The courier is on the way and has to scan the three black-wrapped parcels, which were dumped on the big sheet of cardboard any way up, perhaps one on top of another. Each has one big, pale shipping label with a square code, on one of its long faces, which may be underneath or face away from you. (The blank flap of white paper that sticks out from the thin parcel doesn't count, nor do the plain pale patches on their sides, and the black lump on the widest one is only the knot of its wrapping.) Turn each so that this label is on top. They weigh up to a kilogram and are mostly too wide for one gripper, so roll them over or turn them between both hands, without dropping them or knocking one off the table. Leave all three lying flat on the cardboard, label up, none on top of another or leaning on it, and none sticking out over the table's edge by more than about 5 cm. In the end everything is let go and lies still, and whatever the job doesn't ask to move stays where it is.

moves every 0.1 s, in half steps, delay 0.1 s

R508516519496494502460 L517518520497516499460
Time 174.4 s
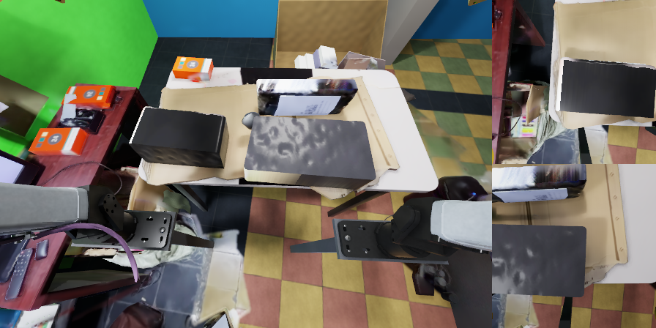C565 R586539323503589545600499496093 L421538330500588547600500500093

R512534536495486503460 L536536538494534497460
R523562569493472508460 L567566571495560494460
R531582592494462510460 L592590596495582491460
R532594603501454511460 L608600610502592487460
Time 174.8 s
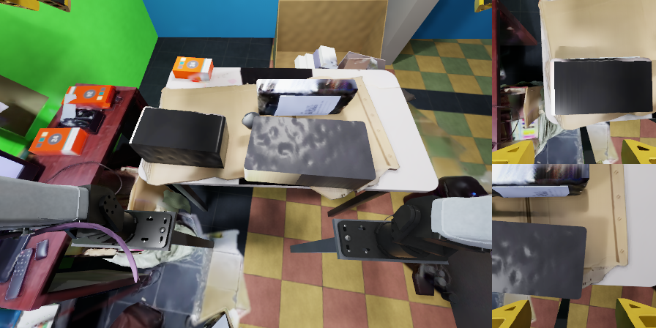C565 R587542326500591542600500501046 L424542334506590544599499490046

R528596605508446511474 L612596615510596485474
R525592602517442511491 L613594612520596483492
R524590605524438512500 L616594608526594482500
R522598602529436512500 L618600603534594480500
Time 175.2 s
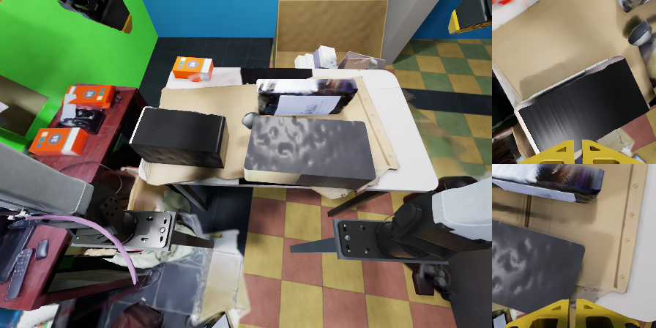C565 R595561343485592537597506524000 L441563352531590531583491444000

R518602599533434512500 L619602598538594478500
R514608592538434512500 L620606590545594474500
R513608588545432512500 L621608588552594470500
R508616584552432513500 L622610578560594468500
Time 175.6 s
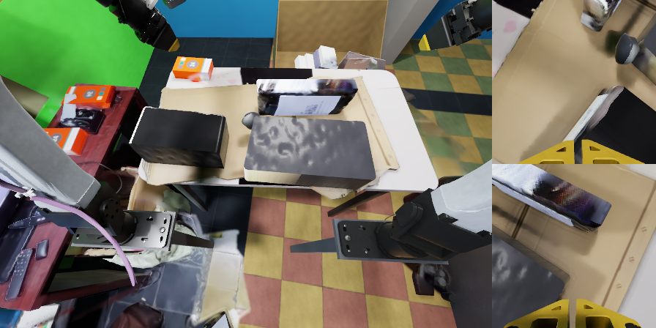C565 R600579357469586541586506551000 L456582366551583525550495414000

R506620580559430514500 L623612571568594466500
R502622576570430513500 L624610559578594463500
R498622573577432514500 L625608552588594461500
R497612572588436508500 L617598542598592458500
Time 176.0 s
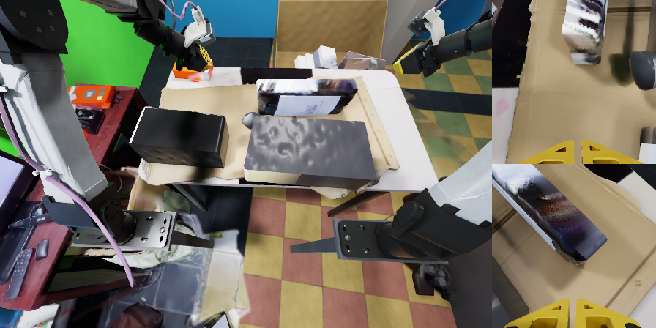C565 R602602368451574546565496576000 L472605376570569518510515402000

R494602571596438506500 L613586538605588458500
R494584571604442500500 L603566536613582456500
R493572569609446497500 L597554535617576456500
R491546552594458498500 L579532522600560463500
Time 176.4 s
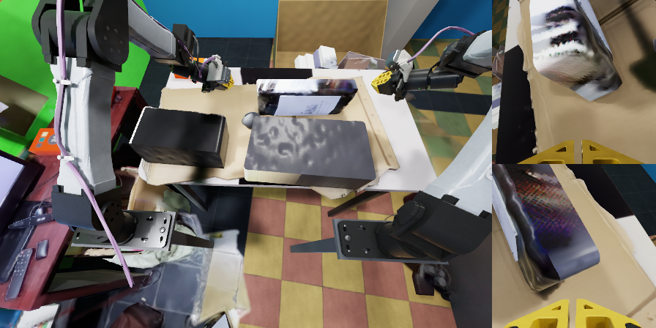C565 R602624377435553554542466584000 L487626380586550512479555419000

R491526539578466497500 L560518511582548471500
R492498523553478502500 L539494502554532478500
R497482515534486505500 L525482505534522482500
R494482505520492508500 L516482501518514486500
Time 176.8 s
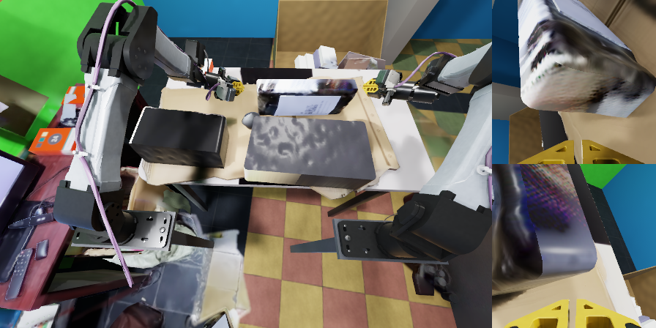C565 R602631383429538559528438573000 L494632383593537509473582449000

R493490499510494511500 L513490495508512489500
R493496495506494511500 L511498492503510492500
R492498493502496512500 L511500490501508493500
R494502492501496511500 L508504489499506494500
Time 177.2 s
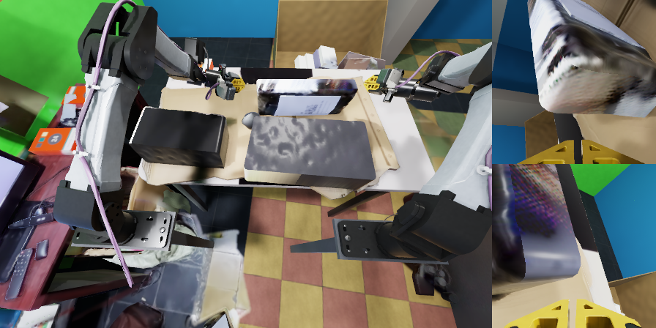C565 R602628385427534560525432569000 L495630384594533509474586456000

R495506491497498508500 L506506490498504496500
R496508493497500506500 L505504493
R499504494 L503502496
hold
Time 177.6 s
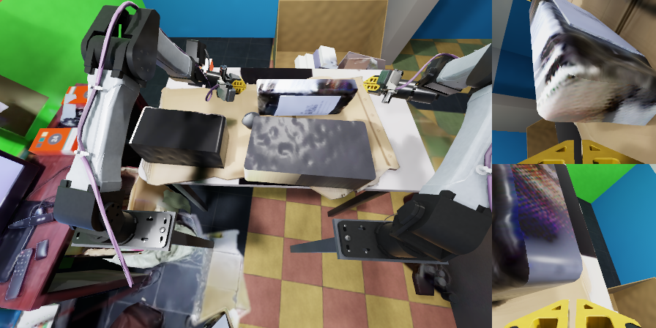C565 R601629384426530559527432568000 L496630382595531506475586456000

hold
hold
hold
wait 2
R487542500 L537540501
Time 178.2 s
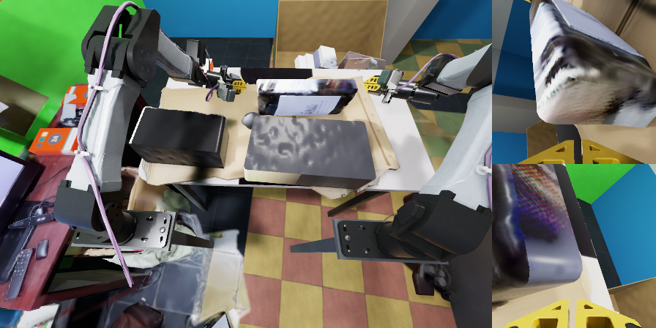C565 R601628384425530559527433569000 L496630382595531506475586456000

R475582500 L573580502
R448580500 L596576502
R428560500 L598554498495496503500
R429520510505498493500 L571510510496492502500
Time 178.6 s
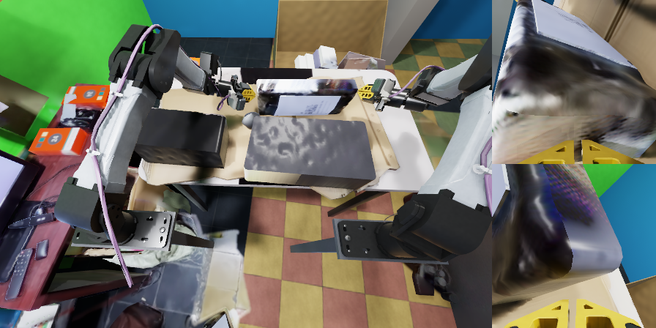C565 R598638381425530559531438572000 L507641380595531502473586457000

R450492529514498488500 L546480532503488501500
R448478525512492493500 L543470525508494498500
R424474515508484503500 L556464504511504494500
R412470508506478508500 L569454489513512491500
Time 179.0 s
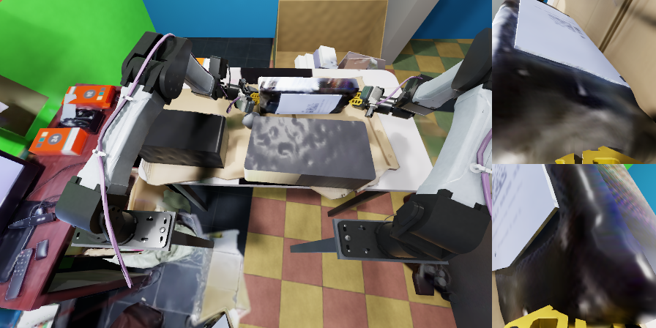C565 R593642380426530560532438572000 L511643381595532504473584453000

R397468502505472513500 L580446480517518489500
R401460509500474518500 L579438488510514485500
R406452518498476522500 L577430496504508482500
R406450532485480528500 L578430506489502479500
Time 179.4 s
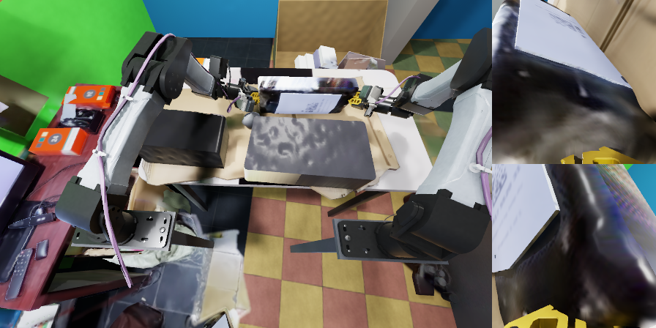C565 R593642381426530560533439572000 L511643381595532505474584452000

R404452541477482533500 L576432516477496478500
R403458544469484536500 L575436522469494480500
R400470537462484540500 L574440524464492483500
R395490528457486543500 L570446526460490485500
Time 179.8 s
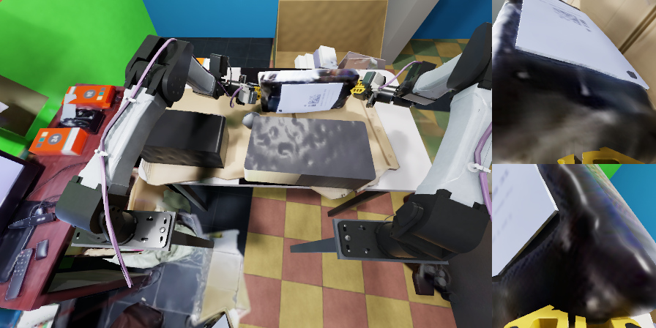C565 R594636389427531561539446574000 L513641386596528509483576437000

R392502523452488546500 L567450528458488488500
R389510520450488547500 L563458525455486488500
R386510524451488548500 L562466524452484487500
R385508527454488547500 L560474523451482485500
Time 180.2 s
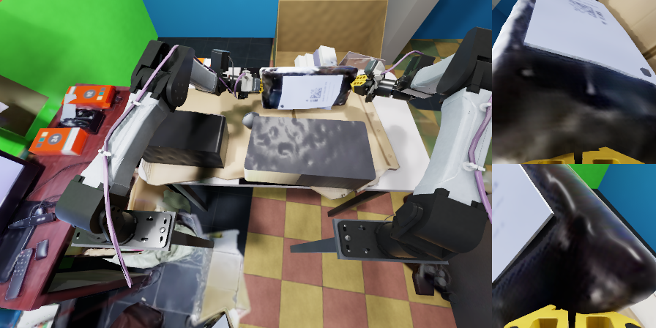C565 R596638396428533562552466578000 L514640392595527513494560420000

R385506527456488546500 L560478523449480484500
R386506528459488546500 L559486521450480483500
R387512526458488545500 L558490519450478481500
R389518520456488546500 L558496512450478481500
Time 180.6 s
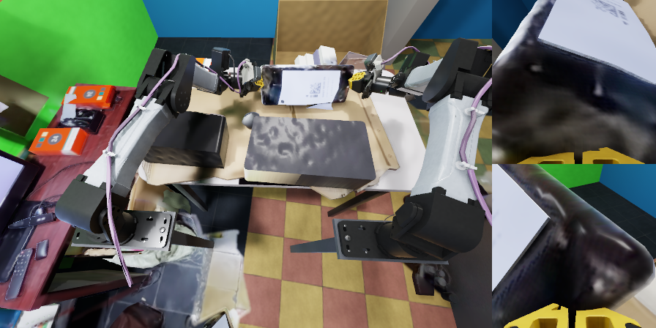C565 R596640402429532562562488577000 L514640399595525520509538408000

R391522512456490546500 L557500506448480482500
R394528501455490544500 L558504499449482484500
R398530495454492542500 L562506492448484487500
R401534491457494538500 L563508487446484488500
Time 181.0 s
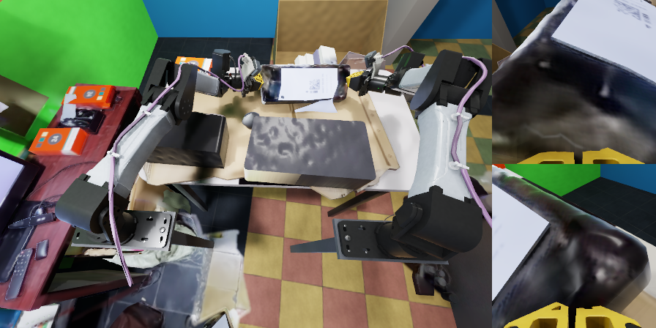C565 R596642405429532562568512572000 L514643403593525527524513404000

R406534489458498536500 L566508483447484489500
R409530491461502529500 L568504482451484489500
R413528494466504522500 L570498483457486491500
R414516505476502515500 L573488484468488490500
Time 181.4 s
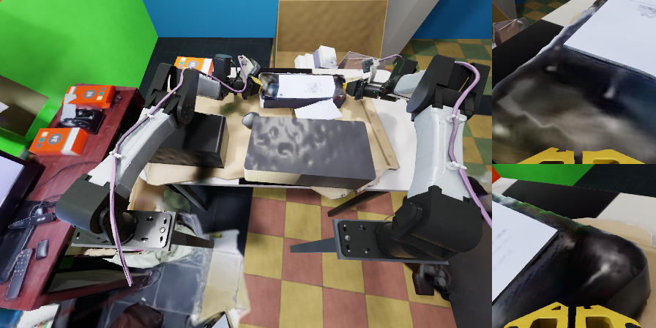C565 R594649403430535562571537559000 L513649404590531532537486408000

R415512511479502507500 L573488484474490493500
R420520506480500501500 L565508477478494498500
R424528502483498498500 L557528470480496501500
R443522507490498494500 L540528477486496503500
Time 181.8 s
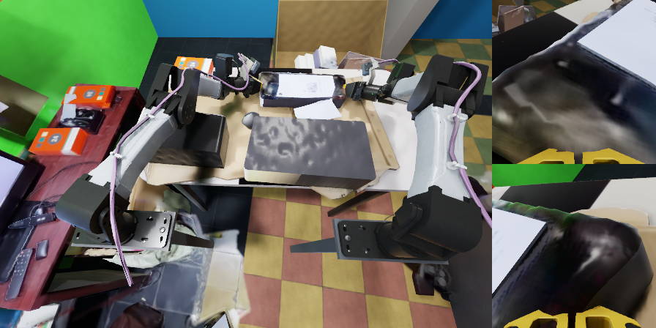C565 R594651402432537564573547550000 L513649406588533535544473415000

R461514512494498489500 L525530482489494506500
R476508515498502488500 L511534490489490508500
R491506518501504484500 L498540496489486508500
R518504518501504486500 L470538495489488508500
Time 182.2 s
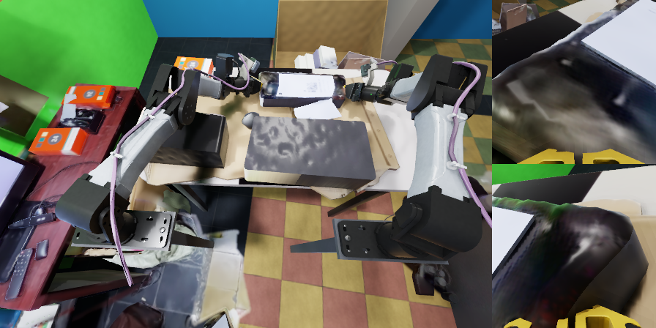C565 R595653402435540564575548546000 L513650407587533537546472416000

R547498516502500487500 L443536494490490507500
R567450516507500487500 L410490496492492506500
R580408510508498489500 L386410515502494504500
R561420500507500492500 L398408525501492502500
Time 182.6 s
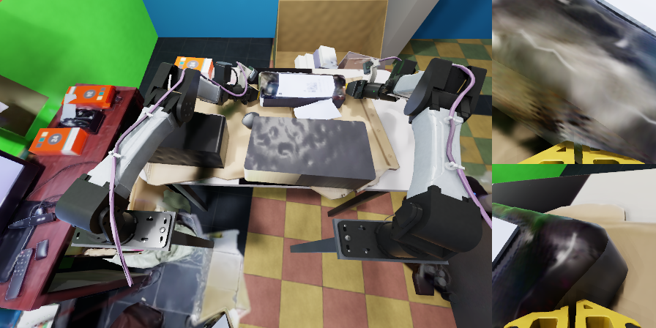C565 R599653404436543563576548544000 L508656401586539534548467419000

R539420513512498489500 L433410540511492499500
R515422528518494486500 L479426534515498499500
R502424533520492487500 L507448514512502501500
R502424538520492487500 L515454508512504501500
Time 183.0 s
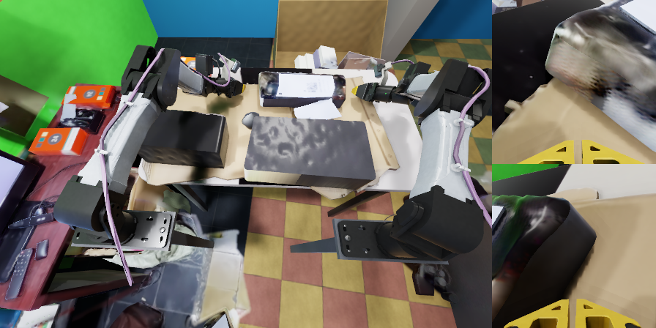C565 R606652399437546563576552538000 L495650405583540538552465422000

R504422541524494485500 L510454511509502500500
R504426538522494486500 L503456514509500500500
R505440531517496489500 L498458517509500500500
R508466519512498493500 L498472513506498499500
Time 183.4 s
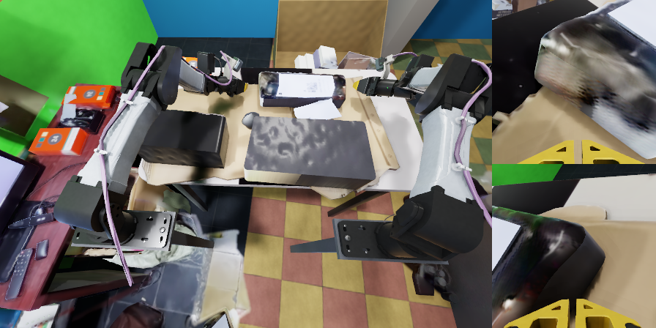C565 R605645403437544563577547544000 L497647405584539538551467420000

R505494506 L496494505
R502514495 L495510498
R502518495 L495514498
R502518495 L496510500
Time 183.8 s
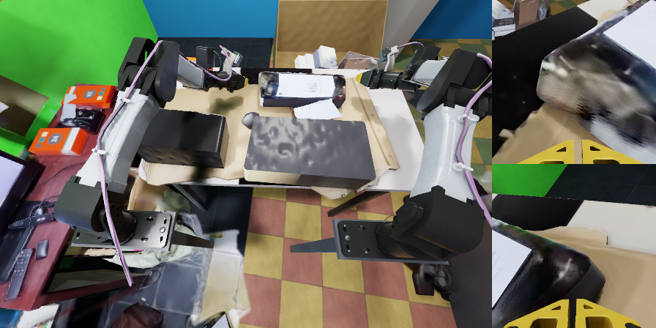C565 R606641405437543565577543547000 L497643406584538538551469419000

R501518493 L496508502
R501518493 L498508501
R499518494 L500508500
R498516492 L500510500
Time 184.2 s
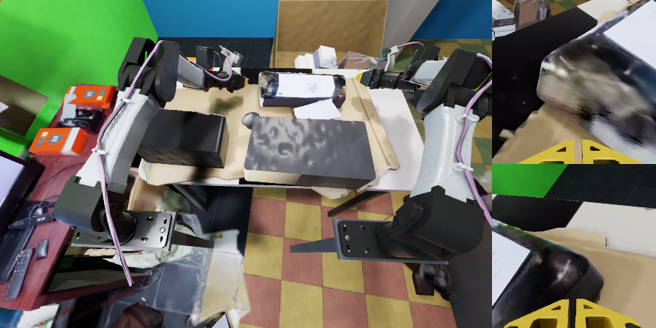C565 R606641405437543565578542547000 L497643406584538538551469419000

R498516492 L499510498
R499516494 L497510499
R498510496 L497510499
R498508496 L499512498
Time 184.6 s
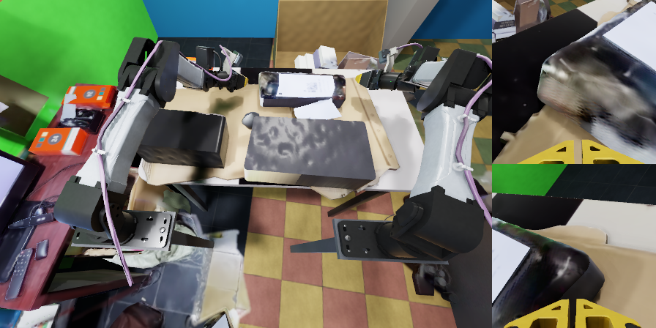C565 R606641405437543565577543547000 L497643406584537539551470419000

R498508496 L499510498
R499508498 L499510498
R498508496 L497510499
R499508498 L499510498
R498508496 L499510498
R499508498 L499508498
R499508498 L500506500
R499508498
hold
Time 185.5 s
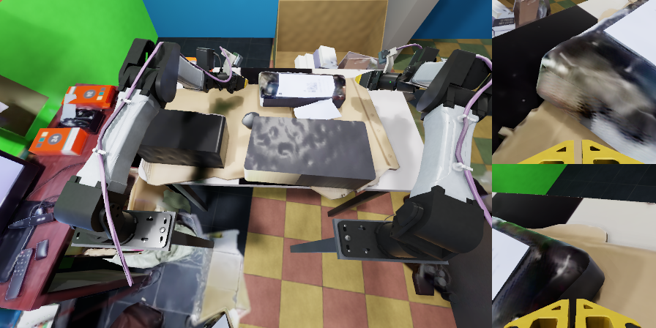C565 R606642405437543565577543546000 L497644405584538538551469420000

L499498503
R502492504 L499496503
R501492502 L499496503
R500496500
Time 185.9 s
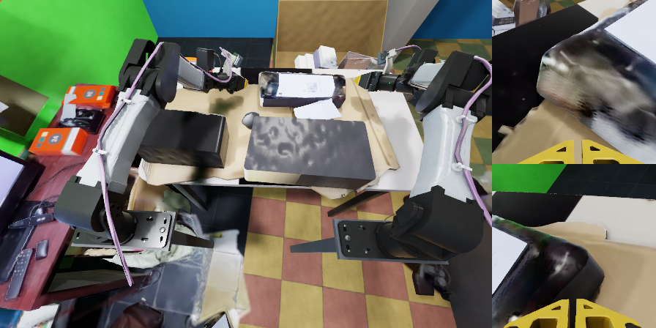C565 R606643405437543565577543546000 L497645405584538538551469420000

L501496502
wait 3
R475482504498496496500 L473502501489498501500
R450468508497490495500 L447510498479498502500
R403456506494482492500 L401516489458492502500
R361432510493474486500 L360518483444488500500
R336418505494466480500 L334512468433484497500
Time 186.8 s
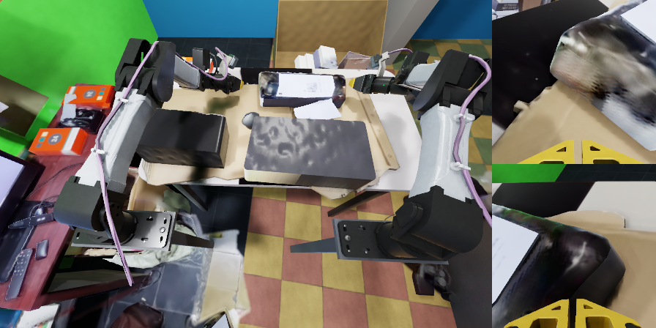C565 R597645402433546559574548547000 L489648405582544538555461426000

R331412501500464478500 L334492459431484493500
R331424480500462478500 L346468448435486489500
R342446461494464476500 L361446442440486484500
R357456447494466476500 L367428437443484478500
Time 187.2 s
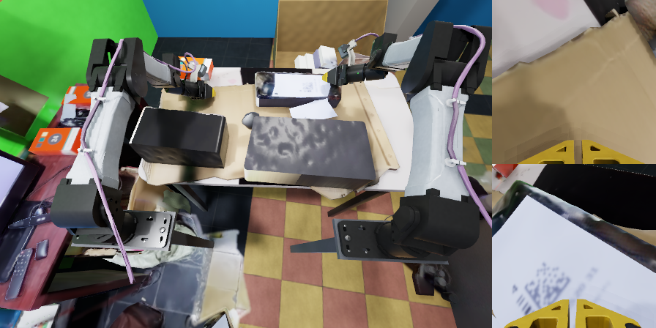C565 R567637401425552542566547559000 L459656400576557532565439455000

R362456439496466475500 L367420432444482475500
R363448432499464473500 L367414423447480472500
R362438430504462473500 L368412416447478469500
R365434424508460476500 L377412404449476464500
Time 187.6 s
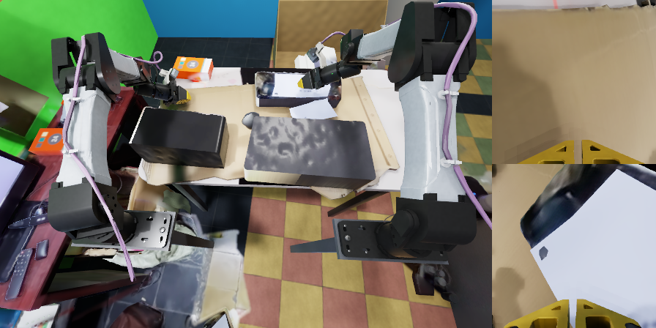C565 R542635390424560523557546569000 L434653392575560528565426484000

R369436418510460477500 L387410401450474461500
R375446408510460477500 L399410395451472458500
R380454401508460477500 L408408395452470455500
R386466391508458477500 L423412393454470452500
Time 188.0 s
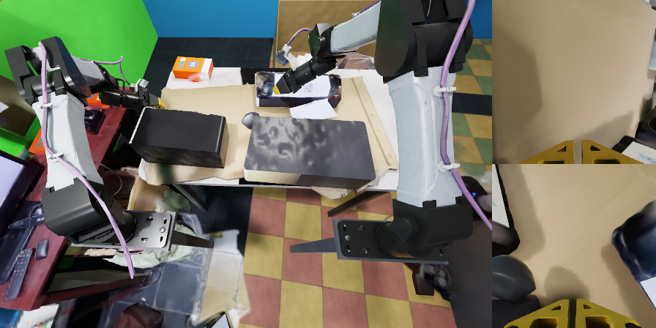C565 R519629375425566506543541580000 L412650378578557527555418515000

R391474383509458479500 L432414393453470450500
R405484376508460480500 L449420396454470447500
R414492376508460480500 L462428398453470446500
R439494401507468483500 L486438413458476450500
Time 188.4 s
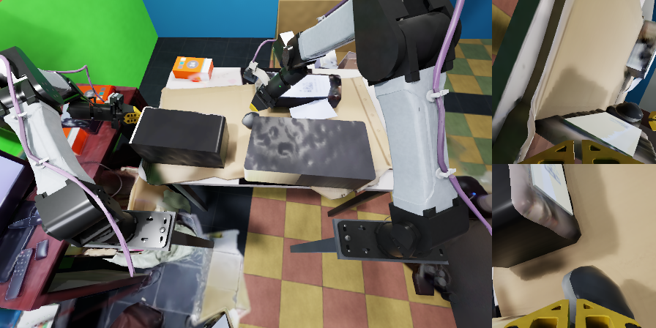C565 R499629355431572489527540588000 L396644363581550530536416541000

R461492426509474486500 L502448427462482454500
R487484462511484490500 L521458450473490462500
R503476489510492493500 L531464465481494467500
R510470506511496494500 L534470475485496472500
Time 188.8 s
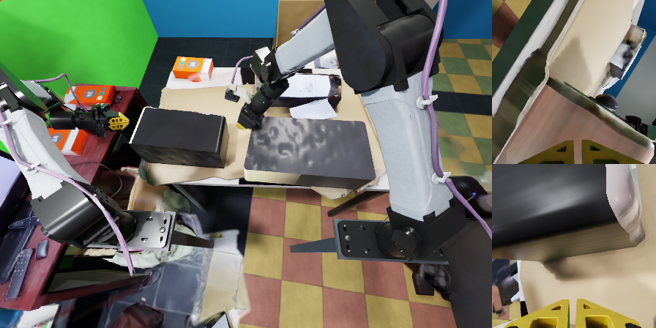C565 R490632341437575479517540590000 L390641355583545533523419554000

R510468506512498496500 L534472478486496473500
R508468507512498496500 L533474481487496475500
R508468507510498497500 L532474479487496475500
R505472509510498497500 L529474482489498479500
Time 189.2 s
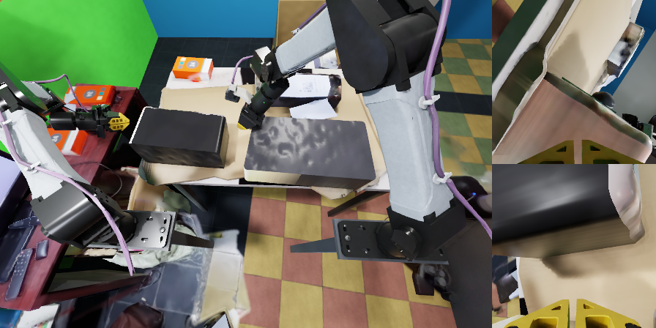C565 R490631341438576480517538591000 L391640354584543532520419555000

R505484502 L521476489491498482500
R505498497 L514478493493500488500
R506508495 L511484494494500492500
R503508494 L506492495495500496500
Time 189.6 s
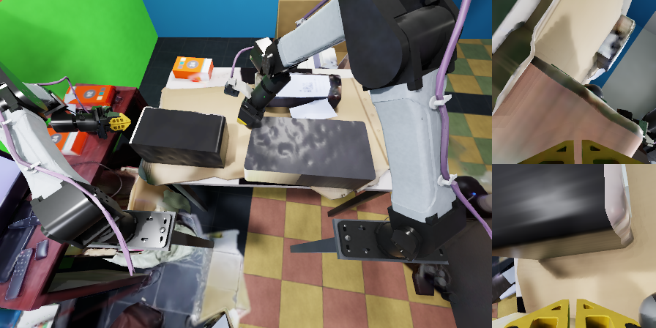C565 R491627343439577482516534593000 L393638353587538532514420558000

R501506497 L504496498
R501504497
R499504498
R500504500
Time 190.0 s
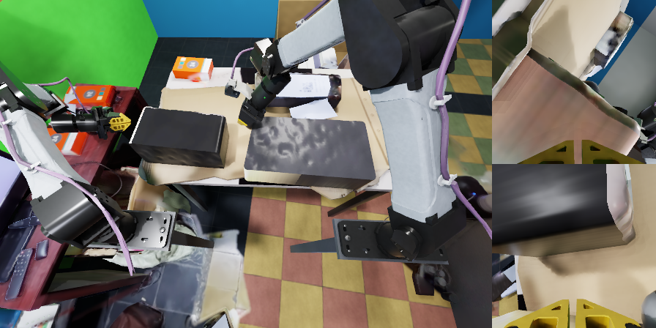C565 R491628342439578482516534593000 L394637352587537532512420559000

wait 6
R459540504 L537536497
R419578509 L576574494
R410594514 L593568496
R416598504 L581542512509500509500
R438562503 L542510528518496513500
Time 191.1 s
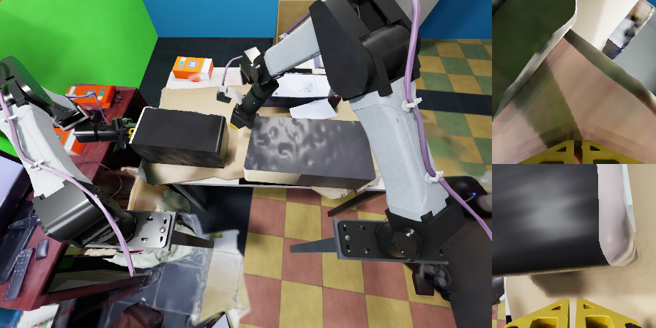C565 R483637342440577480515536592000 L409646346590534527509425565000

R448528521504506503500 L516496535520494517500
R442494531511502512500 L515498524511498508500
R432476534517498523500 L523500510501500497500
R420462537524494533500 L530500502495504491500
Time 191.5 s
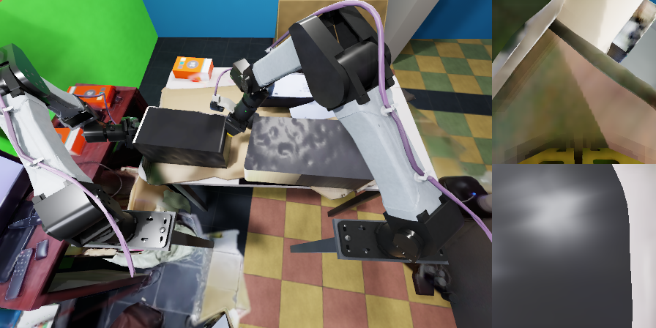C565 R479642341442578478517539591000 L413647347588538529513423562000

R408446540528492540500 L537498497492504489500
R408444562529490539500 L534496518493504488500
R406440583532490540500 L532494540495504487500
R407438606530488552500 L535494567494504485500
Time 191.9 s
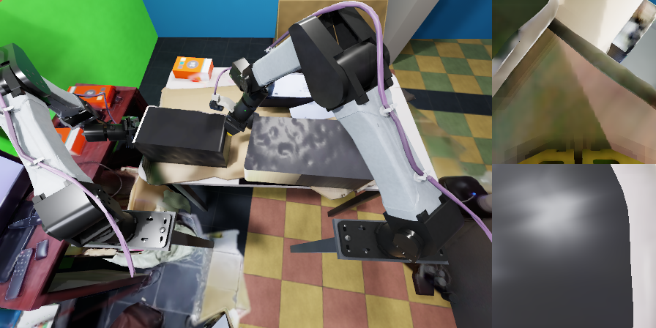C565 R478642343442578479517537591000 L413646349588538529514422561000

R416438610526486563500 L546498575488504477500
R425438598517482579500 L556498572481500469500
R429436580512480591500 L561496569479498464500
R428432556512474595500 L563492555479498464500
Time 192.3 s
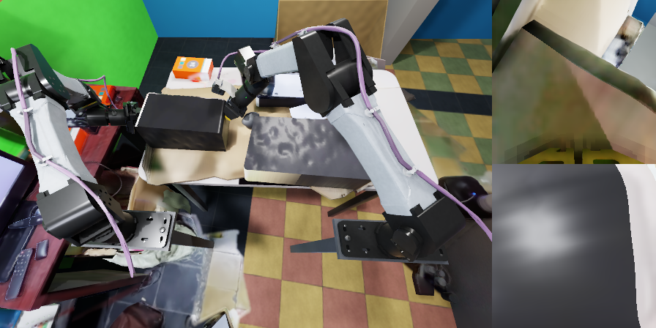C565 R476641361430570485515534593000 L411646364587538530517418555000

R425428537516472598500 L563488551483498464500
R422414519532468596500 L566472535493500470500
R422400503547466593500 L571456524502504474500
R424382497560466588500 L578434524515508476500
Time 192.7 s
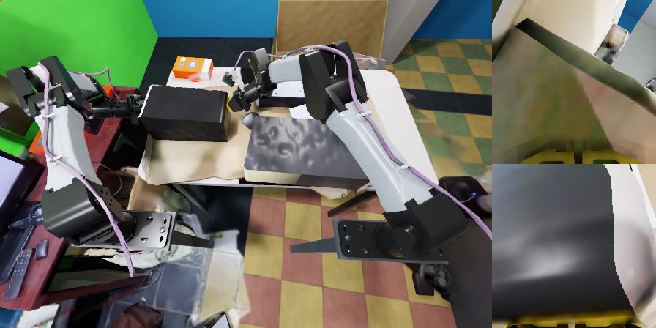C565 R477641370412546486504536593000 L412645372589534531512417554000

R423364495569466588500 L584410535526510480500
R426346505580468582500 L588388551538514482500
R430336510589468580500 L592372562549516486500
R434348503596468571500 L598378570558518490500
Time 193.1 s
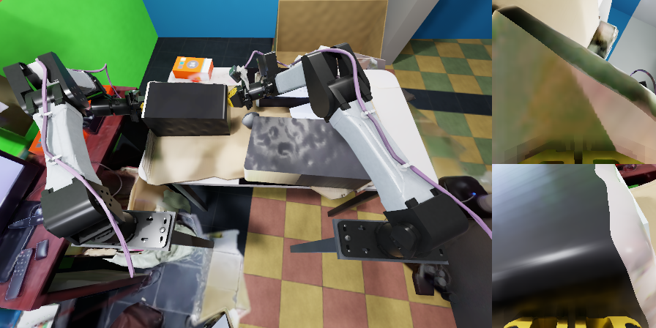C565 R477636376403525493498522598000 L412640375589530534513411545000

R437366492599468563500 L603388570559520492500
R437382483600468549500 L603400570563520494500
R435392475598470536500 L604408569566522497500
R432400470600472527500 L601414567570522499500
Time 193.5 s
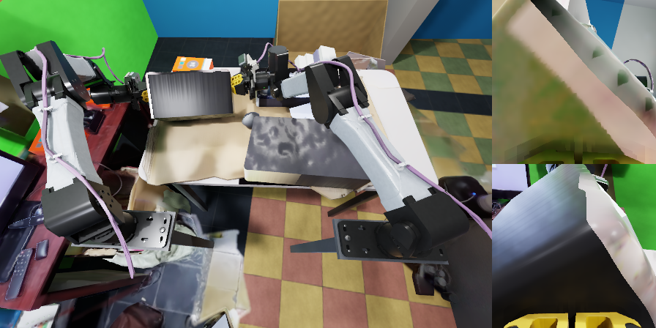C565 R480627384400507496495490599000 L416632382590526535519404523000

R432410470602474523500 L598416566572524500500
R432440466600478518500 L598430557575526501500
R431464464595482513500 L597442551576526503500
R428490457590482512500 L594466536574528504500
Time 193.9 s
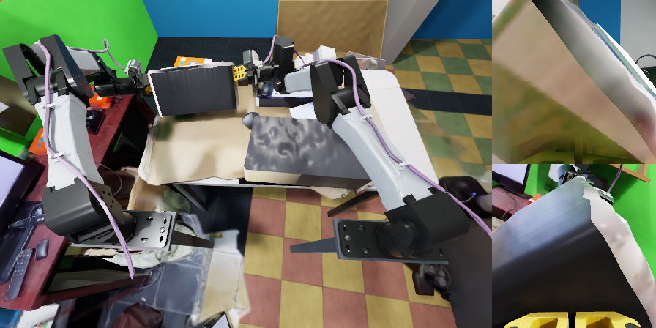C565 R482621387400504495494459591000 L419629388590526536527404501000

R424506450586484509500 L592486524571528506500
R420516434583480508500 L589498501569528507500
R417528419582478505500 L586514482565526508500
R416530409576474503500 L583518465560526511500
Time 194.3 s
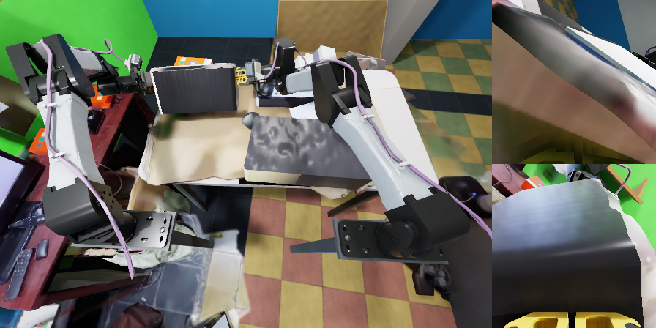C565 R484623387400504495494431572000 L420629390590523538534410474000

R407512404576468503500 L576524460556524516500
R405506410562466501500 L572528464548522518500
R404508413551464498500 L571530467541520517500
R411520420529472494500 L567540476525520518500
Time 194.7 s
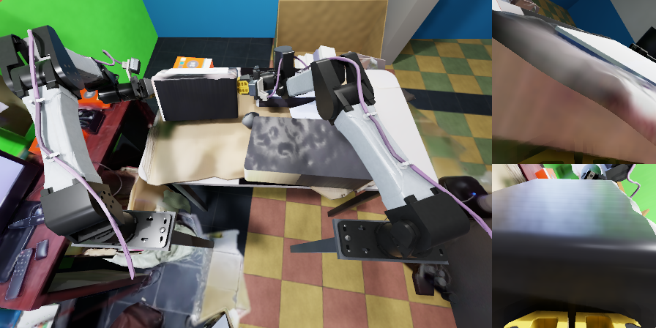C565 R485628382401507490490409541000 L421629384590517540537422450000

R415530429510480493500 L561552483515518519500
R433530442498486492500 L535546497512514523500
R454532452492490493500 L512544505513510525500
R470536459485494492500 L490542512515504528500
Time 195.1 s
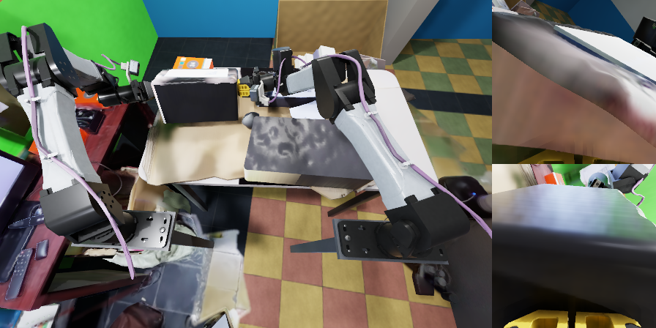C565 R485629380401508486488406531000 L421630382590517541539428443000

R483538468482496491500 L473540517514500531500
R508524469483498493500 L446538517513500525500
R532504470487498493500 L420532520514500522500
R540454477494498497500 L423486516512500514500
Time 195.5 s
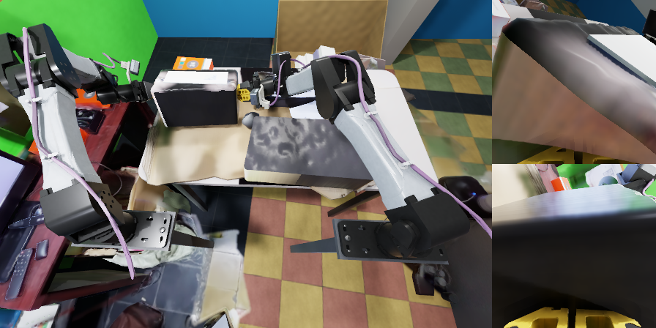C565 R486634376402510484485409538000 L419631385589523540545434439000

R534386496 L435450492501498506500
R523374513512498505500 L462458479
R509398513513496507500 L483476489
R500448500505494506500 L490490494501502506500
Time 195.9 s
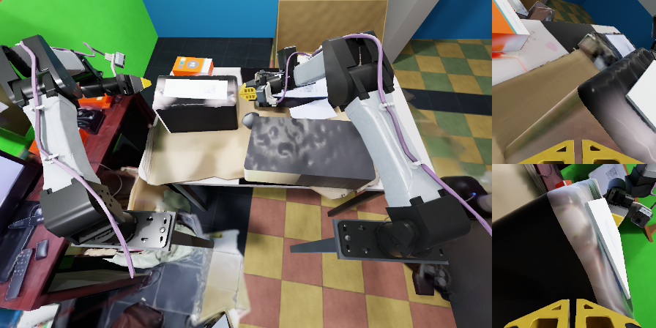C565 R491625375402512485483410539000 L410626386588524542547436439000

R498490488496494502500 L489494501505502509500
R498498488495496503500 L489496506507502510500
R495496491497496504500 L488494507509502509500
R497494495 L489494508508500507500
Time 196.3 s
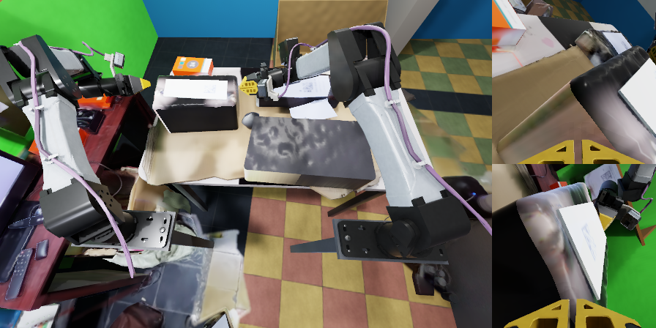C565 R491622375402512484483409538000 L410625385588525541547435440000

R498494496 L491498505506500503500
R499496498 L496504502
L498504501
L500506500
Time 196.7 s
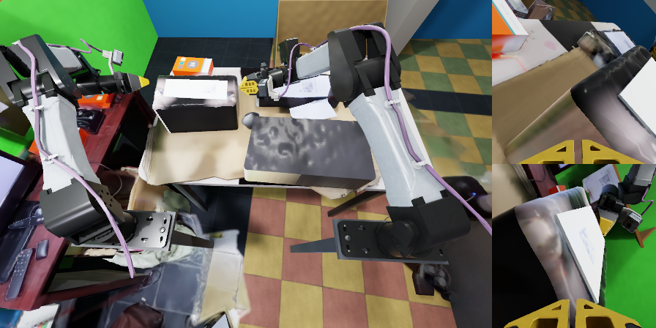C565 R491622374402511483483409539000 L409624386587526541548438438000

L500506500
L500506500
L500506500
L500506500
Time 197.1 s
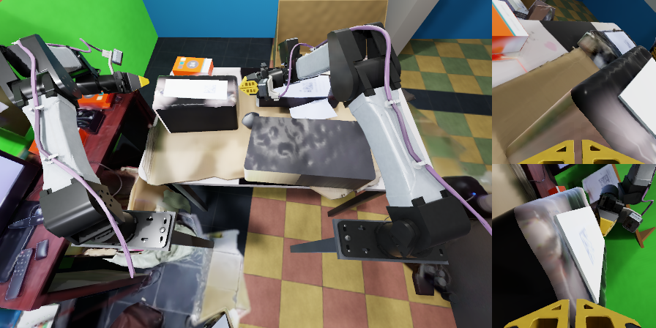C565 R491622374402510483484409539000 L409624386587526541548439437000

L501508497
L501508497
L503508496
L503508496
R515500494482504496500 L506500490
R529498491466506491500 L510490485497502499500
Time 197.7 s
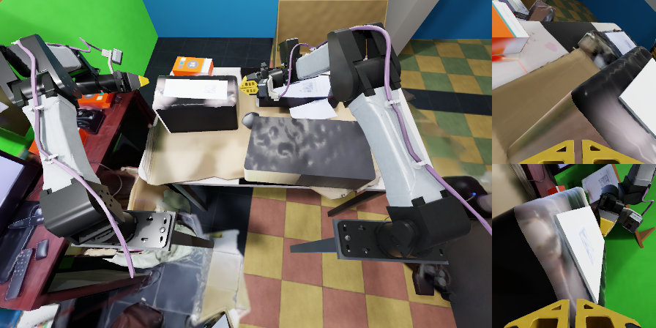C565 R491622374402510483484410539000 L409624386587526541548439437000

R560494484438514485500 L522474473
R580478485418520482500 L527446470503504505500
R600470484404526481500 L531424468507504510500
R603468484399528481500 L526406482519504515500
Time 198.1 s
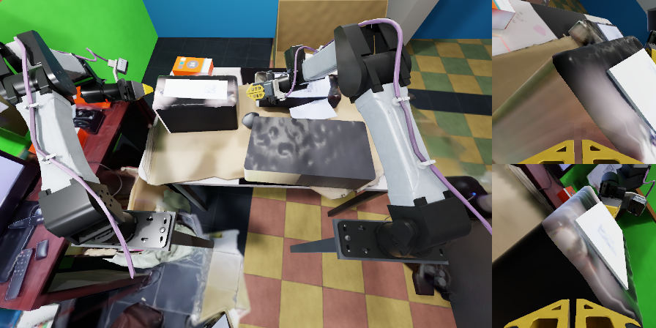C565 R499624370402512486481425564000 L413627378589526538544431443000

R601474476395530481500 L535408486523506517500
R598482467393530482500 L544422481520506517500
R604486461388534480500 L556438473516508517500
R611486462386536481500 L560446468515508515500
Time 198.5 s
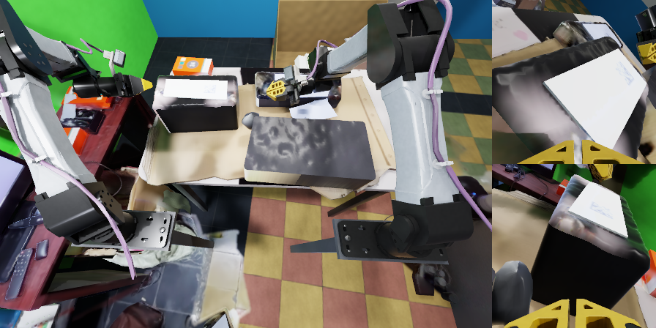C565 R516622368401515495490465593000 L419617373589528537546436439000

R619484460384540482500 L564450466515506515500
R623484460382540483500 L567454465516506514500
R627484453382542486500 L573462462516506514500
R627486449383542487500 L573468464516506514500
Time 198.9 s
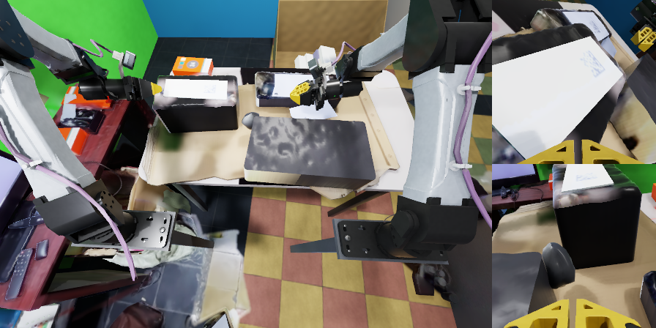C565 R535621363403522507511517598000 L431613364589530533545438436000

R628488439381544493500 L581480460515508512500
R629486436382544494500 L582486459515508510500
R629488432384544498500 L584494458515508508500
R627488428385544500500 L586500457515508508500
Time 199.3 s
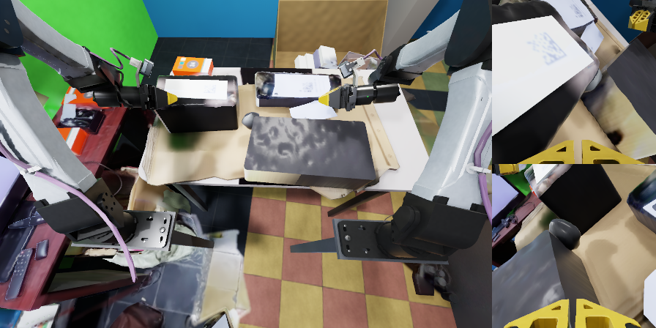C565 R558621358406531518534562570000 L445614353591532527542439433000

R625494420387544505500 L588508461516508505500
R623498417388544507500 L590514464518508504500
R619508412392544509500 L590522473520510503500
R614518411394542513500 L588528483522510502500
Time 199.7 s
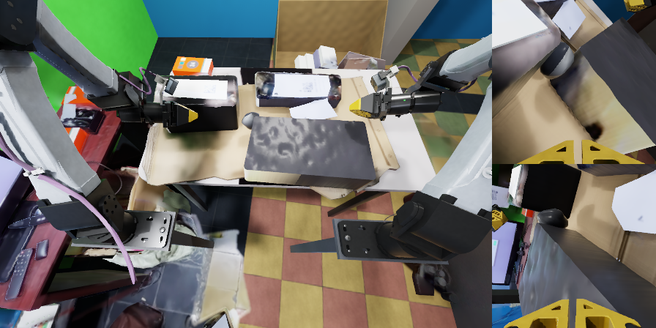C565 R581622349412539526545587521000 L461620341592533519537438431000

R601536413402536516500 L588540499523510501500
R589552415407532517500 L586556500520510499500
R563578415413526519500 L582564509521508498500
R544590411418522521500 L580562519526506498500
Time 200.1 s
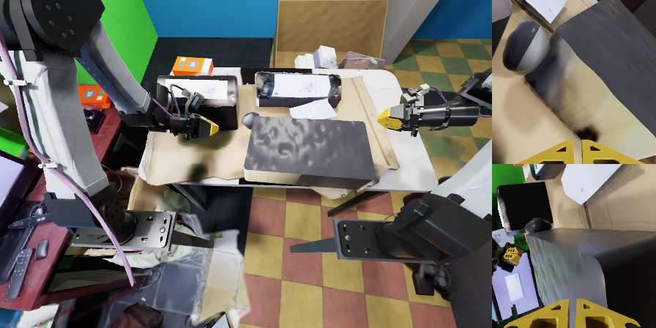C565 R600626340418547531542588477000 L476630336594533511530440425000

R522578425433514519500 L564542532528502497500
R511560440448508516500 L550520544531500495500
R498534458464500512500 L528492544529496496500
R492518468474496511500 L513480538523494497500
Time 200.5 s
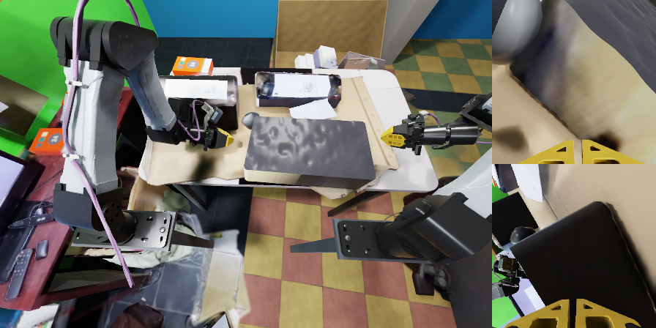C565 R607638332418551528533581451000 L485641335594532508525444421000

R488508473479496511500 L507478526517494498500
R488506473481496512500 L506480520514496497500
R485506472481494512500 L505482518512496498500
R485506472481494512500 L505484513511498499500
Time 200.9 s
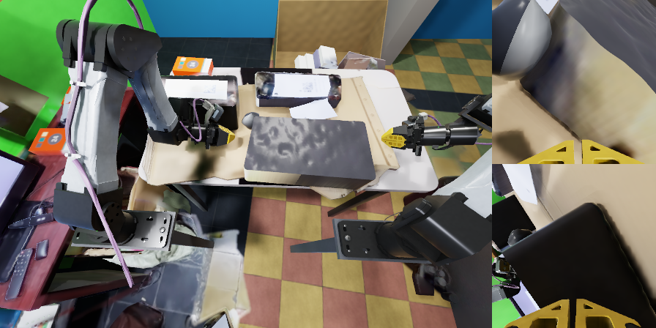C565 R607639332419552527533579449000 L486641338595531510526447419000

R485504472483496511500 L504486512509498500500
R485498476488496511500 L504488507506498499500
R490494485493498508500 L503490505
R494492492496498505500 L499492503
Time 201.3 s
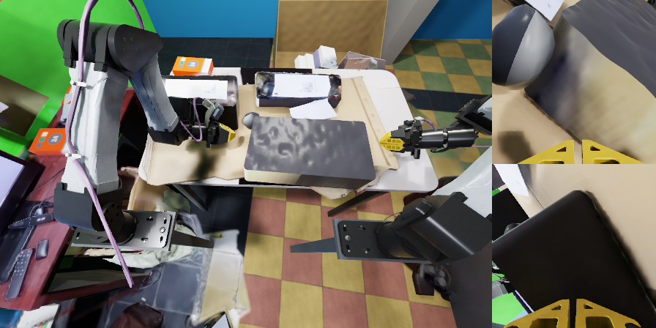C565 R606640329417550522531577444000 L487640339595530512527450418000

R496496497 L500494500
L499496498
hold
L498496501
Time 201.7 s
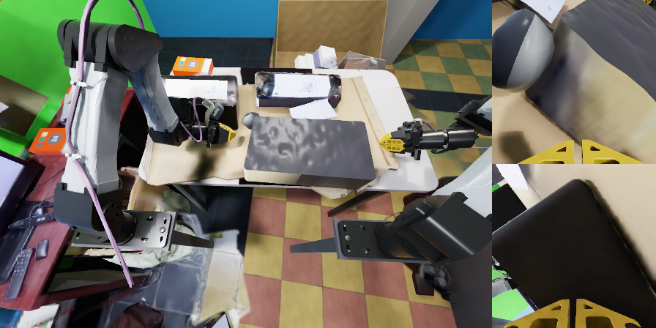C565 R605639328415549521530576443000 L487639339595530513527450418000

L499496503
L499496503
L499496503
L501496502
L499496503
L499496503
L501496502
hold
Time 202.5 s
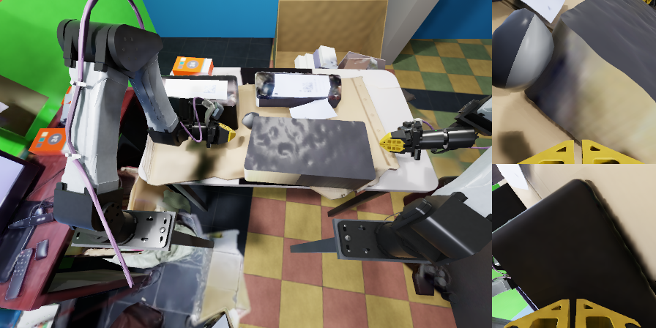C565 R605639328415549521530577443000 L487639339595530513527450418000

hold
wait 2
R464540505 L542540494
R426580505 L582580488
R404574507 L602578487
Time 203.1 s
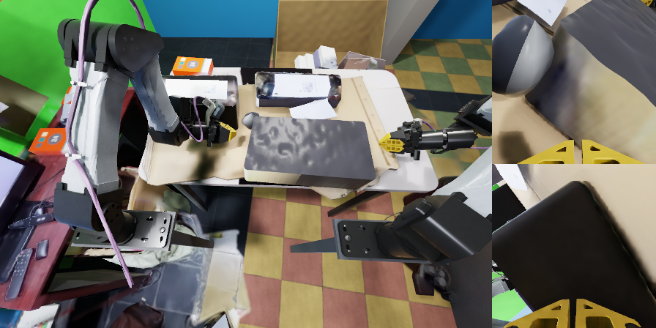C565 R604641328416550521531577444000 L489640339595530513526451417000

R398554513 L596560485
R430528521504508500500 L563520503502492499500
R459512526508512498500 L543504522505490497500
R460494519501510506500 L538496512510498493500
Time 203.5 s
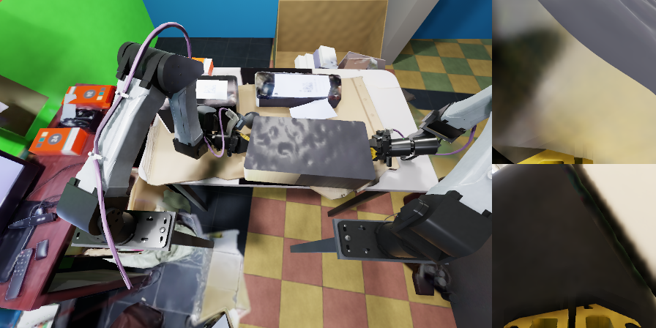C565 R589649326415549517531575442000 L503648334594532508525448418000

R440482507493504517500 L549486494514512488500
R429472499487502527500 L558472481520522483500
R418462494484502533500 L566458472525530478500
R420442499491500539500 L567436474538536473500
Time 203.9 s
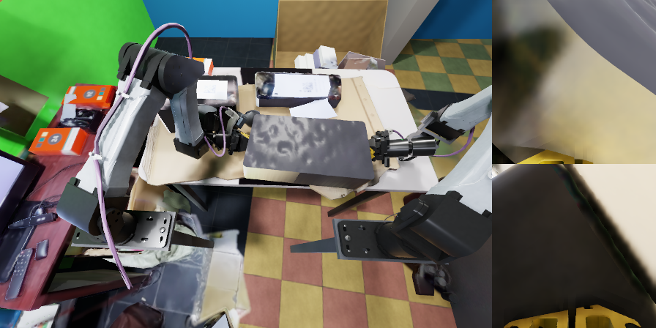C565 R589650327415550519530575441000 L503648336594532511528448419000

R421424505498500544500 L568414478553544468500
R421398508511494546500 L566390474567550465500
R417376505520492551500 L563368474581554462500
R412356505525490552500 L557348470592558460500
R411340506525490552500 L551332464598560462500
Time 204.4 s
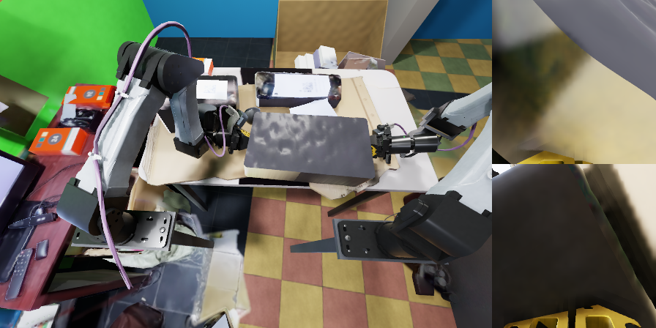C565 R589647329414547520535583456000 L504645337595530512525458413000

R408334510525488548500 L548328459602562462500
R408338514525488543500 L549334452600562463500
R404352515523486540500 L545358444598564467500
R400368512521486539500 L545378436594564468500
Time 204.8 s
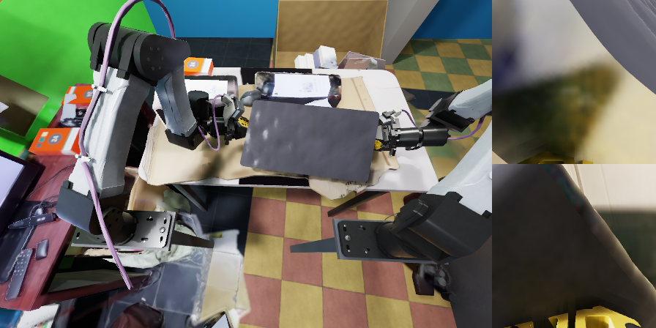C565 R587635331411540521536591482000 L502631341596523514518487402000

R399380510519484535500 L542396430592564472500
R400386512519484533500 L541406428590564473500
R403388513523482531500 L540414427589564476500
R404390515525482530500 L540418427589564476500
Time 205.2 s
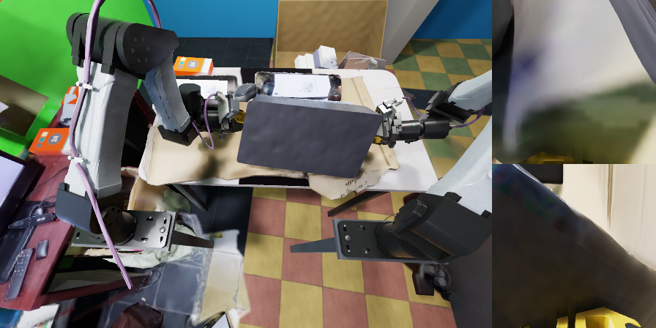C565 R584630332409537518539592507000 L499625342597519514511517402000

R404394510523482531500 L540424425587564477500
R403396508523482531500 L540428425587562477500
R403398506523482531500 L541434424588562478500
R406400502523482531500 L542440426588560478500
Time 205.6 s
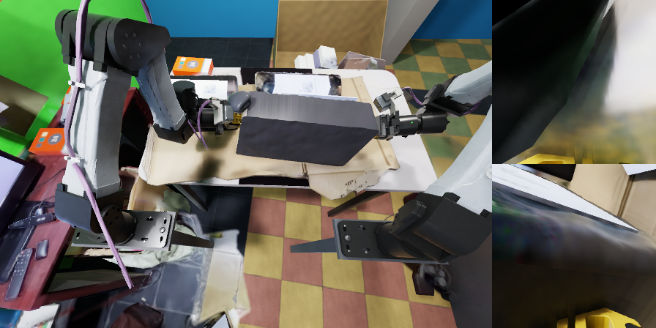C565 R581628334408537516540585534000 L496623341598516511503544410000

R409406498523482531500 L542446426588558478500
R409410494525482530500 L543452428586556479500
R410418488524482528500 L543458428587554481500
R412426483524482528500 L545468427587552481500
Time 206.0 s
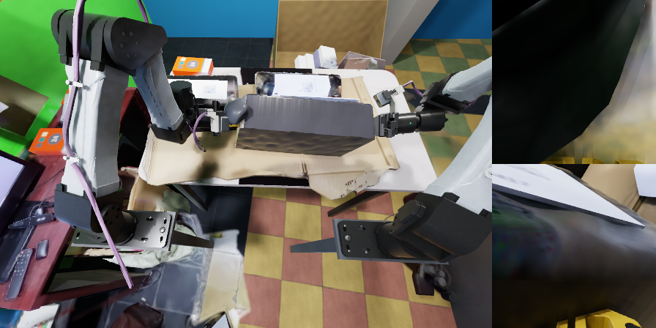C565 R580627335408536516538575554000 L495622340599514507496566425000

R414440482510484528500 L545484431569548484500
R413456480495488530500 L546498437551544485500
R414470478485490531500 L545512440534540487500
R412484474477490530500 L545524444524538490500
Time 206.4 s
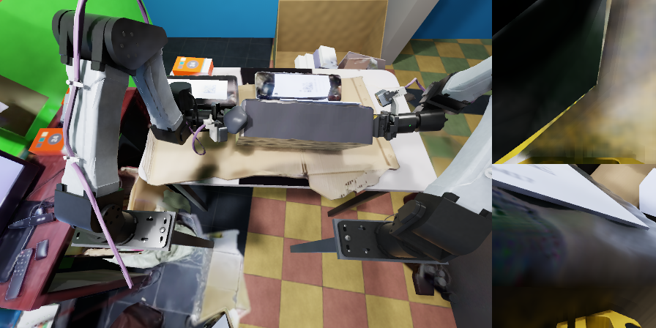C565 R580627335408535516535560572000 L495622337599512503491583445000

R412488474473492530500 L546520451518536491500
R413496471468492530500 L548514454518534491500
R418504469471490527500 L546516455510530493500
R423512466473488521500 L544520454504526495500
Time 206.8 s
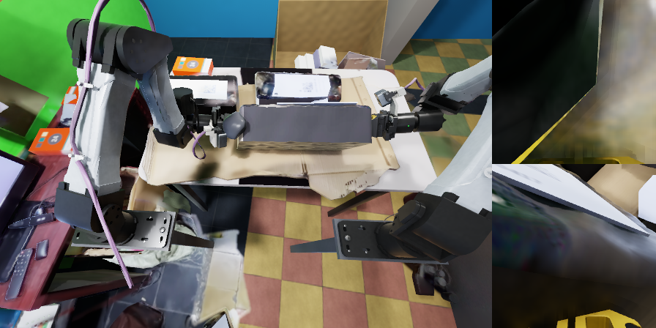C565 R580627336407534517535557574000 L494627336599512501490584447000

R446514474482490514500 L530516457502524495500
R467514484490494507500 L517514459499522494500
R484518495497498504500 L509516461497520495500
R502520504506502499500 L500520462493518495500
R530520505 L471520459493518495500
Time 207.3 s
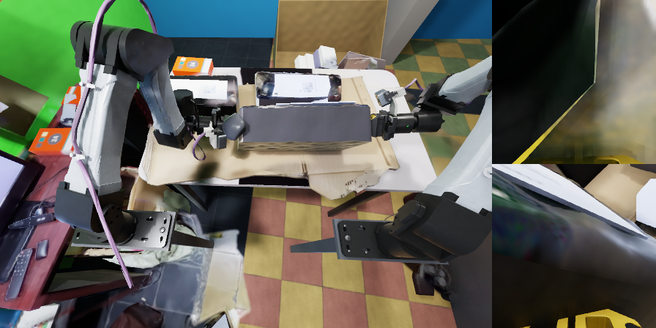C565 R580627337407533519535557574000 L494628336599512501490584447000

R556520504 L444520457493518495500
R572470503 L449520459491516496500
R577414491496500505500 L463512472491510496500
R544412486492498506500 L487506475494510497500
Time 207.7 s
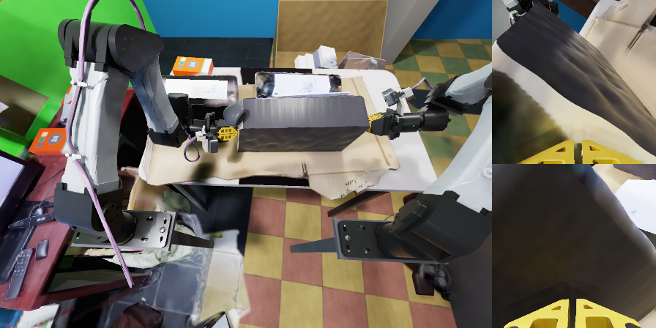C565 R589629340409534521537552577000 L488630333599512497488584447000

R515434485490496507500 L499504476494510497500
R495450487490496507500 L499502480494508497500
R491458491491496505500 L501500484494508497500
R493460495495496503500 L501500488494506497500
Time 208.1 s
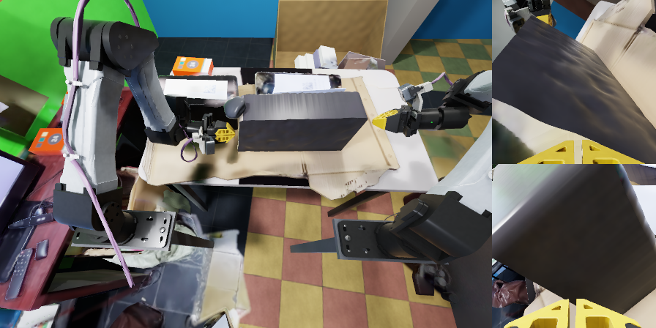C565 R594624339408533522537554576000 L487630332599511495488584447000

R494462497495496503500 L501500493
R494464497495498503500
R493470495494498505500
R492478493492500506500
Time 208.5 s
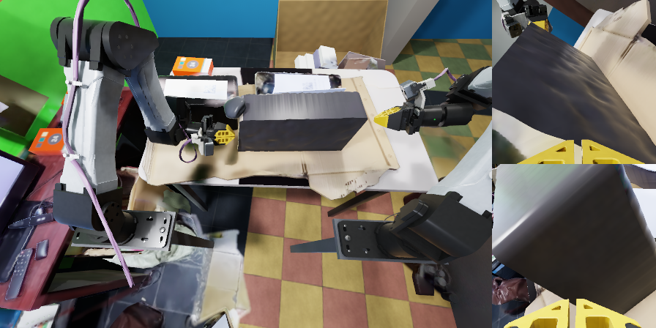C565 R594621339409535521537552577000 L487630330599510492488583446000

R493486490489500508500
R492488489489500508500
R492488489489500510500
R490488489489500510500
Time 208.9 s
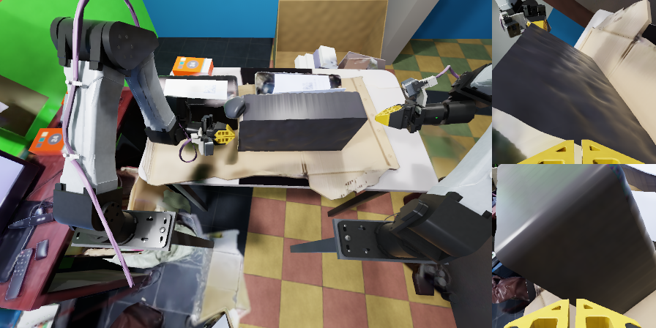C565 R594621339409535521537551578000 L487630330599510492488583446000

R491488491489500510500
R493488490489500510500
R491488491489500510500
R493488490489500510500
R491488491489500508500
R491486491489500508500
R493490495475506513500 L498504505488494502500
R493492499463512515500 L497504511476490506500
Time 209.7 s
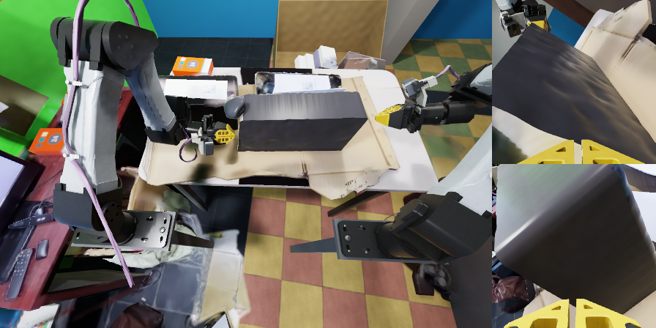C565 R594621339409535521537550578000 L487630331599510492488583445000

R493498508440522523500 L492508520459478508500
R494502514422530528500 L489512526445470511500
R492508520410536531500 L487516532436460511500
R490514519404542537500 L485522533427454511500
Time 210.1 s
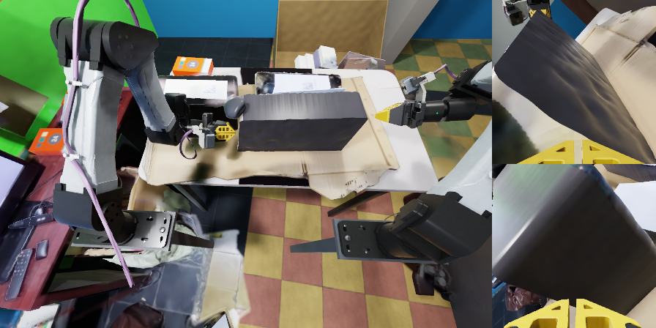C565 R595620341409536521541565564000 L487629333599511497490570430000

R490516519402542538500 L484524533424450511500
R493518522405542539500 L483522536425448508500
R494518523412540535500 L483520536426446505500
R493516522417538535500 L483518536428446502500
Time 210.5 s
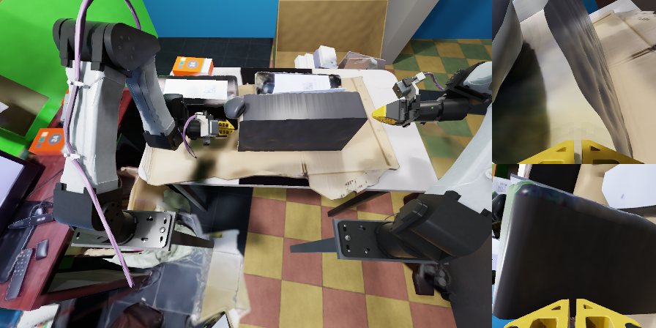C565 R594622344409534523539589524000 L486630337598517511503540408000

R492516520420534533500 L482518534429444499500
R496518522425532530500 L485514535433446497500
R495520521428532531500 L486514534434446494500
R496520518430532530500 L485510535437446492500
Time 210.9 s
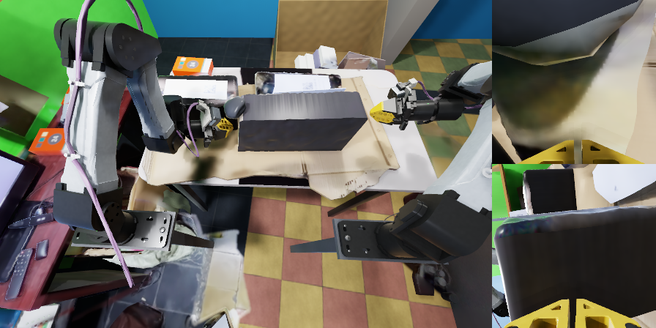C565 R594624347409532524530595488000 L485633341594524525524504403000

R497520520433530531500 L484506538438444490500
R498522522434530530500 L484502538440442489500
R498524522436528529500 L483498541443440487500
R494522519434528530500 L485494544445438486500
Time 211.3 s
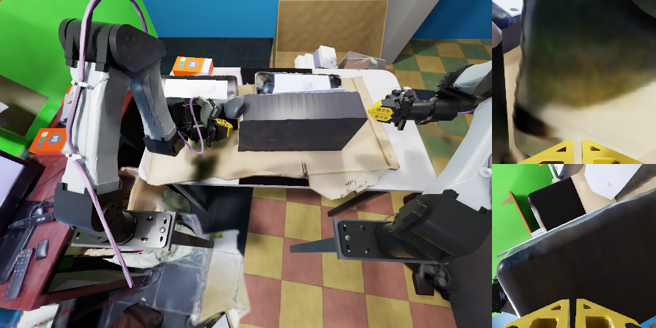C565 R593625349408530526517589457000 L484636343588532535545469416000

R496522518444524527500 L485486544459446487500
R497520515453522522500 L485480544471452488500
R498518510468516517500 L485480535486466494500
R498516505480512513500 L484482526496476497500
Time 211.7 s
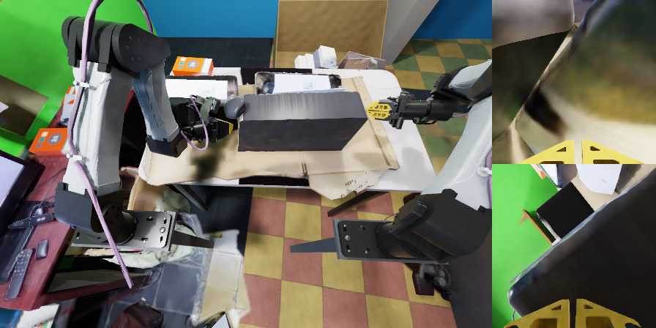C565 R593626351408528528505577436000 L484637346581538545558448438000

R498516505489510510500 L488482520504484500500
R498516505493508508500 L489482517508488503500
R497518504495506507500 L491480516510490502500
R499518503495506507500 L491480516511492503500
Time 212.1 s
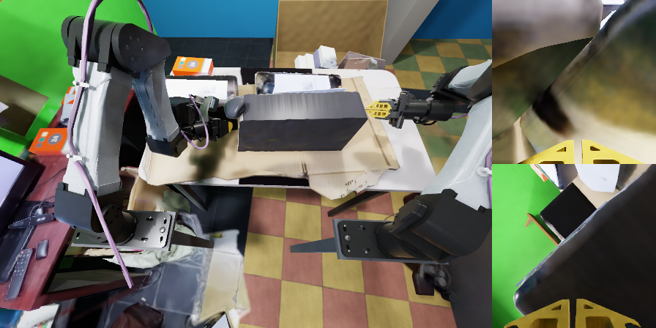C565 R593626351408528528502574433000 L483638347579539547561444444000

R499516503496504505500 L494480514513494502500
R499510503 L497480515512496501500
R502502504 L498486510509496500500
R503500505 L498492505506498499500
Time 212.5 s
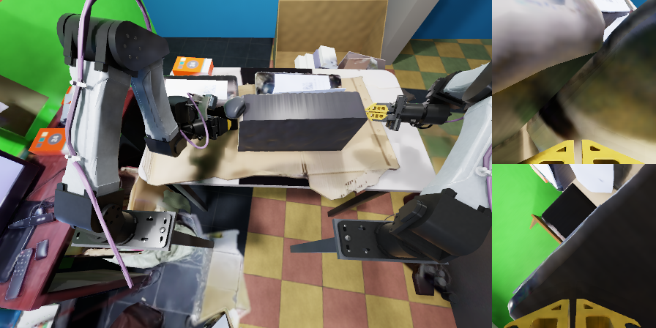C565 R592628351408526529498572431000 L482636349577539551563446444000

L501494502
hold
hold
hold
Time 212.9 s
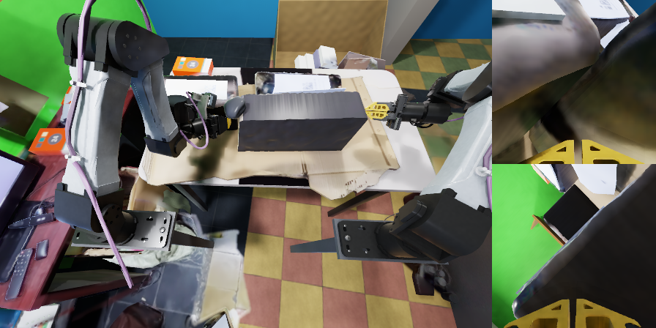C565 R593627352408526530498572431000 L482635350577537552564448443000

L501504497
L501504497
L501504497
L499504498
L499504498
L499504498
R476546501 L523518513
R452592503 L545534526
R428590502 L560532527
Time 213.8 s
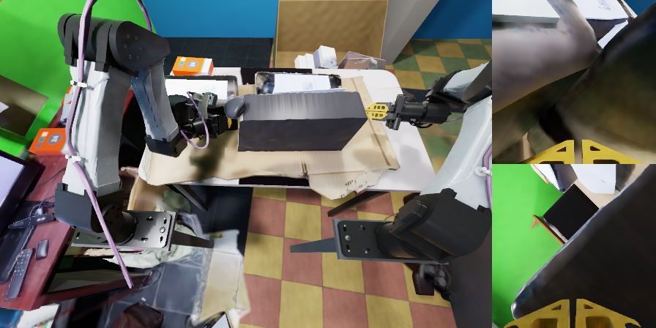C565 R591629352408525529497571430000 L484634350577536552563448442000

R419570504509500495500 L557536513495498503500
R442534515516502492500 L541534501488494504500
R472508533525506487500 L534534500488492504500
R472500528522496486500 L547520486493508499500
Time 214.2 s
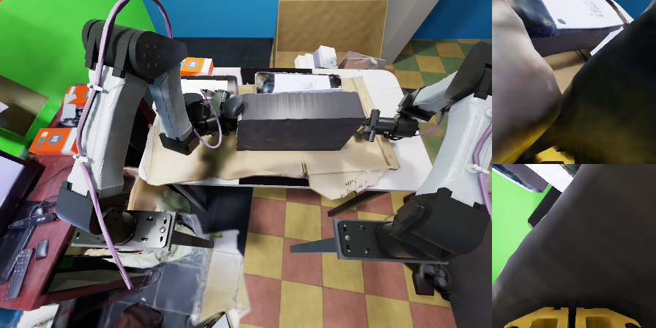C565 R579639348407522528492564423000 L492635354577534554563450441000

R460500519517490489500 L563508474496522493500
R451498510511486492500 L575498458499534489500
R441498504506482495500 L587488445500544487500
R441498486504480495500 L586488427498558483500
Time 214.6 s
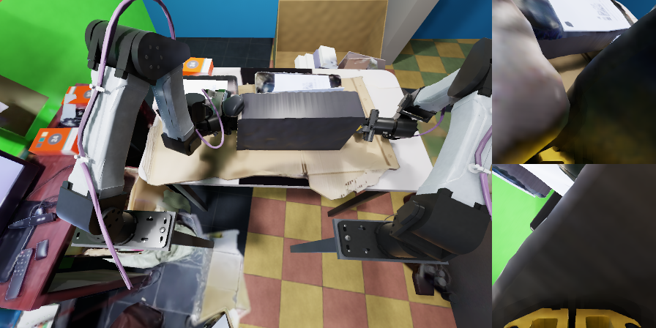C565 R579639349407523530492564424000 L492635354575535556565450443000

R441498470501480497500 L584488411496572480500
R437492445500480500500 L582482389499590473500
R434486422498480501500 L579474368501608468500
R436472416505478502500 L580462361517614468500
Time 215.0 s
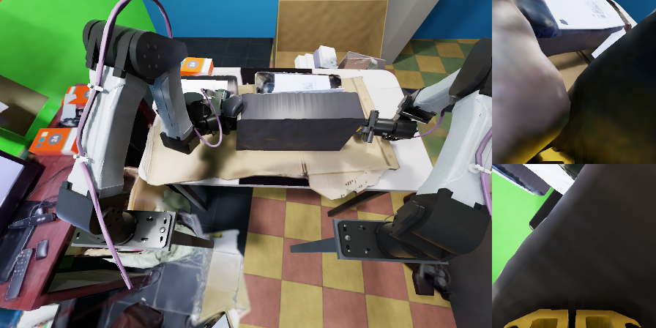C565 R578639346407522530491564424000 L492635354579534551561448440000

R440460425515478499500 L583448357529618469500
R446442449533474494500 L587432361545614474500
R451426463545472490500 L591418368557612475500
R453414475553474488500 L591410373567606476500
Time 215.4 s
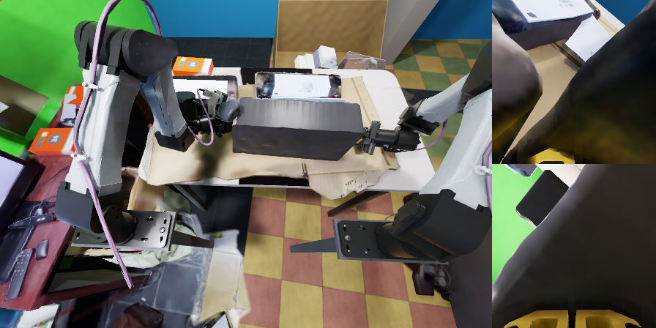C565 R576638336407522528494570428000 L491634350588528538547453425000

R454402481554476492500 L591400377572604478500
R454406481554478494500 L590398380575600479500
R452414478552478495500 L589400381576596478500
R448428471548480497500 L585412378577592480500
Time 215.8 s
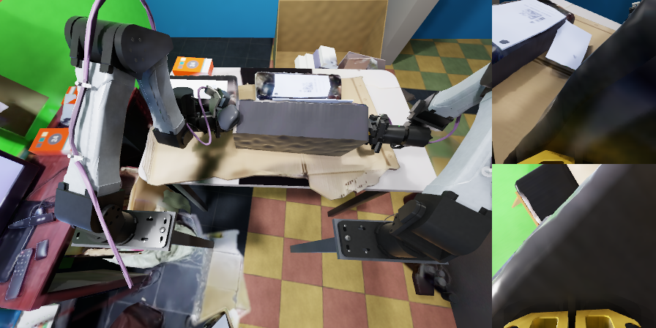C565 R577631335407524529508588453000 L492629348592524530536476410000

R447436467546480498500 L584420377577590480500
R447444469546478498500 L583426379580588480500
R448448471547478495500 L585430383583586481500
R450452470549478494500 L583434384584584483500
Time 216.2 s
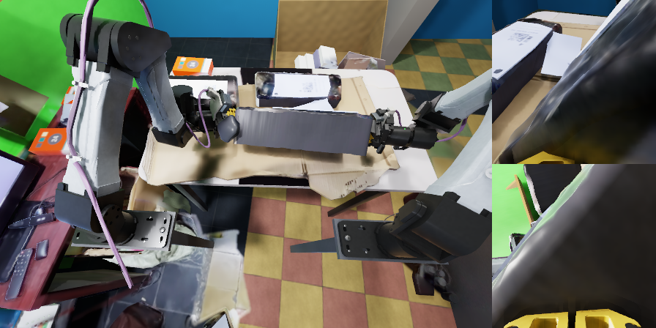C565 R578629333408523531517596478000 L493627346594522526526501404000

R451456467549480494500 L585438383585584485500
R452466464550478492500 L585448383583586486500
R452474464550478492500 L587454382583586486500
R450490461550476492500 L586470380579588488500
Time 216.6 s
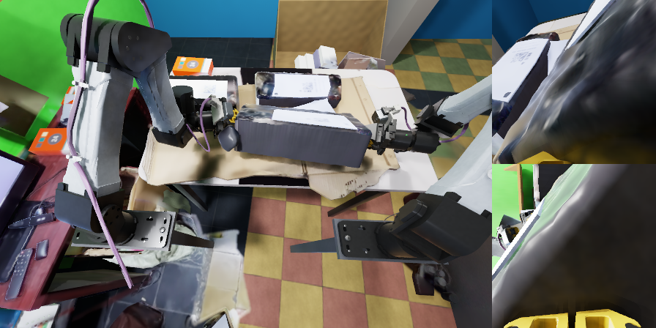C565 R578629330408522533525597505000 L494628345595521524516532407000

R448506457551474489500 L586484380577588487500
R444520455547472491500 L584494381569586486500
R441532452541472492500 L583500384562582485500
R440534450534472496500 L580506381554580483500
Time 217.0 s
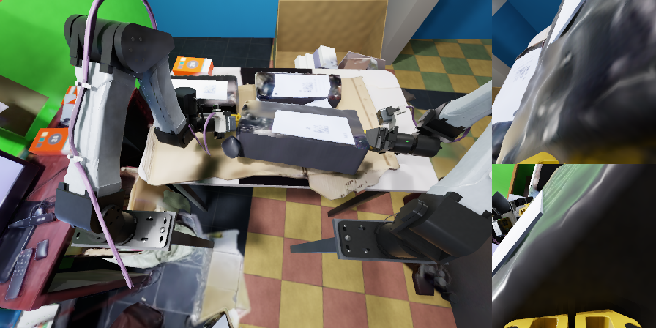C565 R579631329409522534534589532000 L495631344595524520503559419000

R439528453531474495500 L578504382549578481500
R442518458526476498500 L580500386543576479500
R442510463521476500500 L577496385539572479500
R444512462512476501500 L573498389522566482500
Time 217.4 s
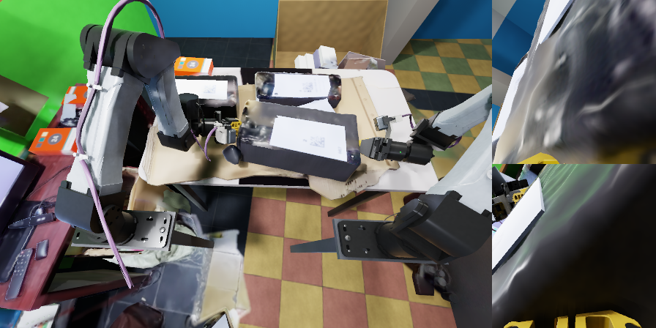C565 R579637326409523534538577551000 L495636342595525518494573432000

R448514462504476500500 L567502395508558485500
R469510476505484497500 L554502409500550487500
R491506491510492493500 L540502425496542488500
R506500503514498493500 L525504437493534490500
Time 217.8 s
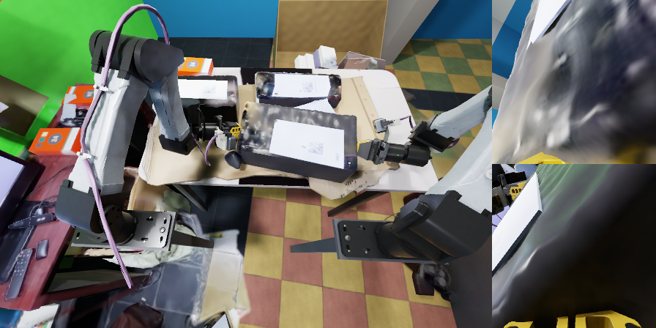C565 R579640326409525533540571558000 L495639340595526517491576436000

R522498516519506490500 L514510450490526494500
R547496512516506492500 L486510451489526492500
R569494507515504494500 L457510453487526493500
R600456501512502493500 L418470460487522493500
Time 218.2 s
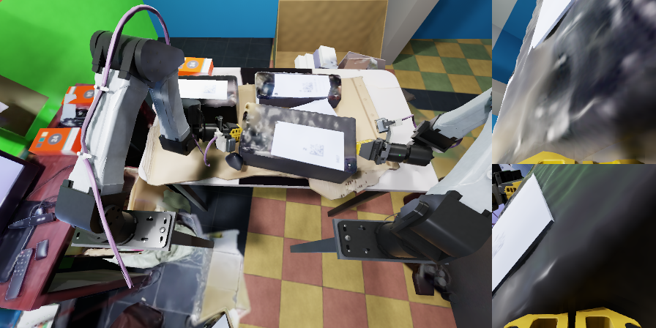C565 R582640327410525535542567561000 L494639338596525513488577437000

R617420486509500495500 L389428470486516496500
R581404478508496494540 L416404486489512492540
R543402482510492488540 L462412484485516490540
R513402486512490485540 L495436464476518488540
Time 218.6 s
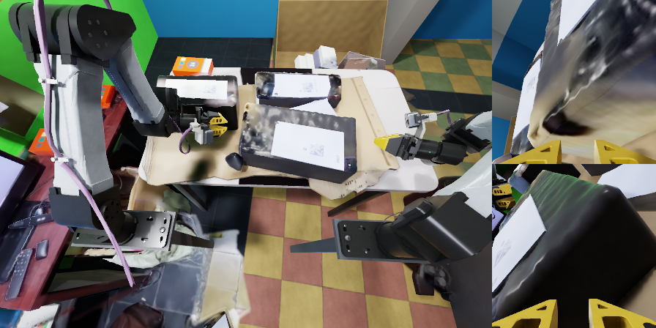C565 R599633327412524541546566560026 L480628341596525512487580441027

R505400493516490478540 L507444462468518487540
R506428495515492481540 L506454472473514487540
R503458494511494483528 L504466482480510488528
R503482494509494486512 L504482482484508491512
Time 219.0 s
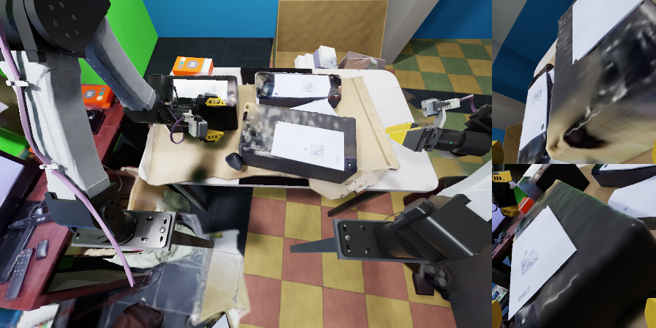C565 R600620327412526540547562562085 L480620339597523506486577437085

R501492493507494487505 L503490480484506491500
R504490495509494486500 L502490483486506491500
R504490495509494486500 L502490483486506491500
R505492497510496485500 L501492486487506493500
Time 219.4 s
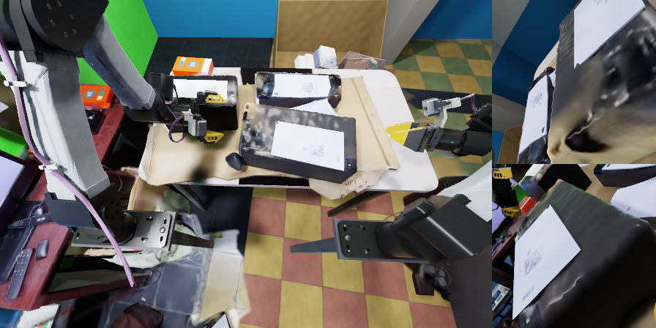C565 R599620326412526539547563562092 L480620338597522505486576436093

R507494501510496488500 L501494488488504495500
R508502503509498491500 L500496496494502497500
R505508502506500495500 L499496498
R505508502
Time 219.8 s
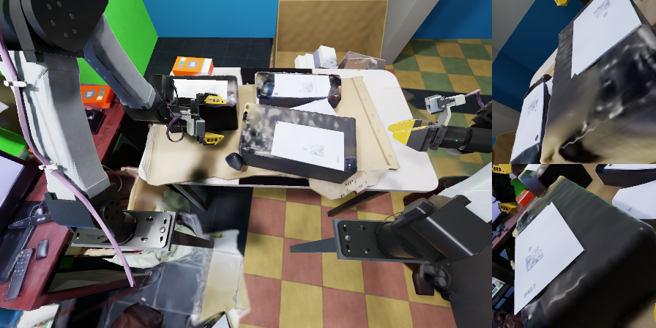C565 R599618326412529538548559565092 L480619336598519501487572432093

R504506503
hold
L500500504
L500498504
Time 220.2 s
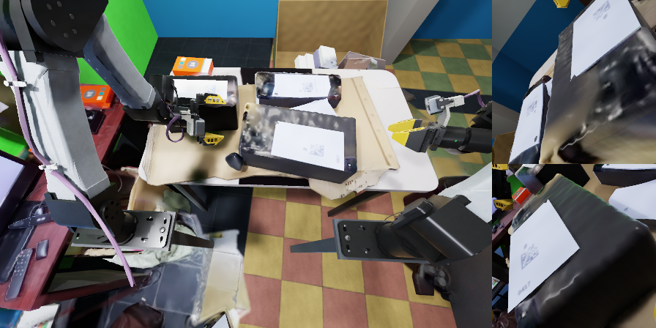C565 R600619326413530539549557566092 L480619336598519501487572432093

hold
L500500504
hold
hold
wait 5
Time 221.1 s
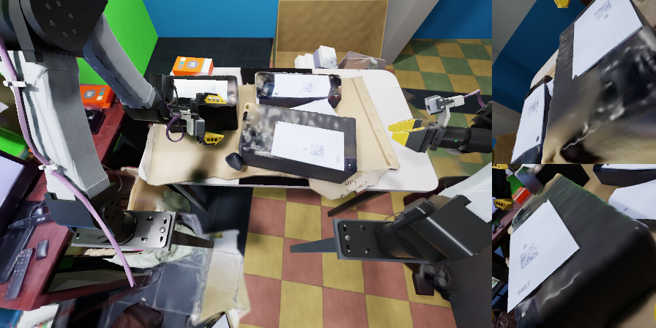C565 R600619326413530539549557566092 L480619337598519501487572432093

hold
hold
hold
hold
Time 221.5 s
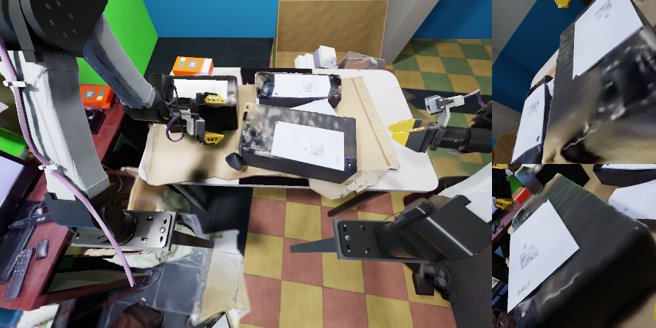C565 R600619326413530539549557566092 L480618337598519501487572432093

hold
hold
hold
hold
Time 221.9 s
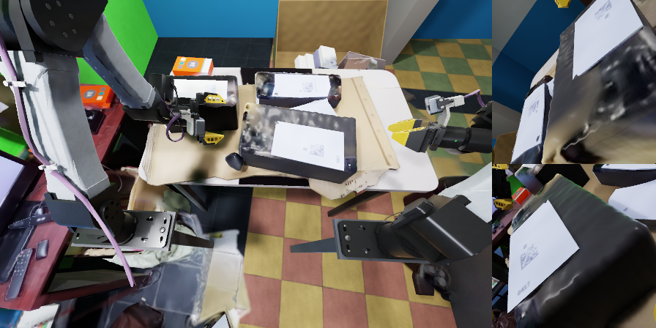C565 R600619326413530539549557566092 L480618337598519501487572432093

done
